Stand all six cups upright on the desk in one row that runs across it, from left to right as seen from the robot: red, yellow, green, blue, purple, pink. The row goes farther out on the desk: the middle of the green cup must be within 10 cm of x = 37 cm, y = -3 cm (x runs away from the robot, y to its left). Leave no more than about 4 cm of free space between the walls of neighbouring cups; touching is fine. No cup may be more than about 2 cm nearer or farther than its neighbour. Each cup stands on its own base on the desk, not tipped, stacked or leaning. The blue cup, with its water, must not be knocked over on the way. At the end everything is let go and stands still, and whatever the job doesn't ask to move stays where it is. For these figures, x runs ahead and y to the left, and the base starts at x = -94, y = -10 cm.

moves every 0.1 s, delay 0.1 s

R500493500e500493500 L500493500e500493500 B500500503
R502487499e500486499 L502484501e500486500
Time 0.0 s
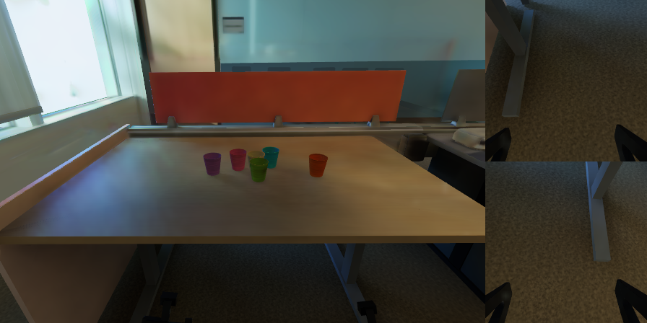C524 R589694365510564576599485501089e577659215 L444687370495560580599511498089e450659218 E500524

R502481499e500480499 L502478501e500480500
R501478499e500477499 L501475501e501477500
R501477499e499477499 L501475501e501477500
R501477499e499477499 L501474501e500477500
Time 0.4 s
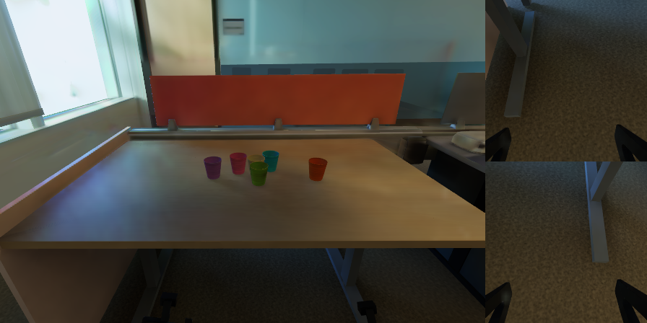C524 R589689365509564576599485502089e580654215 L444682368494561579599511499089e453655216 E500524

R501478499e500477499 L501474501e500477500
R501478499e500477499 L501475501e500477500
R501477499e500477499 L501475501e501477500
R501477499e500477499 L501474501e500477500
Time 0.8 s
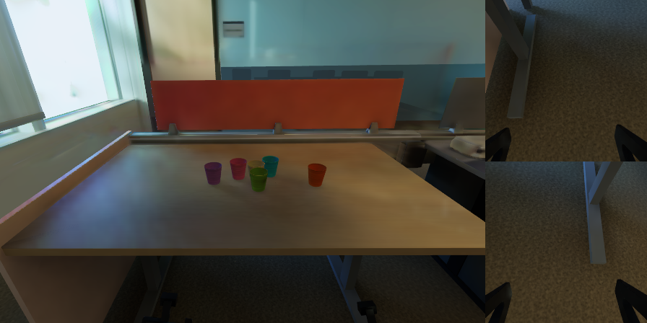C524 R588691364509564576599485501089e578657214 L443685368495561579599511498089e450657217 E500524

R501477499e500476499 L502474501e500476500
R501478499e500476499 L501474501e500476500
R501478499e500477499 L501474501e501477500
R501482499e500482499 L501479501e501482501
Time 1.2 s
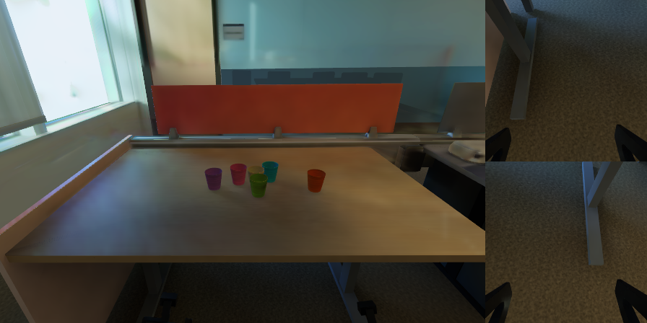C524 R593692362510564576599485500089e581659212 L448686367495560580599511498089e454660216 E500524

R501489499e500489499 L501486501e500488500
R501495499e499494499 L501493501e500493500
R501498499e499495499 L501496501e500495500
R500499498e499495499 L501496501e501495500
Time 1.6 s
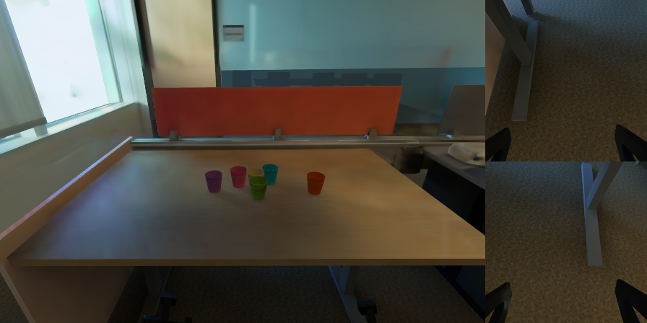C524 R590694364509564576599485501089e582660214 L445687368495560580599511498089e451660216 E500524

Re500495499 L501496501e501495500
L502496501
R501498500 L501496501
L500497500
L501497500
L501497500
L500497501
L500498500
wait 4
L500498500
hold
R502491498498495498500 L510491498499506503500
R504483496497490496500 L520485495497511505500
R511468494496482491500 L533472492495519510500
R520459493494477488500 L538464490495524513500
R520454490492472486500e602465510 L541457491495527515500
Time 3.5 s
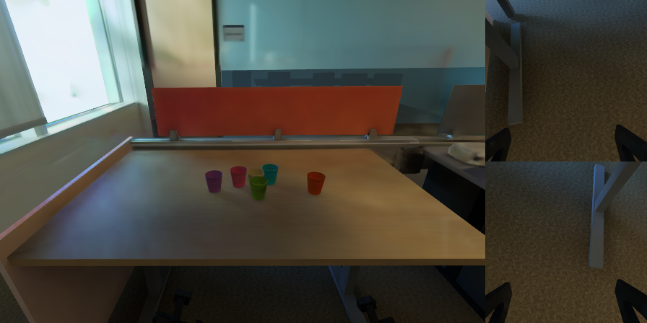C524 R591687362500568574596480518089e594657214 L459681364507566575595519475089e443659217 E500524

R519448488491468484500e613451516 L544452493494529516500e463488528
R520441487489464482500e624436522 L547450494494531517500e506497532
R523434485488459480500e633421529 L553448494493531516500e520500538
R526429482487455478500e638406535 L563447493492534516500e512497550
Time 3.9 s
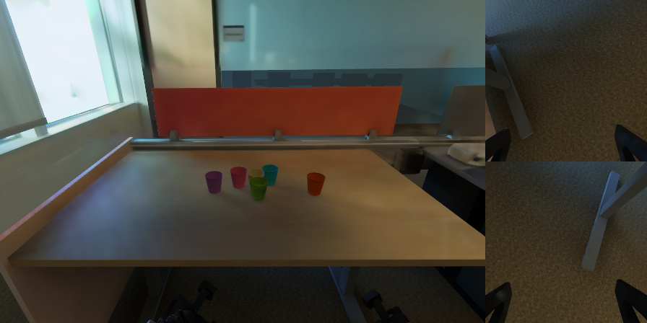C524 R593679360491572569588474539089e614650216 L471669362518572567578531446089e433656226 E500524

R528424479485451476500e640389540 L569444492490537518500e493487566
R531419475483447474500e638375544 L569439494491539520500e479476583
R534414472481444472500e633363547 L566435497492539521500e476466595
R538408469480440469500e626355549 L563435498492540523500e479458603
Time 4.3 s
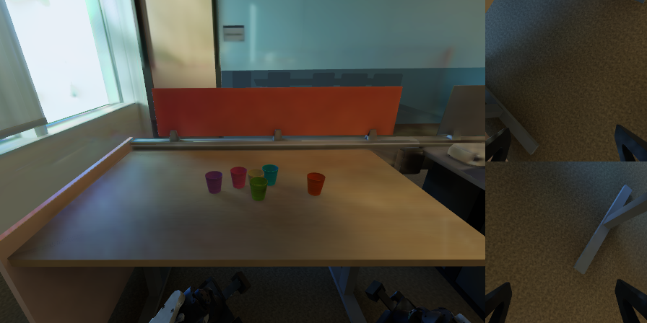C524 R594669359482576562574469559089e632639222 L492657359528581552552533421089e434654240 E500524

R543404465478437467500e616351550 L567435497491543524500e487449611
R548401462478436465500e604353548 L573433497490546526500e498440618
R550412463479444467500e589367540 L559445497491538523500e499446600
R555410461479444466500e576374537 L562441498491541525500e507436608
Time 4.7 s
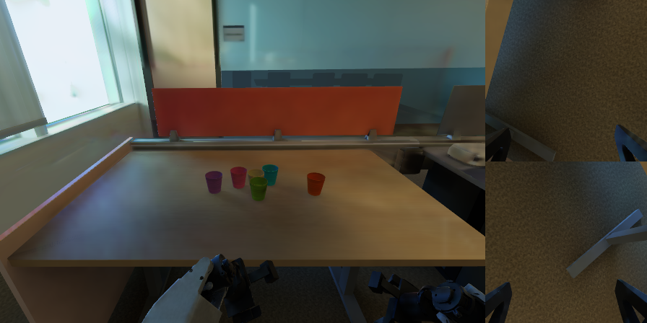C524 R593657358473582551548466581089e648623230 L506646358532586539524533409089e432646259 E500524

R555423463481453469500e562390529 L548450499493533522500e504441592
R558420464482453468500e551401527 L555445500492537524500e505423603
R557419467483453469500e539413526 L564441501491541525500e507398615
R554418470484453470500e528426526 L573437502490546527500e516376624
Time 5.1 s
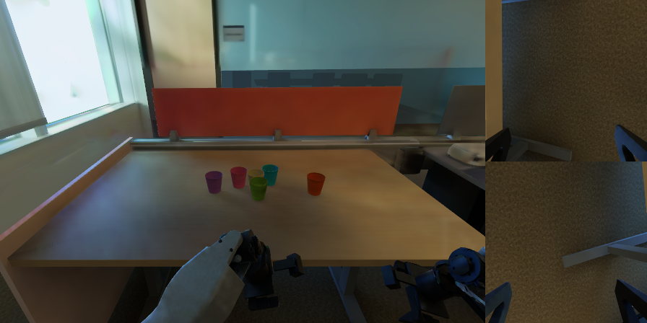C524 R599642352474591532510470595089e659605237 L518637358529591529499530405089e433636275 E500524

R550418472484453471500e520436527 L582432503488551530500e529356629
R549417474485452471500e515443528 L591428505488556533500e547337630
R547416475485451471500e510449530 L600423507487561536500e568319629
R545421479487454473500e510446527 L599424507487561536500e575311621
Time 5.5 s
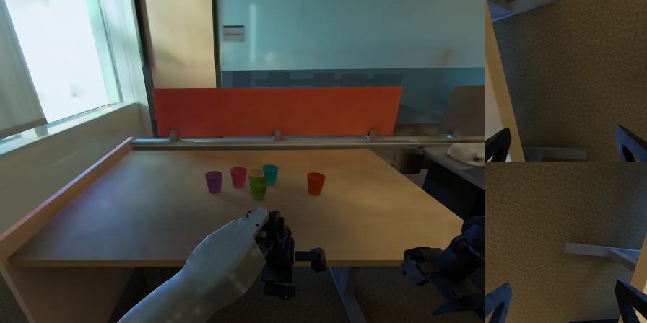C524 R604628346480597514475481595089e664593243 L530631358527595518477525406089e436624290 E500524

R542427483489458475500e511442523 L596425509488560537500e583310610
R539438487491467479500e510449518 L581431510490553534500e577324596
R534448490493473482500e508458513 L567436511492546532500e569338583
R530457492495479485500e507466510 L555442512493540529500e561353570
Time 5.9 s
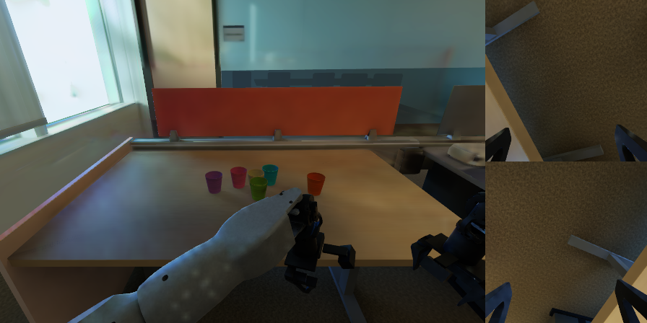C524 R609618343492600503449493586089e665584248 L545625357520598507451516414089e444607304 E500524

R524465495497485489500e505474506 L543447513495533526500e554369558
R518474498498490492500e504482504 L533453513496527523500e546385548
R511484501500496496500 L525458513498522519500e538402537
R504493502 L518464513499517515500e531420528
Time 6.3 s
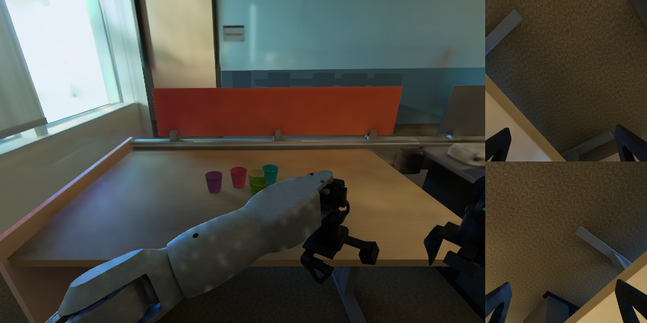C524 R615609342500600501440500580089e666578249 L552619357508600500435506424089e451590314 E500524

L512470512500512512500e524438520
R500503500 L508477510500508508500e517457513
R500502500 L505484507501504504500e510476507
R501502500 L502493503
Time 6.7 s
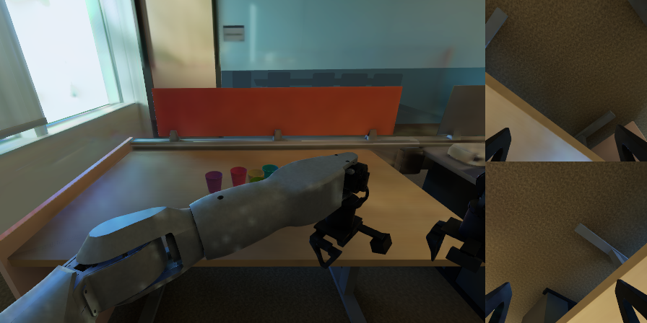C524 R615609342500600501440499580089e667577249 L555611360500600501428500430089e456578318 E500524

hold
L499504500
L499503500
L499502499
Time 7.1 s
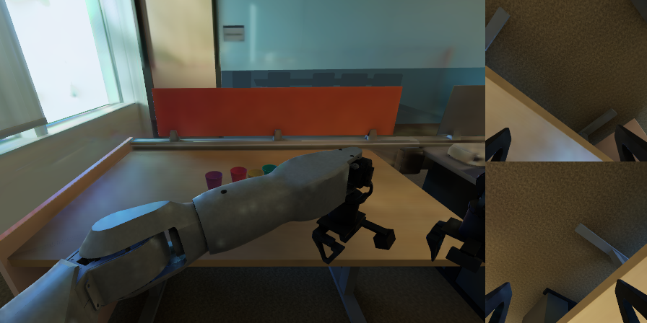C524 R615609342500600501440500580089e667577249 L555611360500600501428500431089e457576318 E500524

L499502500
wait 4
B505499500
B510498500
B515498500
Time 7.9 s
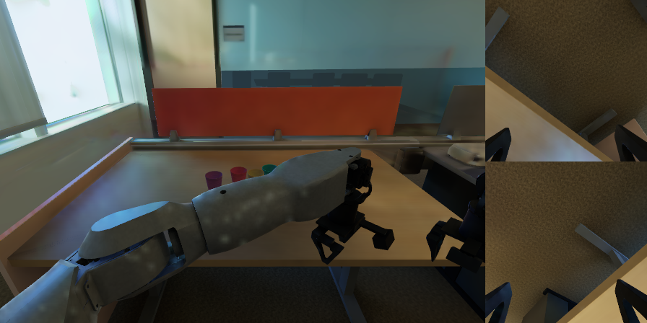C524 R615609343500600501440500580089e667577251 L555611361500600501428500431089e457576320 E500524

B518497500
B520497500
B520496500
B520496500
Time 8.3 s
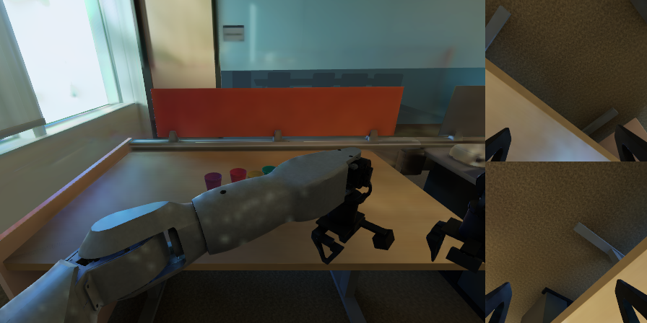C524 R617606346500600501440500580089e668574253 L556608363500600500428500430089e459573321 E500524

B520496500
B520496500
B520497500
B520497500
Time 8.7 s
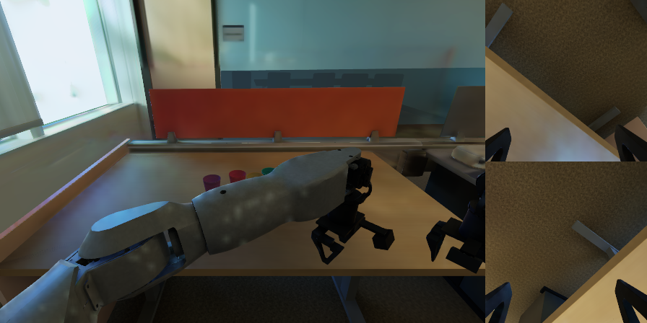C524 R614606338500600501443500582089e663573244 L555607358500600501426500433089e456572319 E500524

B520497500
B520496500
B520496500
B520496500
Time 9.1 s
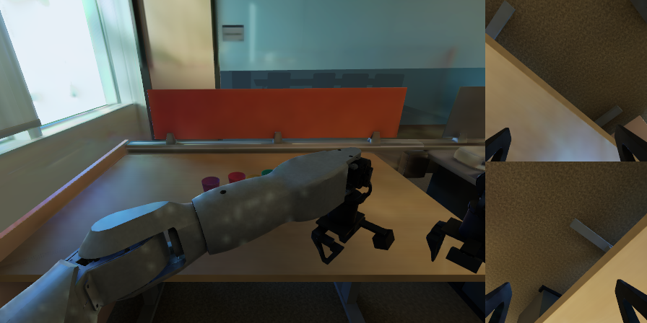C524 R617606341500600501441500581089e667574248 L557608359500600501427500431089e458573319 E500524

B520496500
B520496500
B520496500
B520497500
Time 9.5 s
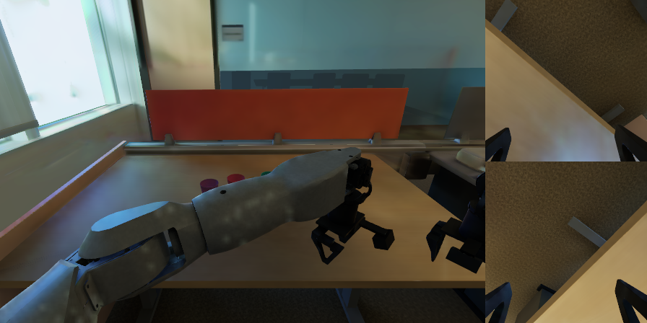C524 R616607346500600501440500580089e669575253 L556609363500600500428500430089e458574321 E500524

B521497500
B521497500
B521496500
B520496500
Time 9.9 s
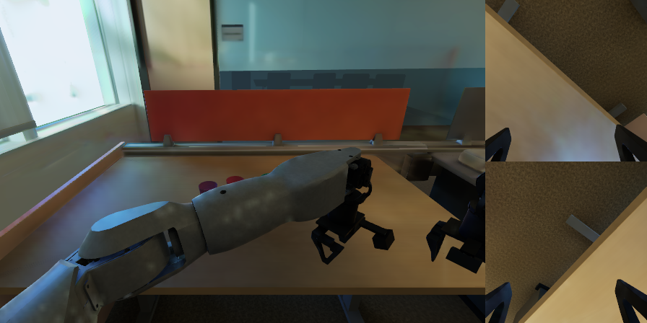C524 R620606348500600501439500579089e673574256 L559608364500600500429500429089e462573321 E500524

B520496500
B520496500
B520496500
B520496500
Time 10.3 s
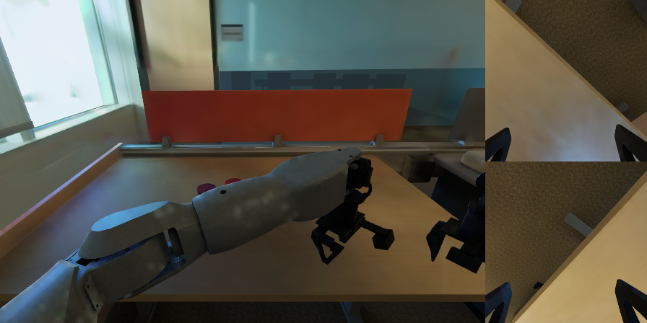C524 R615608345500600501440500580089e666575252 L555610363500600500428500431089e456574321 E500524

B520497500
B520497500
B520497500
B520496500
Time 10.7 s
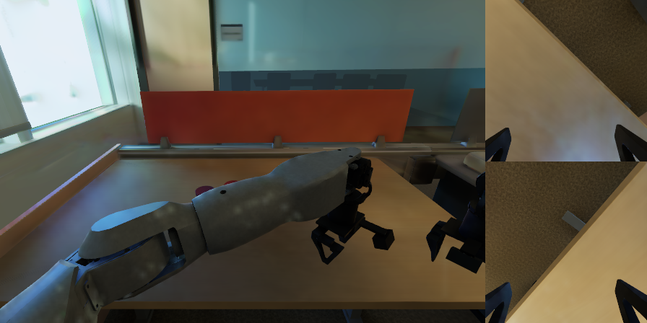C524 R614607342500600501441500581089e664575249 L554609360500600501427500432089e456574320 E500524

B520496500
B520496500
B520496500
B520496500
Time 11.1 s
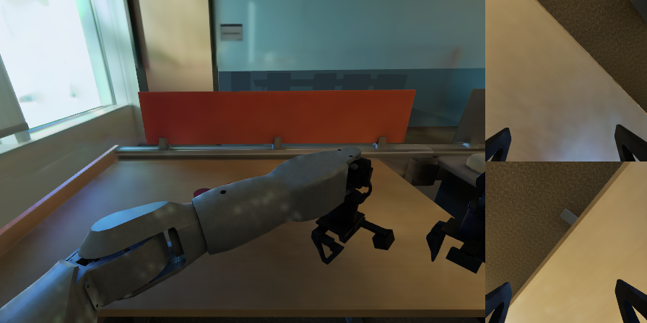C524 R617609348500600501440500580089e668577255 L557611365500600500428500431089e459576324 E500524

B520496500
B520497500
B521497500
B521497500
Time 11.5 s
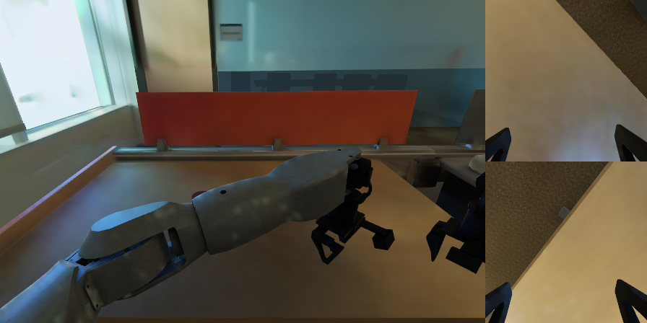C524 R615608343500600501439500580089e667575251 L555610361500600500429500430089e457574318 E500524

B521496500
B520496500
B520496500
B520496500
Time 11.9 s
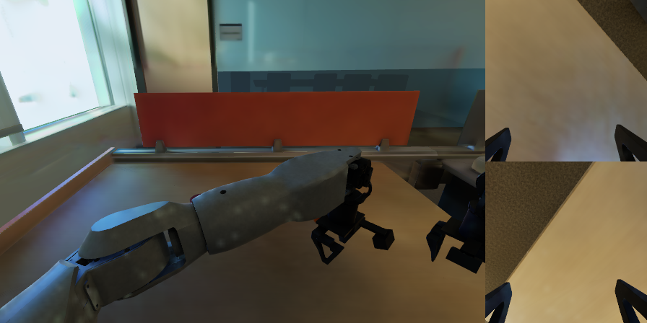C524 R614608340500600501441500581089e664575246 L555610358500600500427500432089e456574318 E500524

B520496500
B520496500
B520497500
B520497500
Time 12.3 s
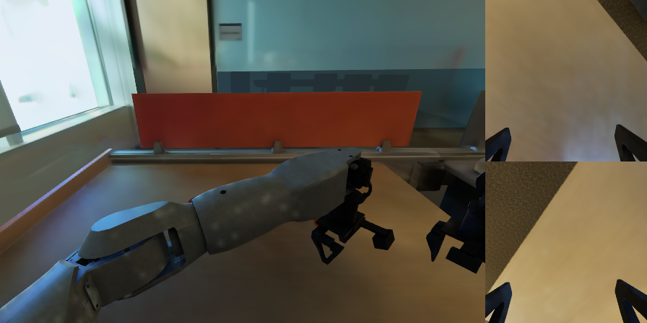C524 R613604344500600501440500580089e665571251 L553605361500600500428500431089e455570320 E500524

B520497500
B520496500
B520496500
B520496500
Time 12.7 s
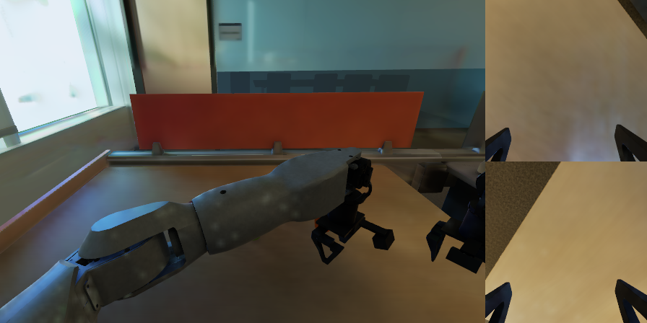C524 R614608343500600501440500580089e665576251 L554610361500600500428500431089e456575320 E500524

B520496500
B520496500
B520496500
B520496500
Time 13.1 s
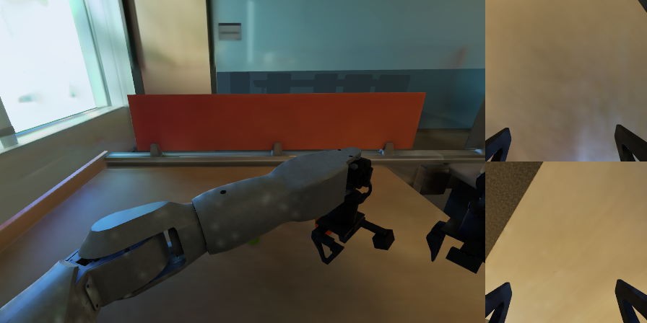C524 R614605341500600501440500580089e665573248 L554607359500600500428500431089e456572317 E500524

B521497500
B521497500
B521497500
B520496500
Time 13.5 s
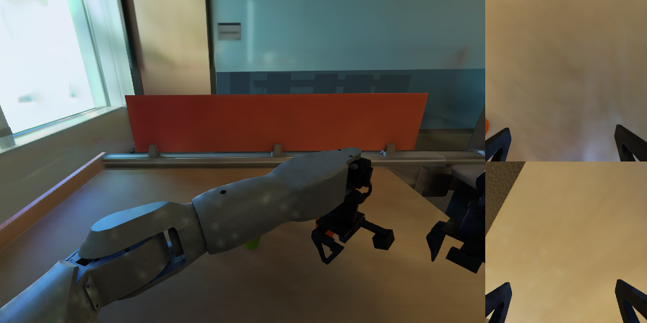C524 R620606344500600501441500581089e670574251 L560608363500600500427500431089e462573322 E500524

B520496500
B520496500
B520496500
B520497500
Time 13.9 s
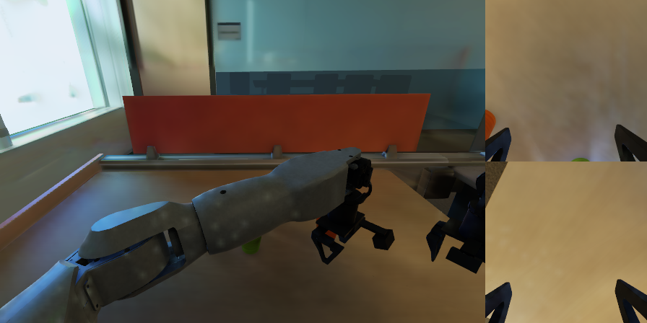C524 R612607347500600501439500579089e665575255 L552609364500600500429500430089e454574321 E500524

B520497500
B520497500
B520496500
B520496500
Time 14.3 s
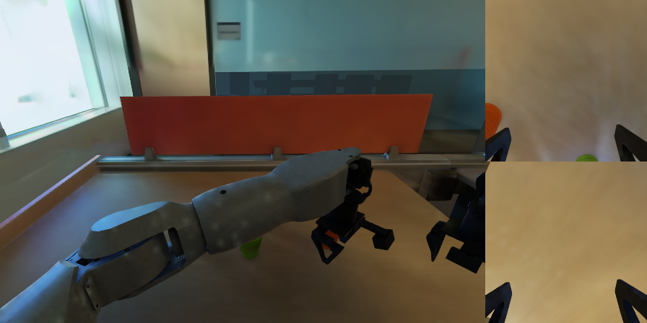C524 R615606342500600501440500580089e666574249 L555608360500600500428500431089e457573318 E500524

B520496500
B520496500
B520496500
B520496500
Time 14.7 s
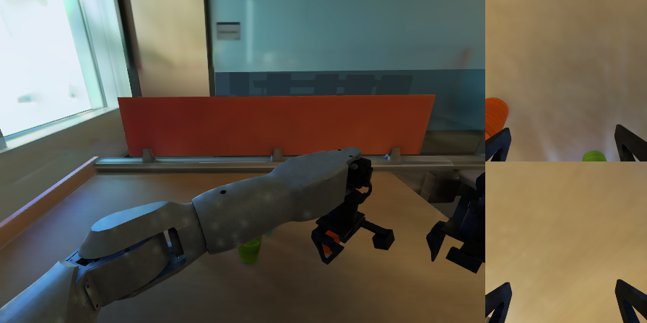C524 R611608341500600501440500580089e663576248 L551610359500600500428500431089e453574318 E500524

B520496500
B520497500
B520497500
B521497500
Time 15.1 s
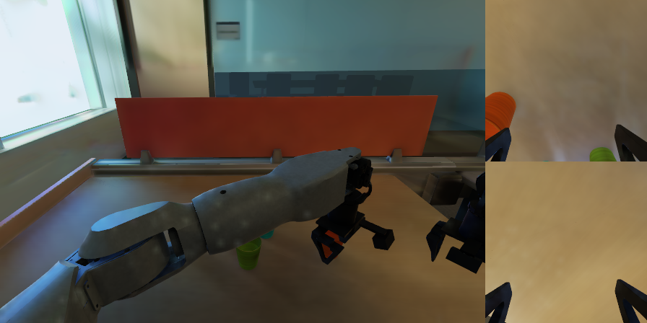C524 R615609344500600501441500580089e666576251 L555610362500600500428500431089e457575321 E500524

B521496500
B521496500
B520496500
B520496500
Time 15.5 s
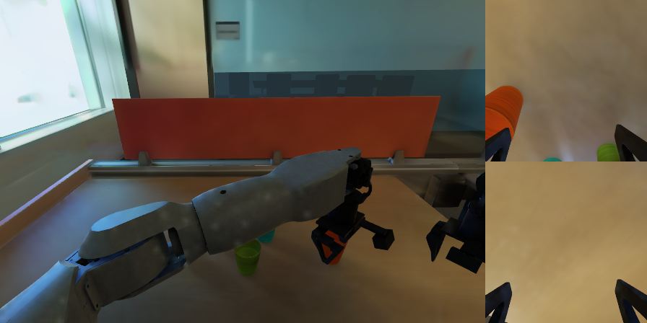C524 R615607345500600501440500580089e667575252 L555609362500600500428500430089e458574320 E500524

B520496500
B520496500
B520497500
B520497500
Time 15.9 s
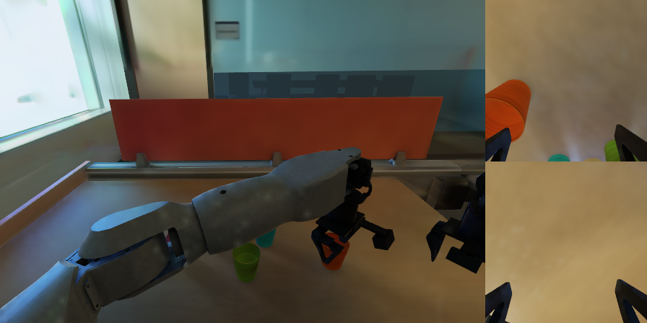C524 R616608346500600501440500580089e668575253 L556610363500600500428500430089e458574321 E500524

B520497500
B520496500
B520496500
B520496500
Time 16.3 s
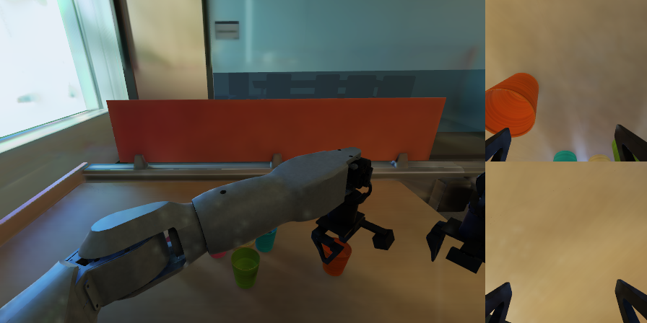C524 R613606342500600501440500580089e664573249 L553608359500600500428500431089e454572318 E500524

B520496500
B520496500
B520496500
B520497500
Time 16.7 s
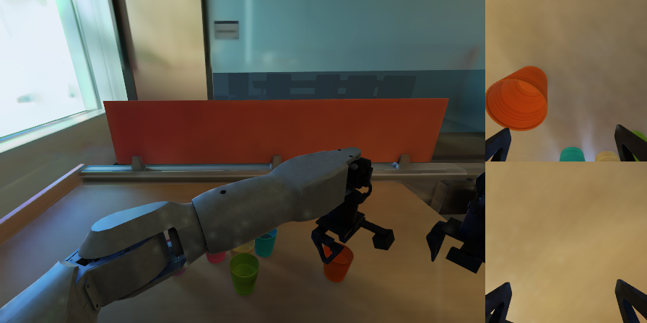C525 R613610344500600501439500579089e666578252 L553612361500600500429500430089e456576318 E500524

B520497500
B520497500
B521496500
B521496500
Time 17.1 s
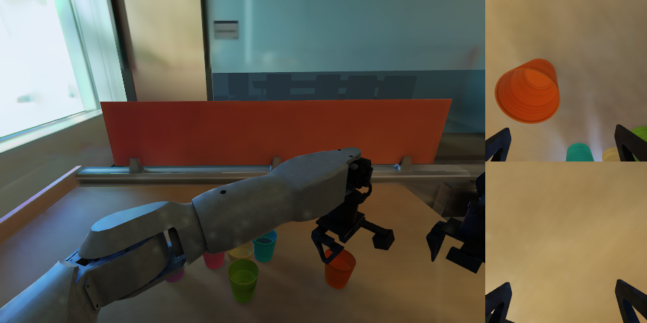C524 R616609344500600501440500580089e667577251 L556611362500600500428500431089e458576320 E500524

B520496500
B520496500
B520496500
B520496500
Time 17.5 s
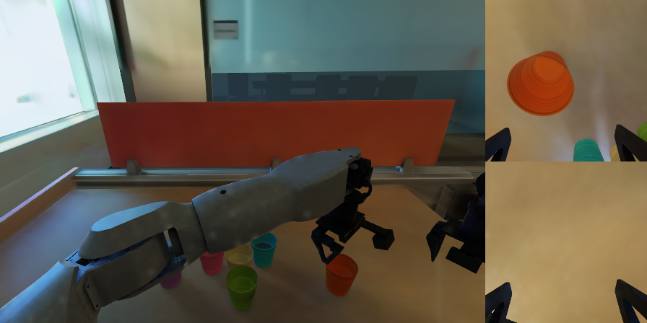C524 R615607343500600501440500580089e667575250 L555609361500600500428500431089e457574319 E500524

B520497500
B520497500
B520497500
B520496500
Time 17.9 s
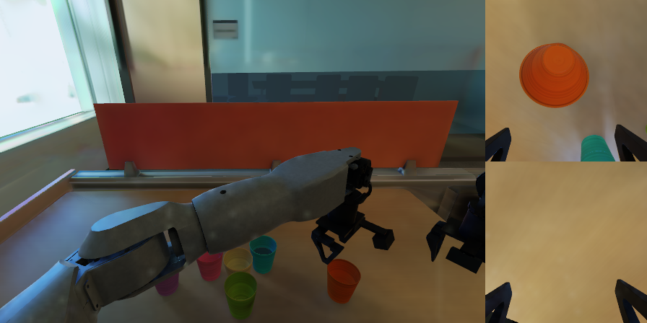C525 R614608342500600501440500580089e666576249 L554610360500600500428500431089e456575319 E500524

B520496500
B520496500
B520496500
B516497500
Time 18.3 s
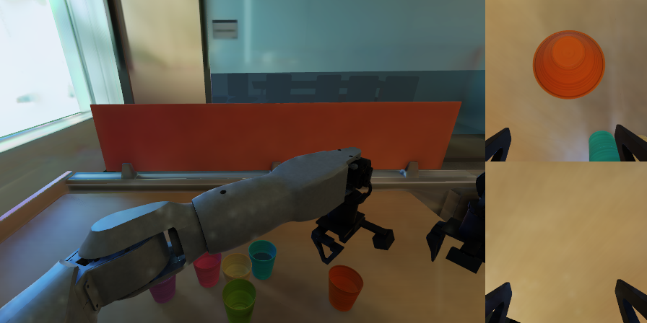C523 R615604344500600501440500580089e667572251 L555606362500600500428500430089e457570319 E500524

B511498500
B506499500
hold
hold
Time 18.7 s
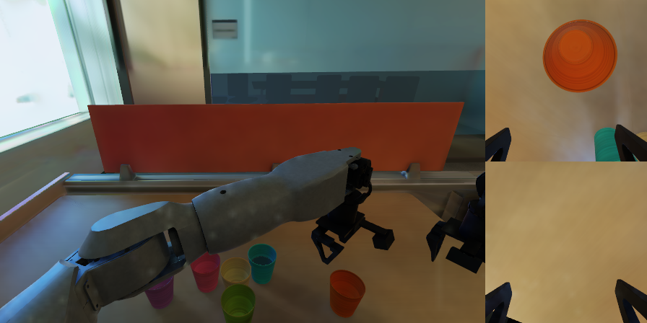C524 R614612347500600501440500580089e667580254 L554614364500600500428500430089e457578322 E500526

hold
E500621
E500621
E500580
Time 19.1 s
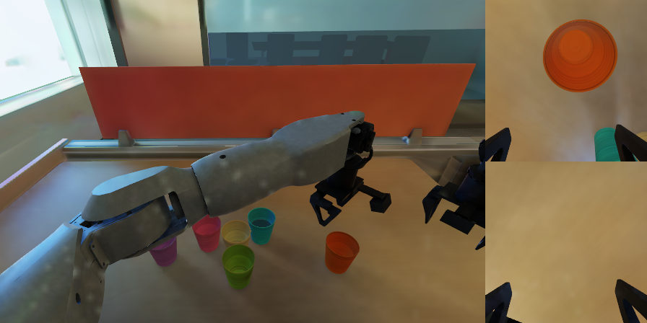C532 R613602342500600501441500580089e664570248 L553604360500600500428500431089e455569318 E500537

E500519
hold
hold
L499508496500503499500
L498516491500506499500
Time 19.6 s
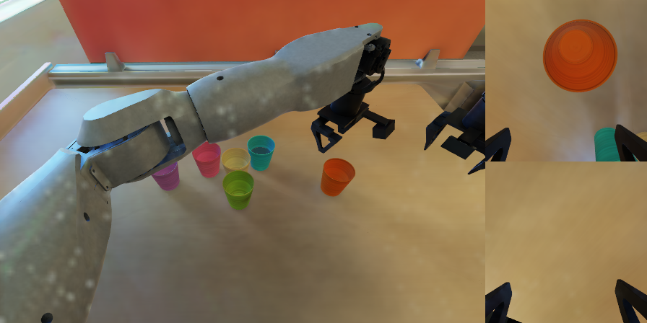C548 R617599340500600501440500580089e669567247 L557601358500600500427500432089e458566316 E500549

L498525488499507500500e488497500
L498530488499506500500e489493501
L500525492501504501500
L505517495
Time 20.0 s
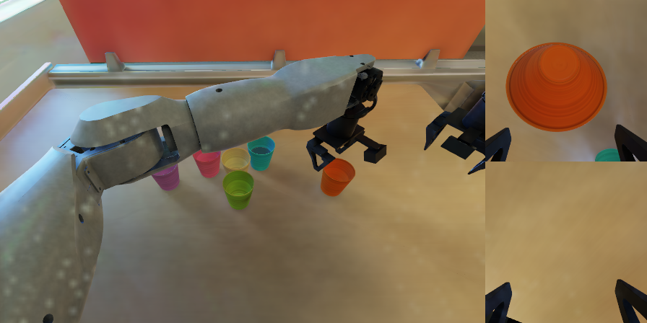C548 R617599340500600501440500580089e669567247 L556613352499600499422498438089e456566316 E500549

L509520490e502495501
L511524485e504493502
L512516484
L515502488
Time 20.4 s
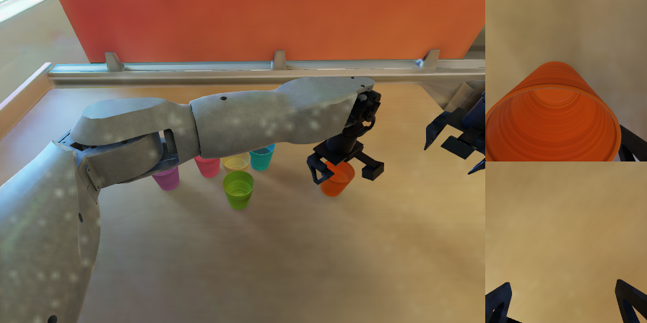C548 R617599340500600501440500580089e669567247 L558622348498600499421498438089e456566316 E500549

L511498493
L505499497e502493502
Le499493501
L500498502
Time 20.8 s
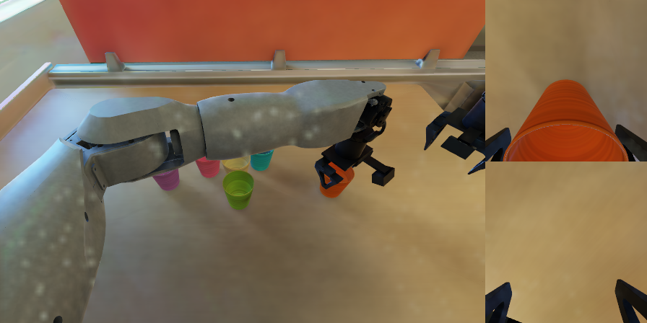C548 R617599340500600501440500580089e669567247 L561622345499600499421499439089e458565316 E500549

L501498502
hold
hold
hold
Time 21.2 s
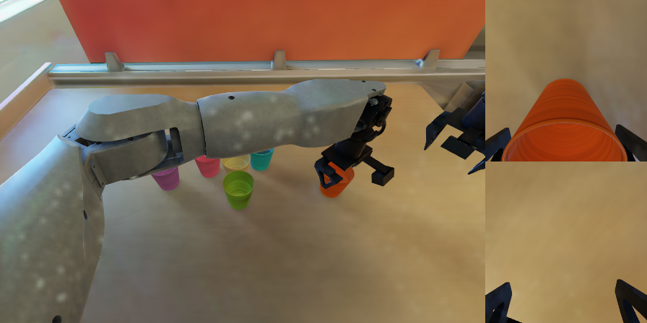C548 R617599340500600501440500580089e669567247 L561621346499600499421499439089e458564316 E500549

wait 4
L500501500500500500494
L500502500500500500494
L500494500500500499488
Re503490498 L500486500500500500488e498485503
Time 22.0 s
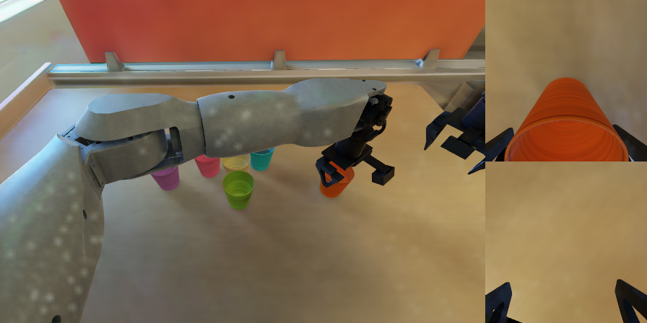C548 R617599340500600501440500580089e669566247 L562621346500600500421500439079e457562317 E500549

Re504488498 L492473503500500500488e491474504
R500496501 L484460509501499500488
R502491503 L467450517501498499494
L453448521501497500494
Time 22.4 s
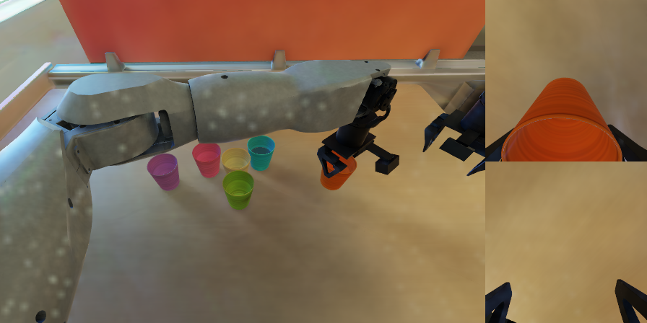C548 R617597341500600502440498580089e669564248 L557607347501600500422500438074e451553317 E500549

R489509502 L439458526501496501494e451464494
R478507507e494498517 L433466529501495500504e448466490
R458501518e486501534 L431479531501495500500
R443495527 L431490530500495500500
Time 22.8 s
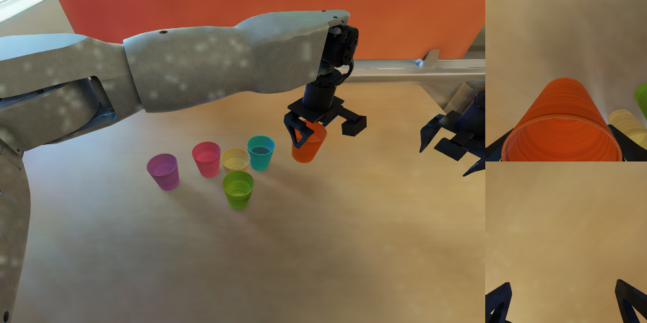C548 R612602341501600498441503581089e666565253 L534592358501600501425501434074e435543314 E500549

R431492534 L431500527499495500500
R425496533 L432503526499496501500
R423500533e459499561 L432503526499496500500e461497482
R420498534e455494562 L432502527499495500500e463498482
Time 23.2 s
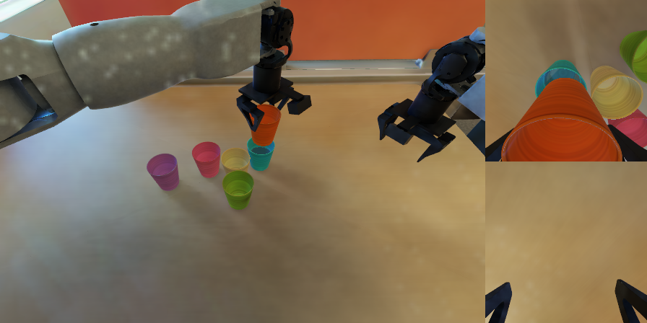C548 R589601352500600499441501581089e656567271 L509593368500600500428500430074e418542309 E500549

R419493537e451491561 L431500528500495500500
R418492538e446489560 L433498528500495500500
R416494539e441487558 L432500527500495500500
R413497539e435485557 L432501527500495500500
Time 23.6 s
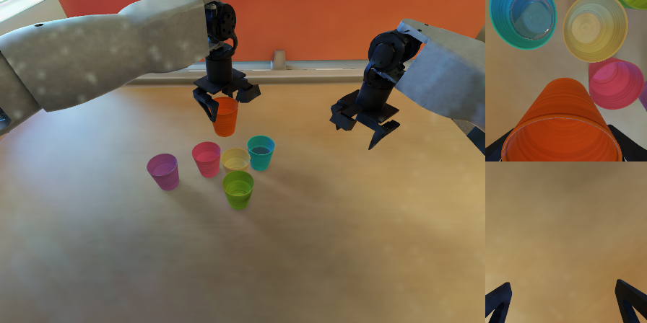C548 R566600363500600499441501581089e641565288 L484592379501600500433500426074e407542303 E500549

R410497539e430483555 L432504527500495501500
R407498540e424481552 L432507526500495501500
R412503534e429482545 L436521524500496500500
R417509527e433483538 L439533523500496500500
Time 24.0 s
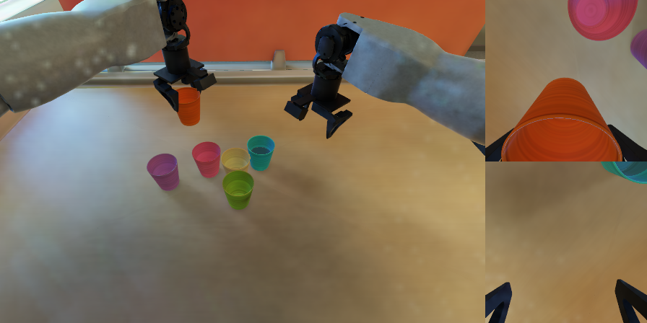C548 R543601373500600499441501581089e623562302 L459593390501600502437502423074e400544298 E500549

R430515511e449485527 L451550517499496501500
R444516498e465487518 L462560510498497501500e499535497
R471507494 L480554504e501534499
R492498498 L492549501
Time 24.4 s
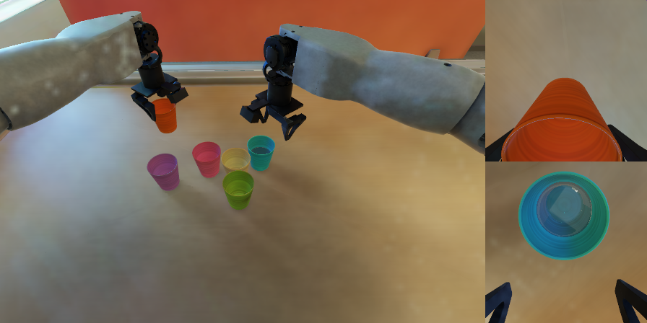C548 R520607373500600499438501578089e609558310 L442610395500600502441502419074e398551296 E500549

R507498505 L496535498
R508498505e506479500 L501522498
R502499502e504480501 L503509500
R499495500 L502504501
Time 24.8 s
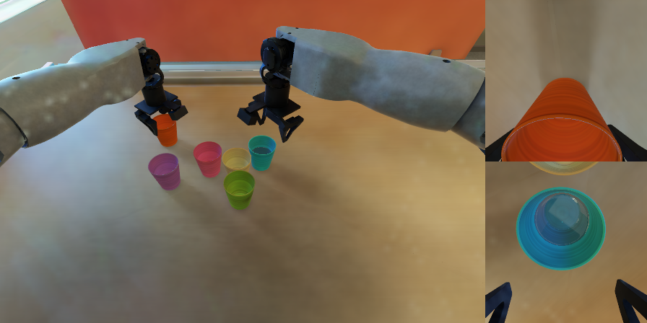C548 R524608374501600499440501580089e609555310 L442620395500600500441500419074e399556296 E500549

R498496501 L502503500
R500506497 L501503500
R501509497 L500502500
R499504499 L500502500
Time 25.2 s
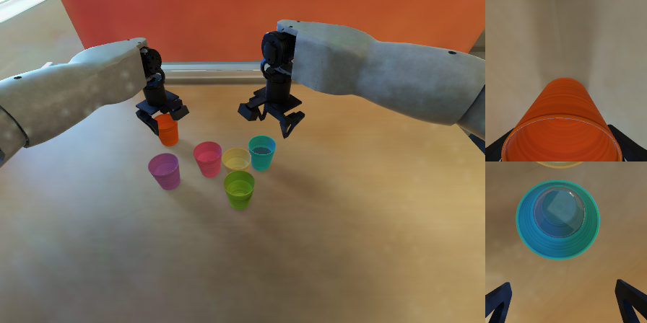C548 R524606375501600500440501580089e610553310 L442620395500600500440500420074e399556296 E500549

L500502499
L500502499
L500502499
L500502500
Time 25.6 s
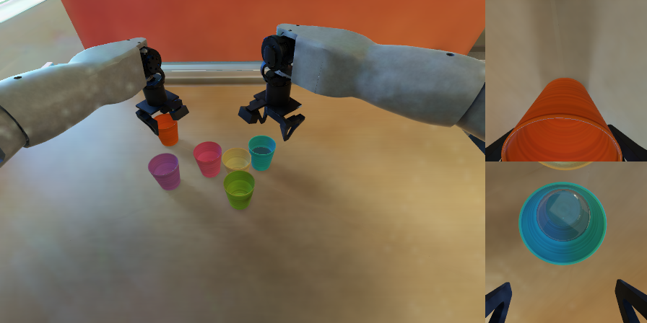C548 R524606375501600500440500580089e610553310 L442620395500600500440500420074e399557296 E500549

hold
hold
hold
R499510498 L500502500499500500516
R499518496500500501500 L500502500499500500516
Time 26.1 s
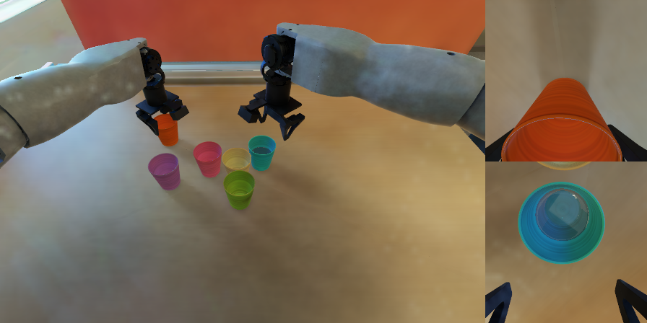C548 R523606375500600501440500580089e610554310 L442620395500600500440500420078e399557296 E500549

R497525494 L501495500499500500512
R494531490 L501488499
R488529488 L500477499
R484524486 L500467500
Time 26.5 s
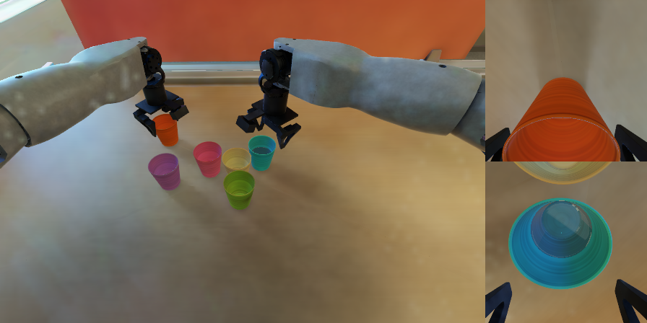C548 R522615373500600500441499581089e609557310 L442618395499600498440498420089e399555296 E500549

R482515486 L499463491
R482510486 L495465482
R490505493 L489477464
R496503497 L484486453
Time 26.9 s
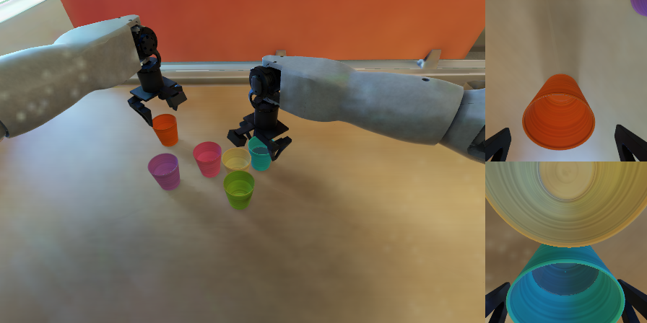C548 R515619368499600500440500580089e607560310 L443604386500600500439500421089e391551289 E500549

L483494444
L482499442
L491503450
L498506459
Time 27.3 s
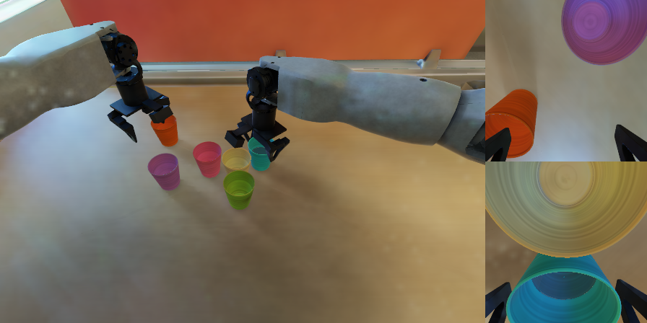C548 R515619368500600500440500580089e607560311 L438604367500600500439500420089e380550279 E500549

L508509472
L515511479
L510509489
L503505495
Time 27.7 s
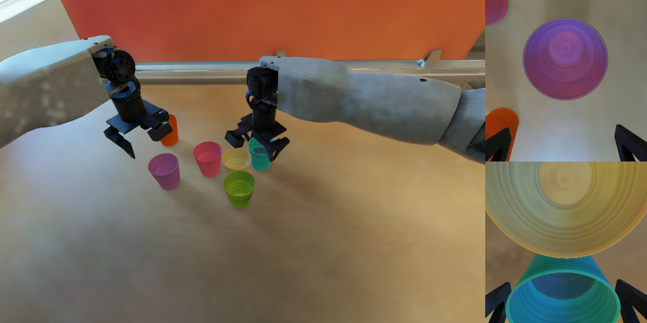C548 R515619368500600500440500580089e607560311 L443607358500600499439499421089e376551273 E500549

hold
hold
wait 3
R500501500500500500494 L500509500
R500501500500500500494 L500518499501500500500
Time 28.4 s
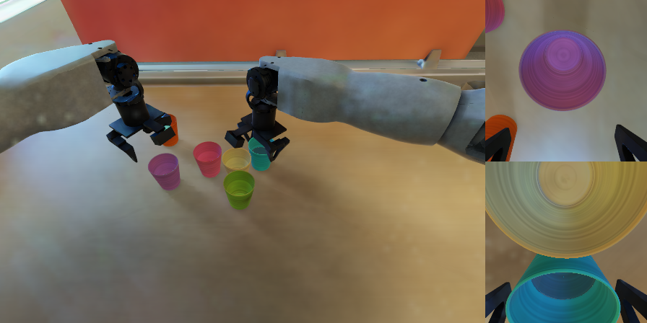C548 R515619368500600500440500580087e607560311 L442607359500600499439500420089e376552273 E500549

R500494501500500499488 L504524496
R500488501500500499488 L507530491
R498482511500500500488 L513527487
R496478520500500500488 L517522486
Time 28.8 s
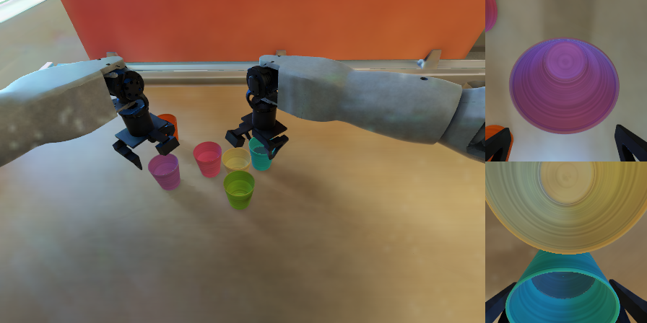C548 R515617370501600500440500580076e604558312 L445617356500600500440500420089e376555273 E500549

R490480538501500501494 L518514486e502514501
R487485548501500500494 L517509488e502513501
R486497549500500500494 L511507491
R485507543500500500504 L504506494
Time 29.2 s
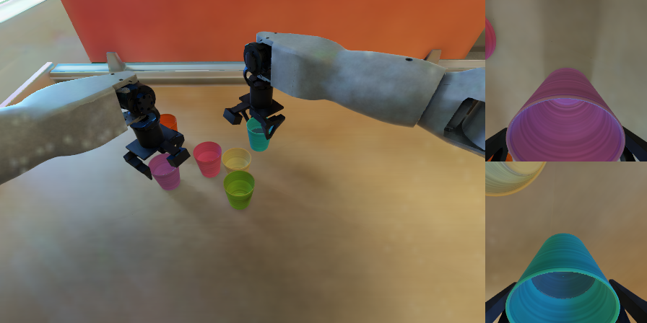C548 R513612386501600501441499580076e595556314 L450620353500600501440501420089e376557273 E500549

R488515529 L501503498
R492519518 L500502499
R495519505 L500502499
R498517501
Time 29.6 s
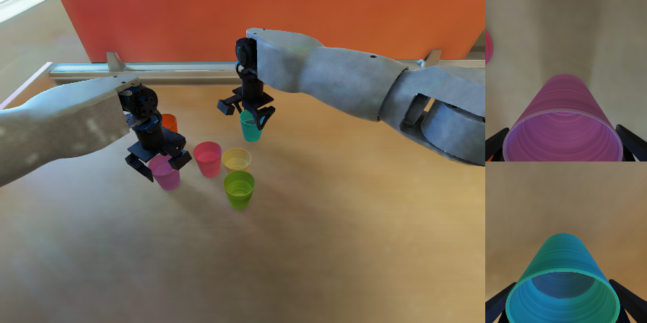C548 R508617394500600501440499580076e585558316 L450620353500600501440501420089e377557273 E500549

R501509501
R502502502
R501501501
hold
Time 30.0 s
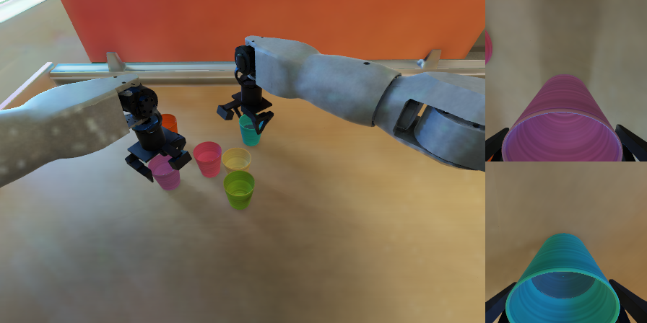C548 R508619394500600501440500580076e584559316 L450620353500600500440500420089e377557273 E500549

hold
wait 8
R500502500499500500514 L500501500500500500494
R500502500499500500514 L500501500500500500494
R500494500500500500511 L500494500500500500488
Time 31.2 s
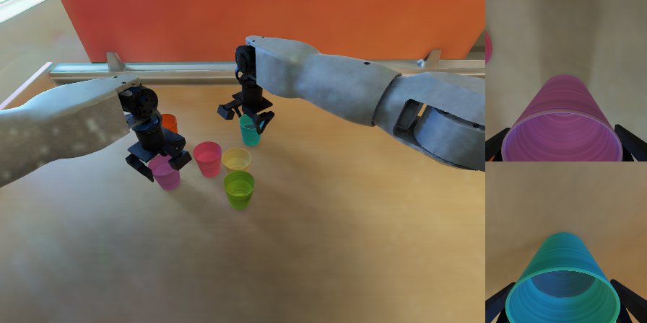C548 R509619395500600501441500580088e584559316 L450620352500600500440500420081e377557273 E500549

R500486499 L500486500500500500488
R500475499 L500474500500500500488
R499465501 L501463502501500500488
R508465500 L503451503502500499494
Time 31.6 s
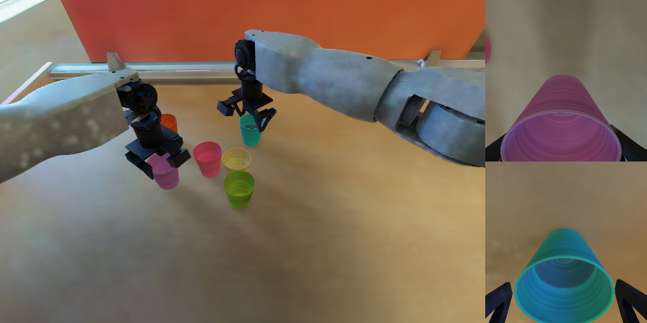C548 R509612394501600500440500580089e585556316 L450613352499600499439498421075e377555273 E500549

R517470498 L503446502501499499494
R538484494 L513453500501498500494
R553495492 L523461499501498500504
R567502490 L543477496501498499500e516481522
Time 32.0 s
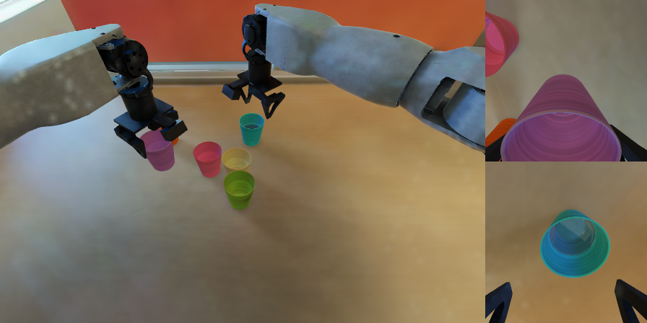C548 R518602392500600502438498579089e595551314 L453595352499600500442499418075e379549277 E500549

R573503490e562495481 L557489494501498499500e523482529
R574503488e561494478 L566494496501498500500
R573501487 L571493498501498500500
R572497489 L573497502501497500500
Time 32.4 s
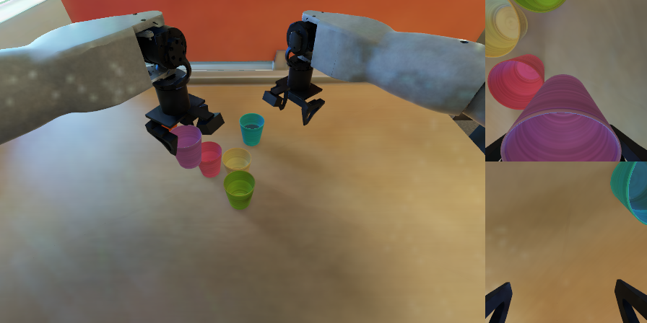C548 R545605387502600500440501580089e616550307 L476593349499600499446498416075e389545288 E500549

R573498489 L572498504501497499500
R574500488 L571499511501496499500e552488539
R573501487 L571499516500496499500e556487538
R571500488 L568497527501496500500e562488537
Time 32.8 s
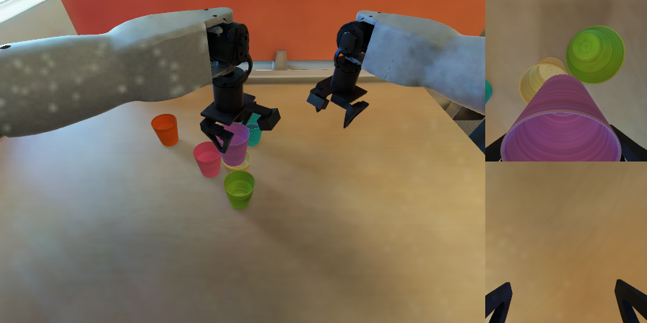C548 R571604383501600500440501580089e635550296 L500594352499600499451498413075e406543301 E500549

R569500488 L570497535501496500500e568492535
R568500488 L566497547501495500500e572494532
R568501488 L563497556501495500500e576496530
R566501489 L552499567501494500500e577499525
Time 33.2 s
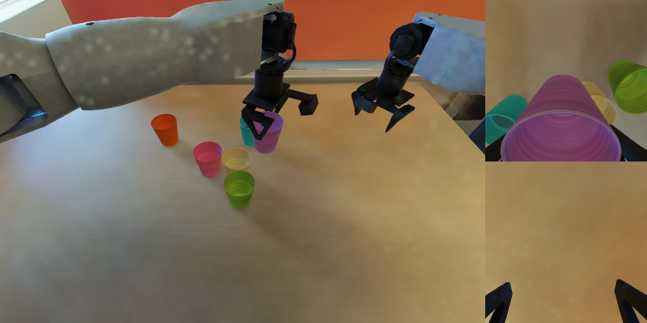C548 R597604378500600500440500580089e649550284 L519593365499600499456499410075e426540311 E500549

R562501489 L544499575501494500500e579501522
R547503491 L532502573501495499500e571505516
R535505494 L523507567500495499500e565509512
R518505497 L514522549500496500500e549518508
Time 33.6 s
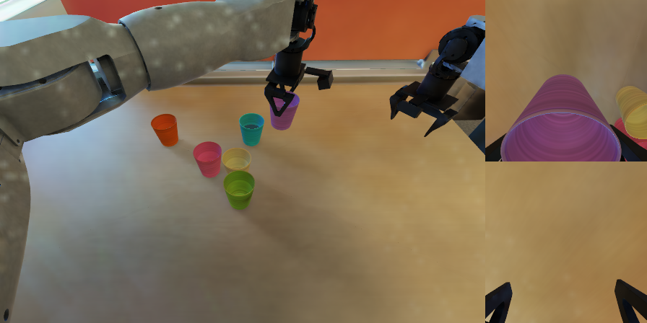C548 R618604374501600500441500581089e657550275 L529592387500600501461500408075e445542317 E500549

R505503500 L509537531e534525504
L505551511
R498501500 L502556502
R498501500 L497548500
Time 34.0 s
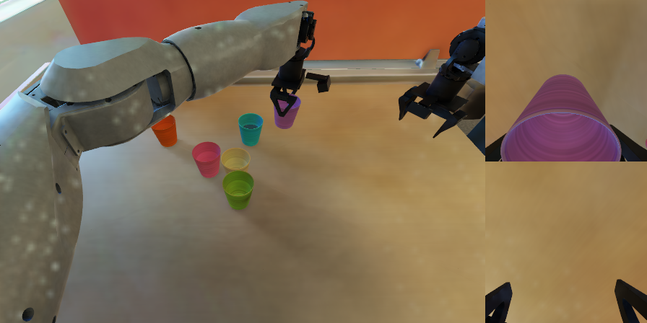C548 R619604374501600500441500581089e658550273 L532611395499600500462500407075e456551318 E500549

R498501501 L498538501
R498502501 L499525500e501522498
R498501500 L499516502e501518498
L501509500
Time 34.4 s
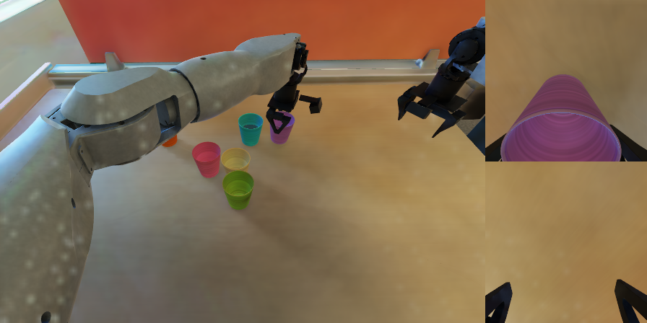C548 R619604375500600501441500581089e658550273 L531619395499600501463500407075e456557317 E500549

L499506500
hold
hold
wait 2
L500500500500500499516
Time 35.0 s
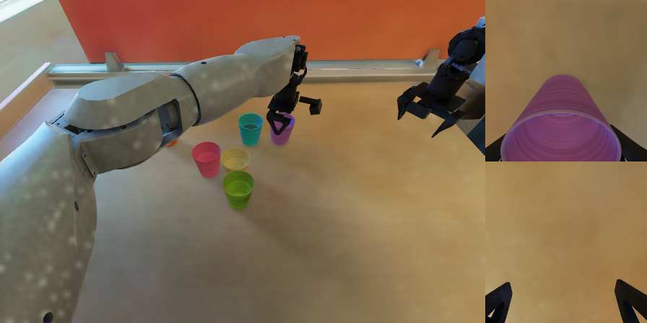C548 R619604375500600501441500580089e658550273 L531620395499600500463500407075e457559317 E500549

L500500500500500499516
L500494500500500499512
L500487500
L499473500
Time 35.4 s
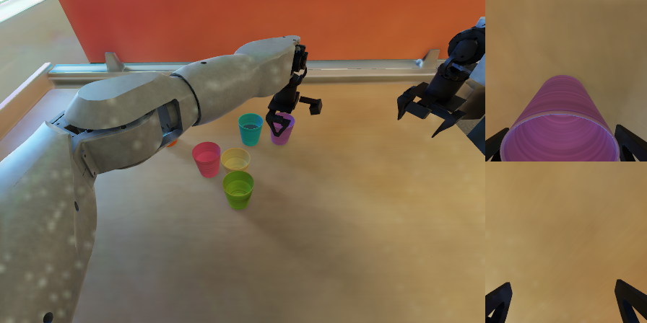C548 R619604375500600501441500580089e658550273 L531618395499600499462499407089e456557317 E500549

L498461500
L490460493
L482465485
L466481470
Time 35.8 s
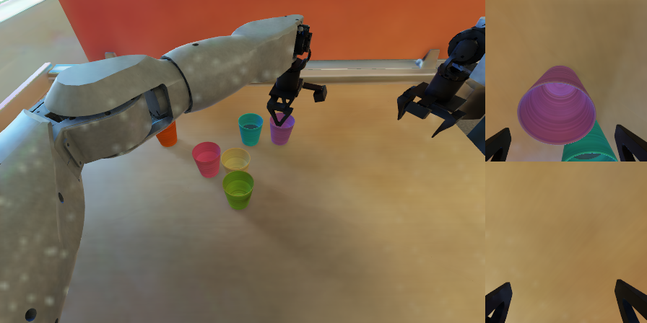C548 R619604375500600501441500580089e658550273 L530605391501600500461501408089e449552317 E500549

L454492462
L445499452e423495480
L440500446e420494474
L438500441e419494468
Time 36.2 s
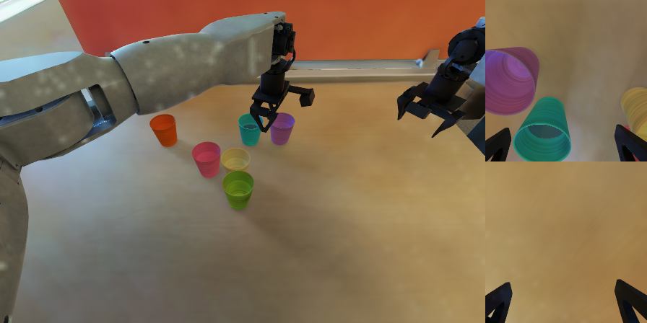C548 R619604375500600501441500580089e658550273 L516604378500600499462499408089e430550313 E500549

L436497438e418495462
L437500445e425497461
L439503452e432499461
L444509470e446503466
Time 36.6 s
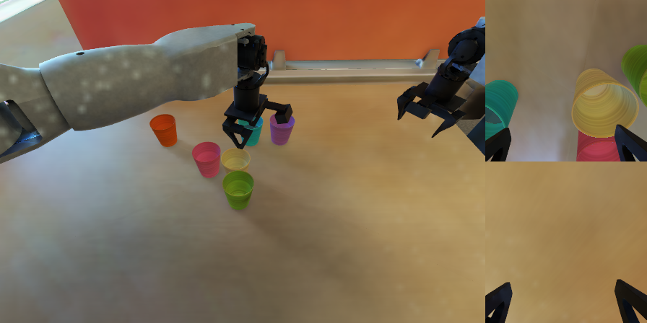C548 R619604375500600501441500580089e658550273 L500604363500600500461500408089e410549304 E500549

L451512487e460506473
L470509498
L490505501
L502502499
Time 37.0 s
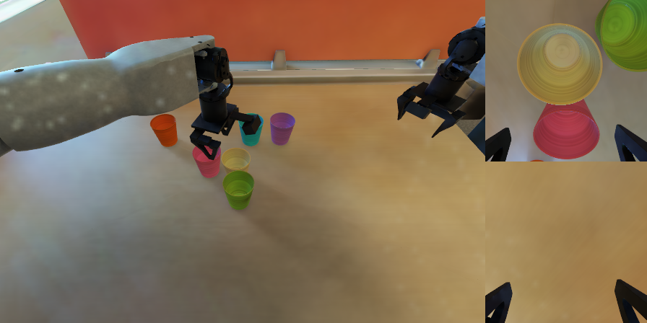C548 R618604375500600501440500580089e658550273 L486607360500600500464500407089e399549297 E500549

L503501499
L502501499
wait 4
L500510499
L500518498
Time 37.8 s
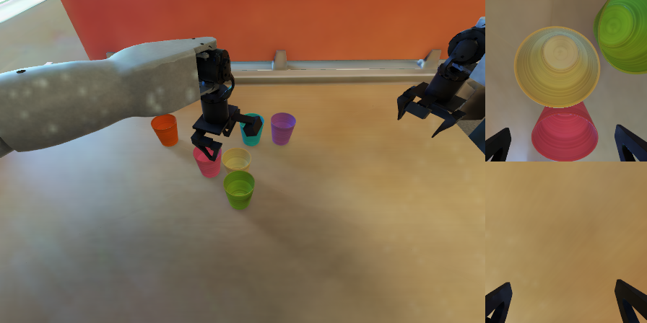C548 R619604375500600501441500580089e658550273 L487607360501600500463501407089e399550297 E500549

L496525499
L491528501
L484525505
L479521508
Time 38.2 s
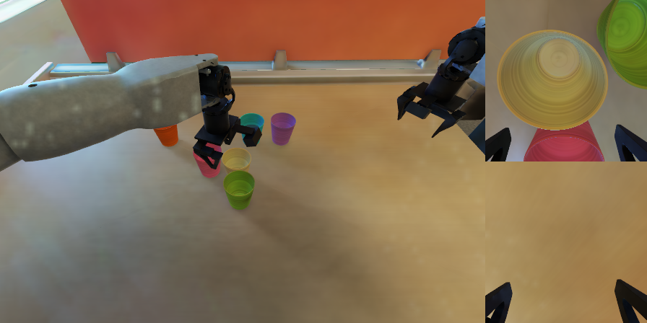C548 R619604375500600501441500580089e658550273 L486616359501600500461500408089e398554296 E500549

L477514509e493514492
L479508508e493513493
L487506503
L494504501
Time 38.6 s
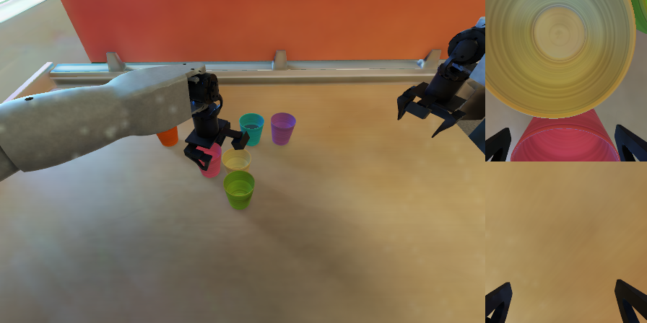C548 R619604375500600501441500580089e658550273 L479620363501600501462501407089e396557294 E500549

L498501500
L498501500
L498501500
L498501500
hold
L499501500499500501494
L500501500499500502494
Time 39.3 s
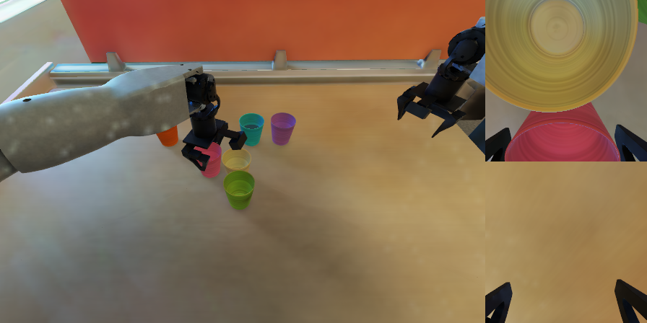C548 R619604375500600501441500580089e658550273 L479620362500600500463500407087e396558293 E500549

L500493501500500501488
L502486500500500500488
L500472501500500500488
L501461501501500500488
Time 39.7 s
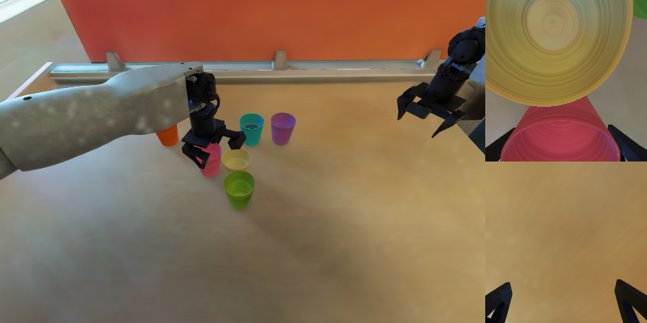C548 R619604375500600501441500580089e658550273 L478617362498600498462498407075e396555294 E500549

L501450502501500500494
L500445502501499500494
L502453501501499500494
L505462500501499500504
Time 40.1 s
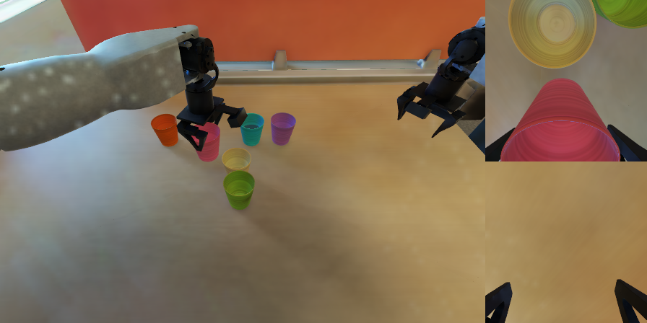C548 R619604375500600501441500580089e658550273 L479598363499600500463499407075e396548295 E500549

L519480496
L531492494e517484513
L552498491e530485522
L564497492
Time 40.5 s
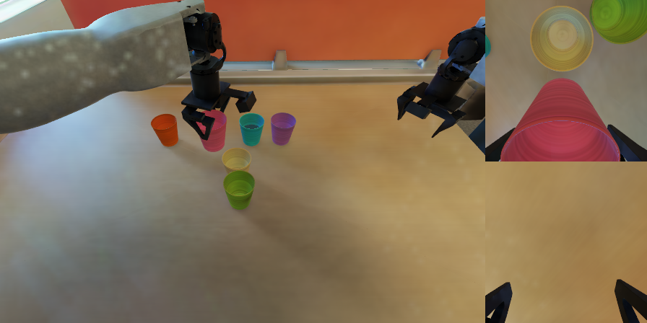C548 R619604375500600501441500580089e658550273 L487595360498600498465497407075e402543299 E500549

L573493495
L574497496
L573500500
L573501503e561490525
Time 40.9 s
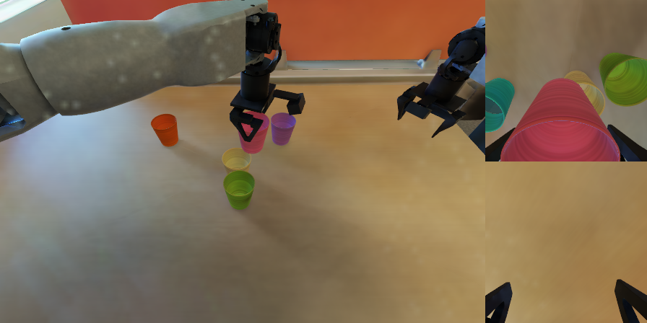C548 R619604375500600501441500580089e658550273 L514592359498600499463499407075e420541309 E500549

L574500511e566490523
L575499517e573491521
L573498531e579496518
L573498540e586499514
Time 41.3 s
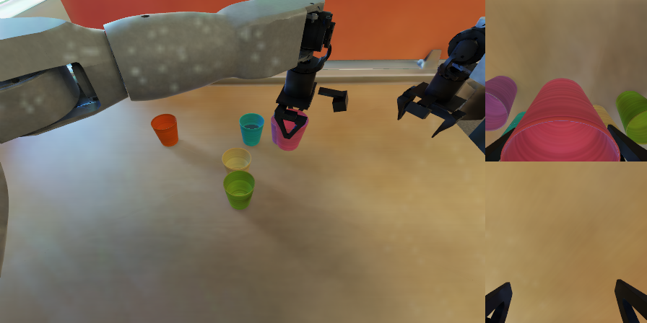C548 R619604375500600501441500580089e658550273 L538592366499600499464499407075e443539316 E500549

L563498552e586502510
L554500560e589506505
L541501561e583509501
L531501560e579511498
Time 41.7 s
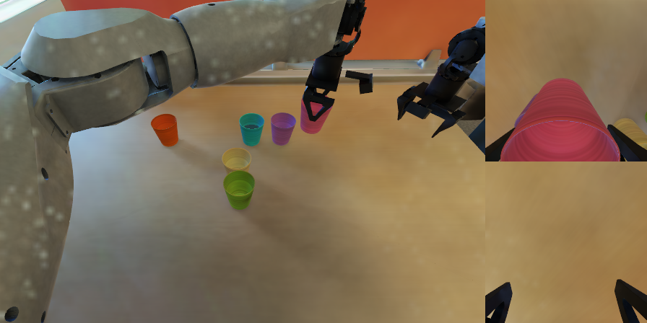C548 R619604375500600501441500580089e658550273 L551591381499600500463500407075e462539318 E500549

L521506547e564513496
L513509534e549514495
L508523517
L505535503
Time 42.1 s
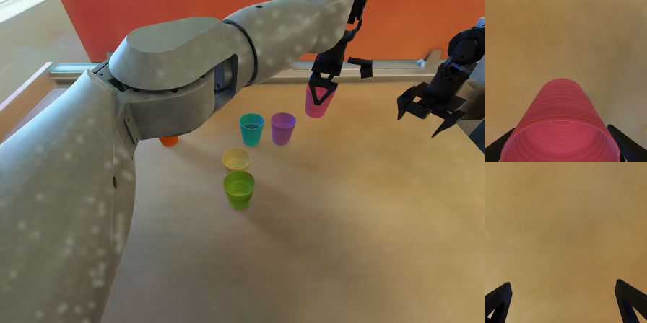C548 R619604375500600501441500580089e658550273 L556594394499600500463500407075e479544317 E500549

L501547500
L498555500
L499550499
L500541498e503530497
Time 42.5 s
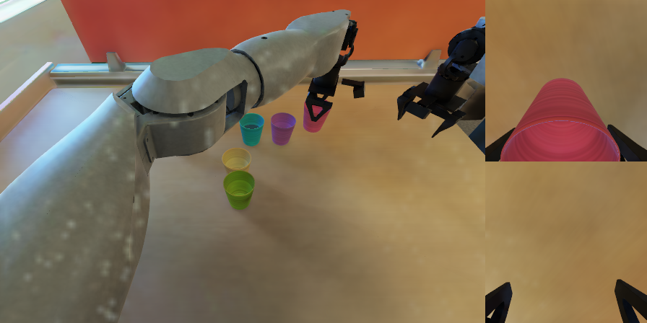C548 R619604375500600501441500580089e658550273 L555612395499600499464499407075e482553316 E500549

L501527498e504524497
L503519497
L501511498
L501504500
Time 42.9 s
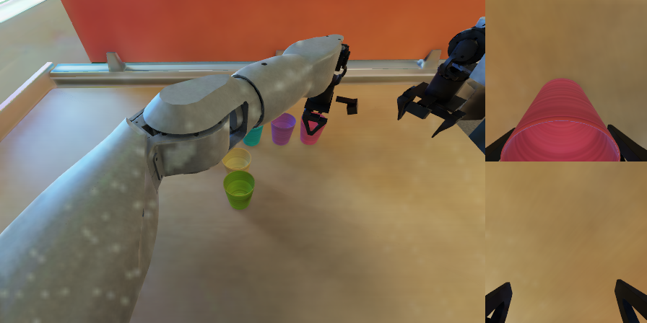C548 R619604375500600501441500580089e658550273 L556620394499600499463498407075e483559316 E500549

hold
hold
L501500500501500499516
L500501500501500499516
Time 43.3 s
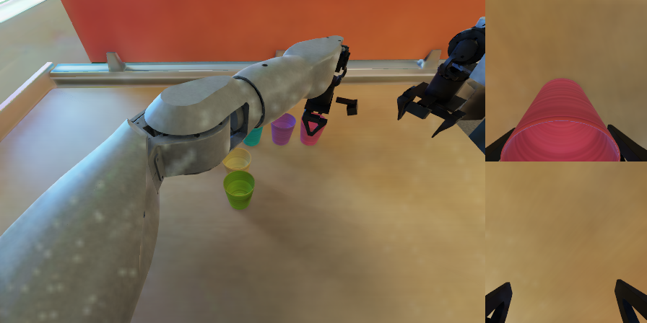C548 R619604375500600501441500580089e658550273 L556620394499600500463499407078e483559315 E500549

L499493500500500499512
L498486501
L497472501
L496461500501501500500
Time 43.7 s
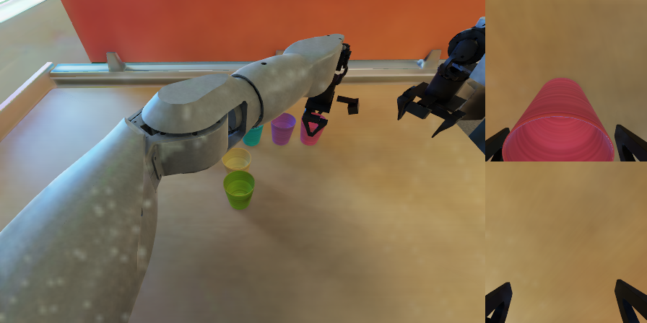C548 R619604375500600501441500580089e658550273 L556617394499600499463499407089e480557316 E500549

L482461496501505499500
L469466492501509499500
L445482486500513500500
L429492484500516500500
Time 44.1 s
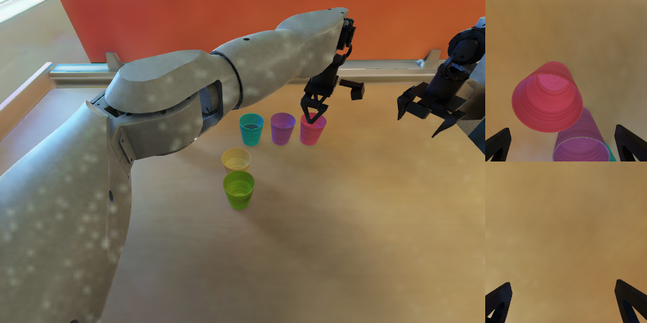C548 R619604374500600501441500581089e658550273 L549603390500600501452501412089e467551318 E500549

L421499479500519500500e409496494
L415501473499522500500e404496487
L409501469499525500500e400496480
L402498466500527500500e395495473
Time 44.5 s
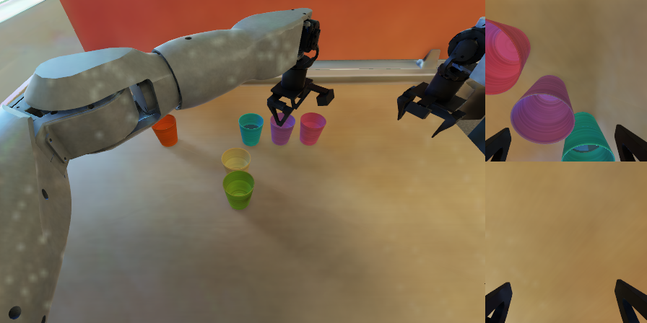C548 R619604375500600501441500580089e658550273 L529604385500600500436500423089e445550316 E500549

L397498465500528499500e395496467
L394499463500529499500e395497460
L405502462500526499500e405498460
L416504461500523500500e416500460
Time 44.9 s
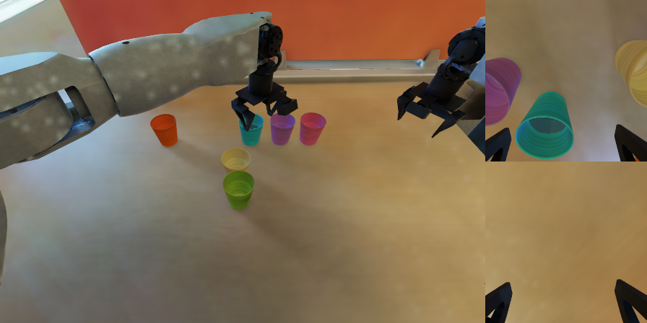C548 R619604375500600501441500580089e658550273 L507603378500600500421500438089e423549310 E500549

L441509458500518500500e434503466
L466513458500512499500e452505473
L484511470500506499500e473505484
L495506488
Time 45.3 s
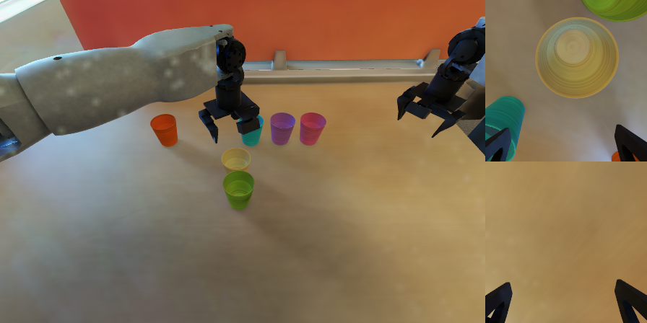C548 R618604375500600501441500580089e658550273 L492606366500600500413500451089e407549303 E500549

L502503498
L503502498
L503501498
L502501499
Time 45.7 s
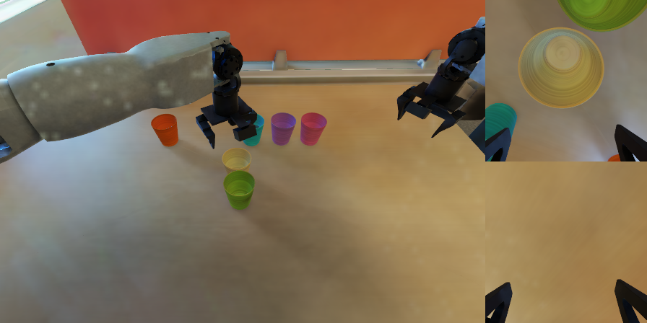C548 R619604375500600501441500580089e658550273 L493607366500600500413500451089e406550302 E500549

hold
hold
L501502499
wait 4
L500509499
L501517498
L502525493
L504529489
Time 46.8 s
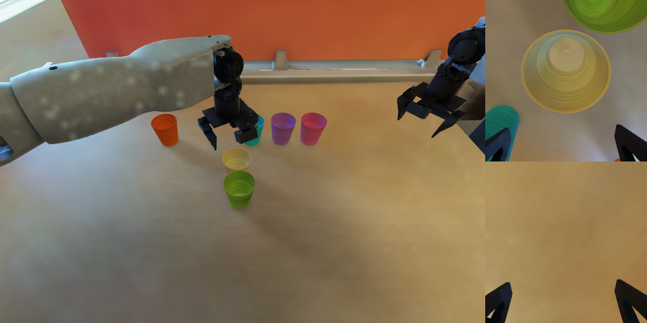C548 R619604375500600501441500580089e658550273 L494612365501600501412501452089e406552301 E500549

L507527484
L508522482
L509514482e501516498
L508508484e501515499
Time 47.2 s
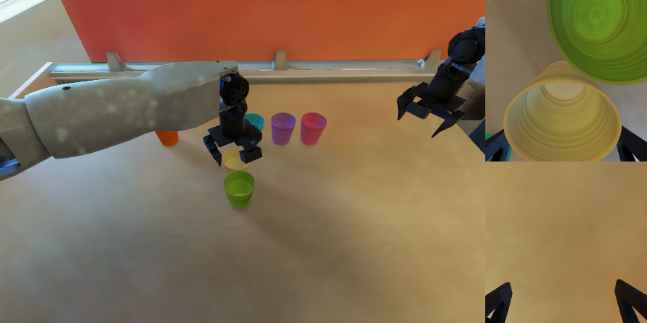C548 R619604375500600501441500580089e658550273 L497619359500600501412501452089e406556301 E500549

L504506489
L500504495
L498501500
L497501501
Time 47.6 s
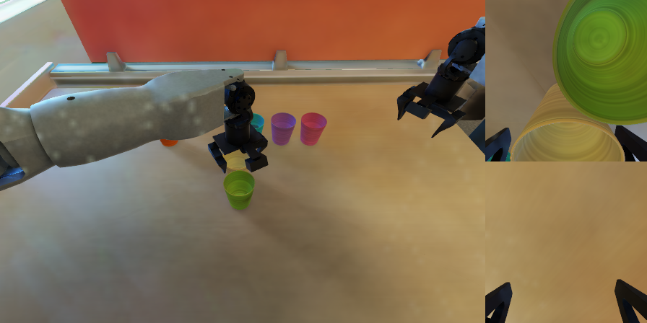C548 R619604375500600501441500580089e658550273 L499620356501600500412501452089e406558301 E500549

L497501501
L498501501
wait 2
L499501500500500501494
L500501500500500502494
L500494501500499501488
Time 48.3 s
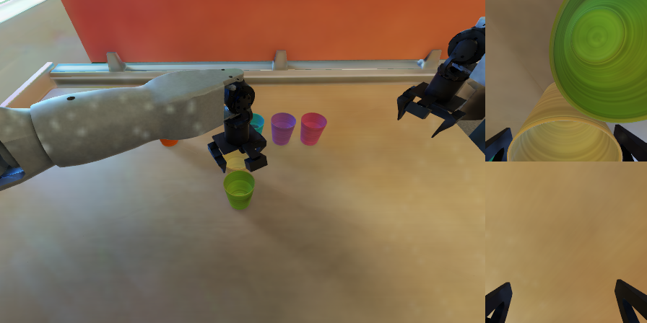C548 R619604375500600501441500580089e658550273 L498620356500600500412500452083e406558301 E500549

L499487502500499500488
L490482513500494500488
L482480523500488500488
L468484538501480500494
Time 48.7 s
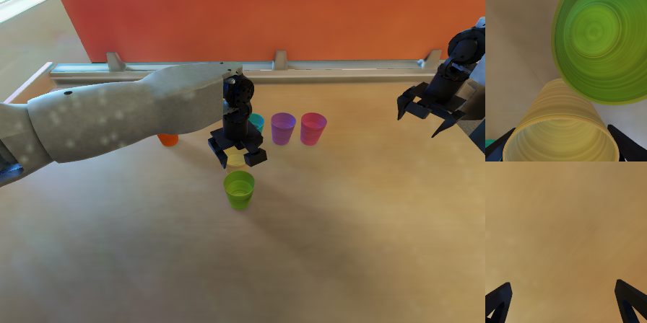C548 R619604375500600501441500580089e658550273 L496615360499600499416499445075e406557301 E500549

L459488546501475500494
L454495551500473500494
L454499552499472500504
L458504549500473500500
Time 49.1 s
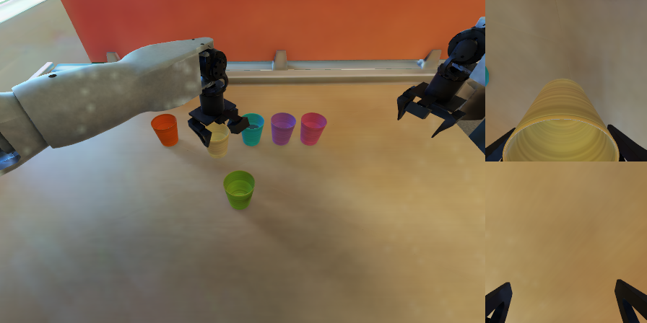C548 R619604375500600501441500580089e658550273 L478612379499600500442499419075e405555301 E500549

L462508546500475500500
L475514534500482500500
L484520524500488499500
L494520509499495500500
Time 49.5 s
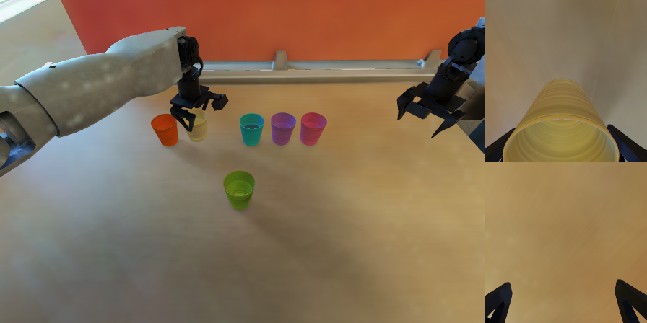C548 R619604375500600501441500580089e658550273 L465615395499600500466500406075e408556302 E500549

L501519502
L503510500
L504505499
L502502499
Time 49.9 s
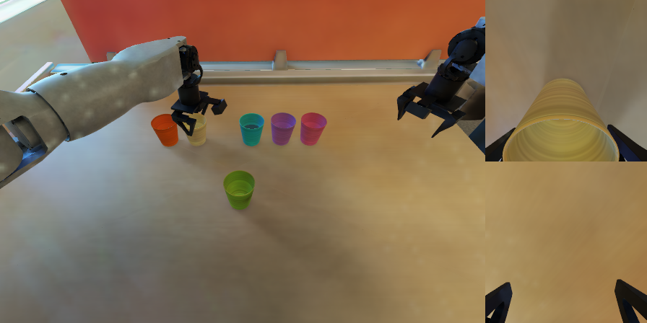C548 R619604375500600501441500580089e658550273 L465620395498600499467499406075e409558303 E500549

L501502500
L501502500
L501502500
hold
L501502500
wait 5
L500501499500500499516
L500501500500500498516
L499495499500500499512
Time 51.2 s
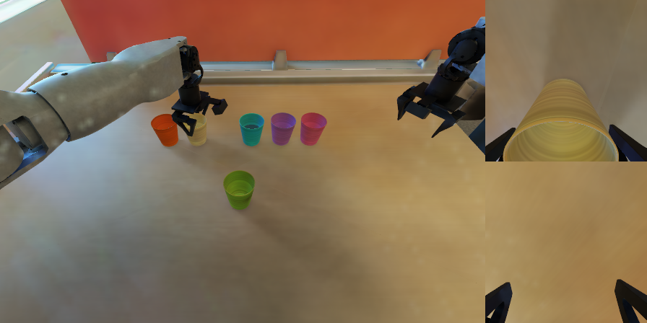C548 R619604375500600501441500580089e658550273 L466620395499600499467499406088e410558303 E500549

L500487500
L499475500
L499465500
L505461491501502499500
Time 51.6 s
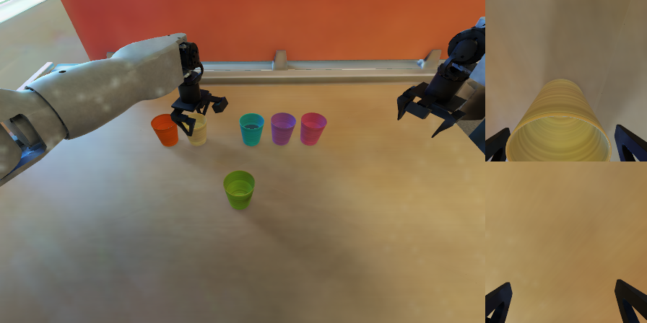C548 R619604375500600501441500580089e658550273 L466614394499600499466498406089e408556303 E500549

L509463481501505499500
L515476463501509500500
L519486453501512500500
L521494444500514500500e476491484
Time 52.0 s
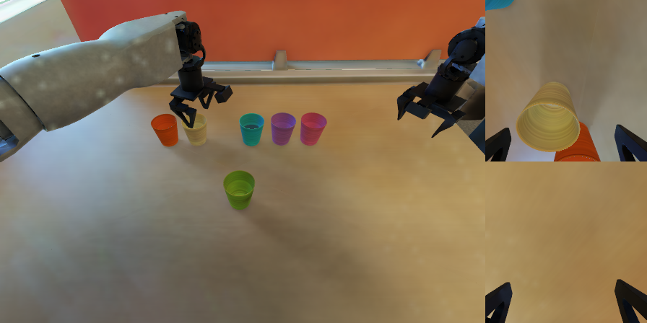C548 R619604375500600501441500580089e658550273 L473603382500600501456501410089e403552300 E500549

L522498442500514500500e479492485
L524497441500514500500
L526494442501514500500
L526499447501512500500
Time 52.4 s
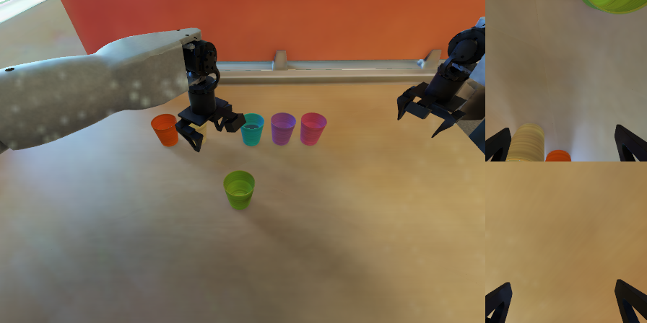C548 R619604375500600501441500580089e658550273 L483604359500600499439499421089e397550295 E500549

L525503451500511500500
L522507466501506500500
L518510477
L510508489
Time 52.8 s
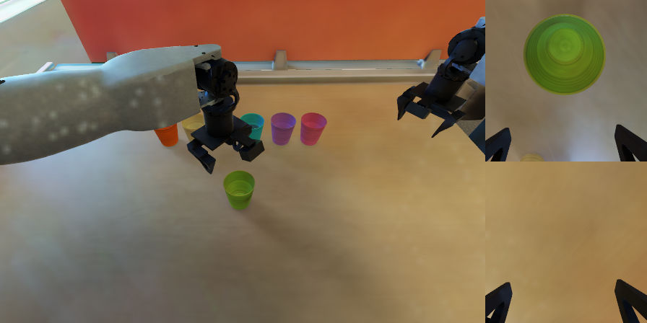C548 R619604375500600501441500580089e658550273 L491605344500600500432500426089e395550294 E500549

L504504496
hold
hold
hold
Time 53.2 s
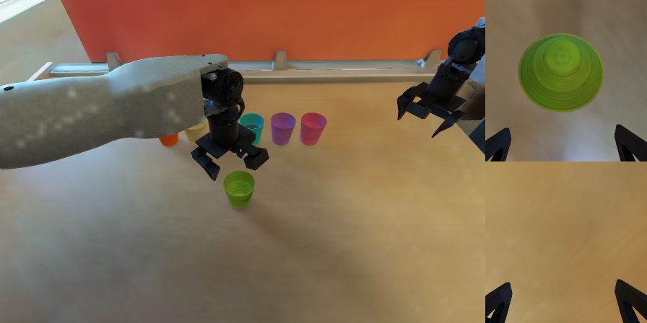C548 R619604375500600501441500580089e658550273 L492607343499600499432499427089e396551295 E500549

L499508501
L499516501
L503524496
L506529492
L512527487
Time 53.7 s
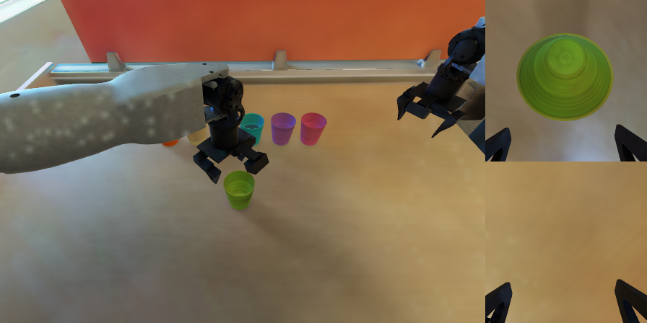C548 R619604375500600501441500580089e658550273 L493613343500600501433500426089e397554295 E500549

L517522484
L517513484
L515508486e507512503
L508504492e503510501
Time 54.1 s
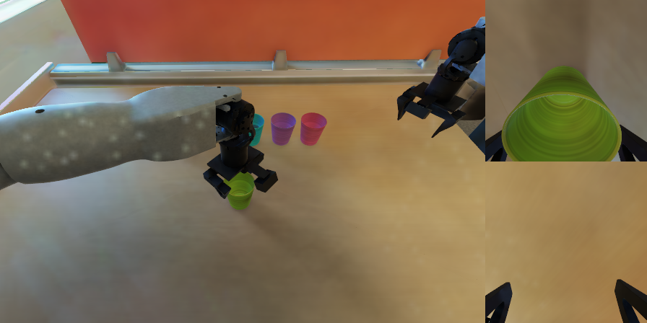C548 R619604375500600501441500580089e658550273 L499619338500600501432500426089e399557296 E500549

L503504495
L500503497
L500502498
L500502499
L499502499
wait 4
L500501500500500500494
L500501500499500500494
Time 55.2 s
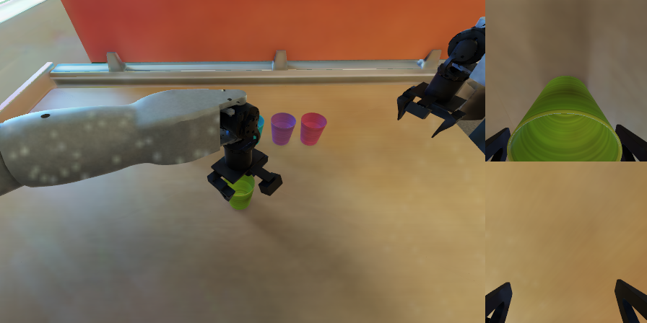C548 R619604375500600501441500580089e658550273 L500619337500600500432500426087e399559296 E500549

L500494500499500500488
L500487500500500500488
L499478506500499499488
L499469514501498499488
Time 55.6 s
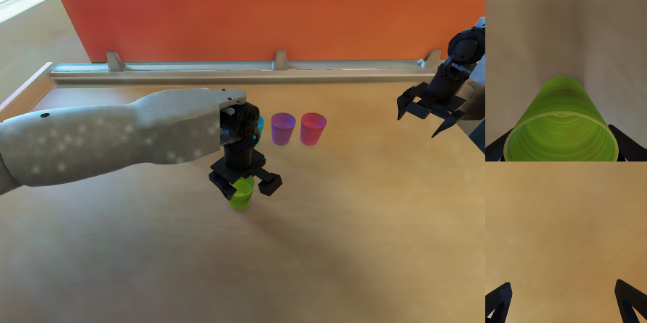C548 R619604375500600501441500580089e658550273 L499617336499600498432498426075e400557297 E500549

L495468533501494499494
L490472548501491500494
L487483560501488500494
L488491562501488500504e516489512
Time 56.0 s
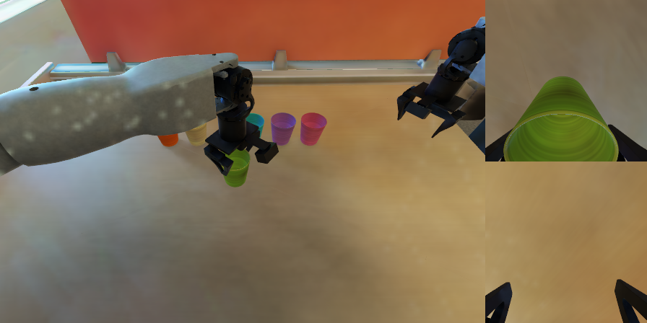C548 R619604375500600501441500580089e658550273 L495607352500600499441499419075e402553299 E500549

L488496564501488500500e520491514
L488496565501488500500
L489500565501488499500
L490504564501488499500
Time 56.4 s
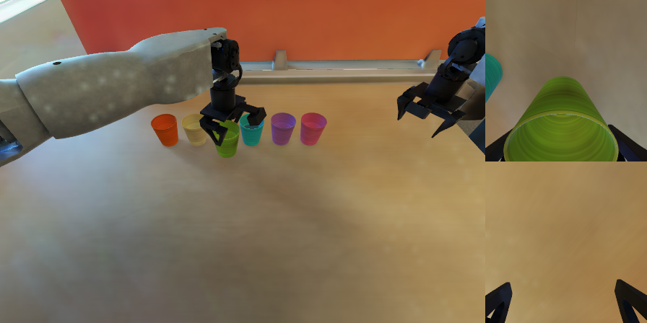C548 R619604375500600501441500580089e658550273 L488607380499600500458499409075e411552305 E500549

L493515553500490499500
L495523543500492499500
L499530523499495499500
L502532509
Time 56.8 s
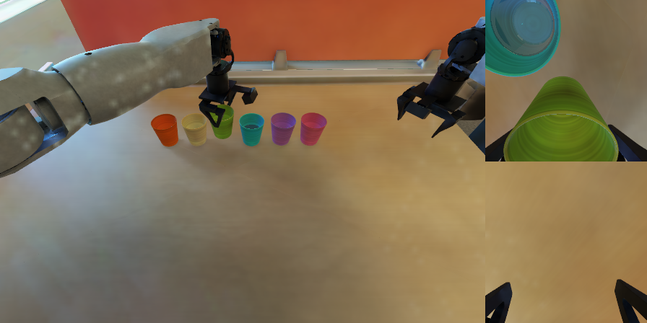C548 R619604375500600501441500580089e658550273 L486612395500600501467501405075e419554308 E500549

L503525501
L501517501
L500507501
L501503501
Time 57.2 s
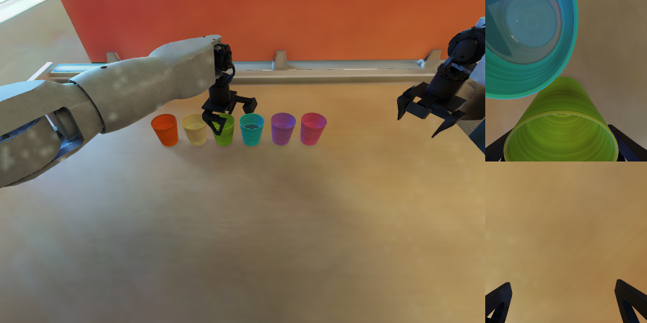C548 R619604375500600501441500580089e658550273 L486619395500600500468500405075e421558309 E500549

L501503500
L500502501
L501502501
L501502500
L500502500
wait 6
L500502500500500501515
L500502500501500501515
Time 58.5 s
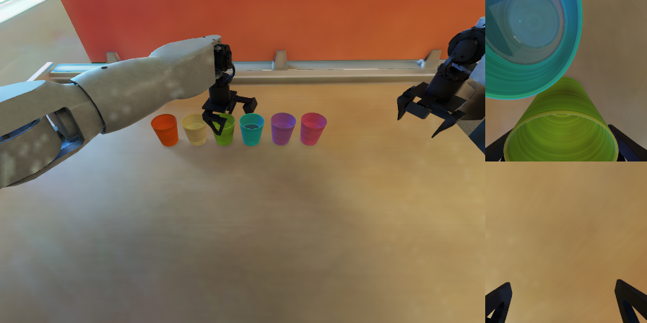C548 R619604375500600501441500580089e658550273 L486619395500600500467500405078e421558309 E500549

L500494500501500501511
L500484500
L499473500
L498462502
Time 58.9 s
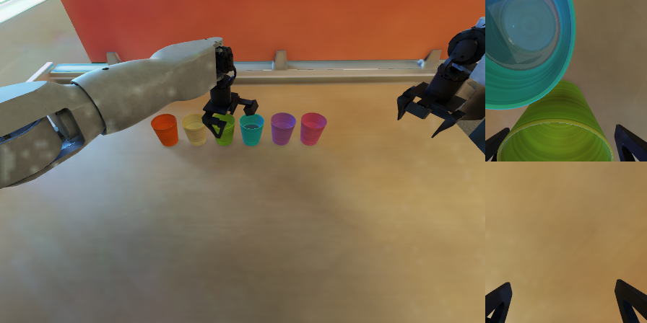C548 R619604375500600501441500580089e658550273 L487618394499600499466499406089e420556309 E500549

L485462498501502500500
L473469493501504500500
L453483484500507500500
L440492479500509501500
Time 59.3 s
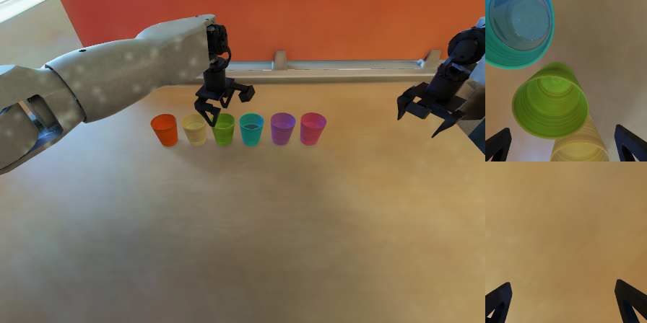C548 R619604374500600501441500581089e658550273 L480606391500600501460501408089e412552305 E500549

L431497474500510501500
L429498473500510501500
L433497475501510500500
L436496476501510500500e456501461
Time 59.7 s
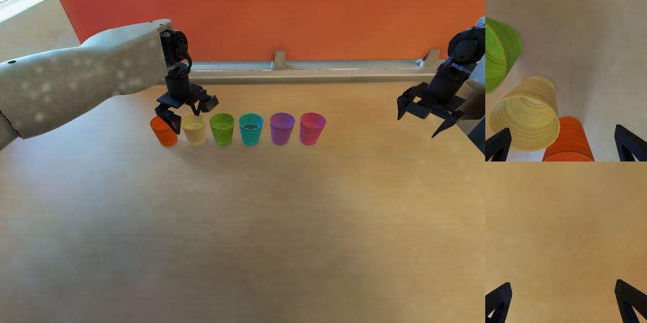C548 R619604375500600501441500580089e658550273 L457607381500600499447499415089e395551293 E500549

L448496481501507501500
L460497486501504501500
L481499493
L496499497
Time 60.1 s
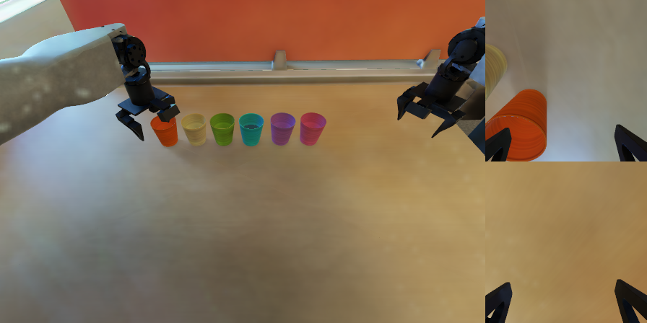C548 R618604375500600501440500580089e658550273 L440606376500600500441500419089e385551284 E500549

hold
hold
hold
hold
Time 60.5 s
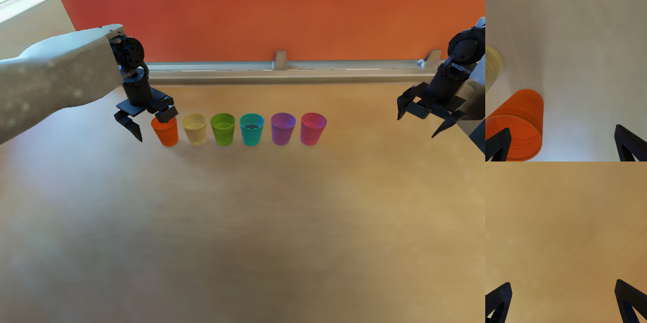C548 R619604375500600501441500580089e658550273 L441606376500600500440500420089e384551283 E500549

hold
hold
hold
hold
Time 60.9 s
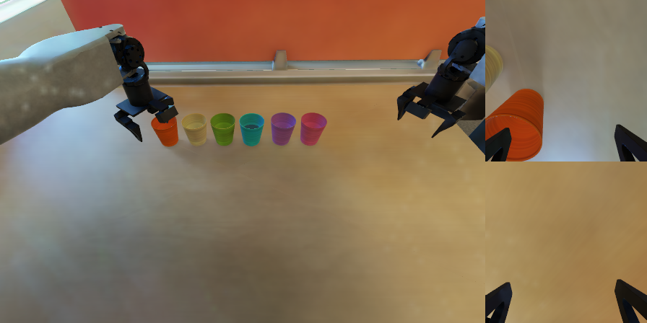C548 R619604375500600501441500580089e658550273 L441606376500600500440500420089e384551283 E500549

hold
hold
hold
hold
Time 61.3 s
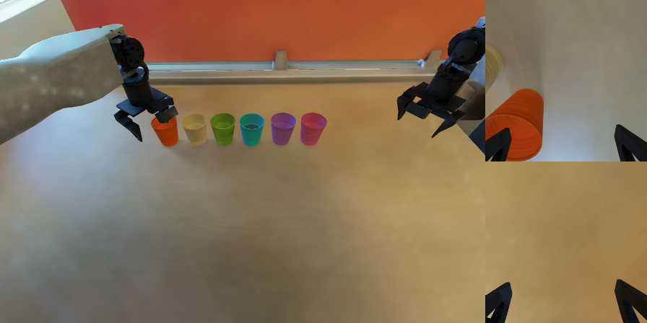C548 R619604375500600501441500580089e658550273 L441606376500600500440500420089e384551283 E500549

hold
hold
hold
hold
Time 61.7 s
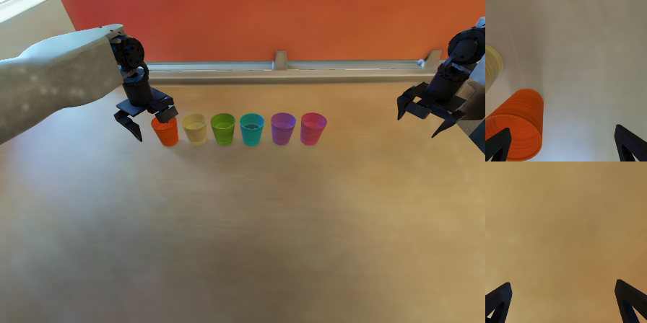C548 R619604375500600501441500580089e658550273 L441606376500600500440500420089e384551283 E500549

done
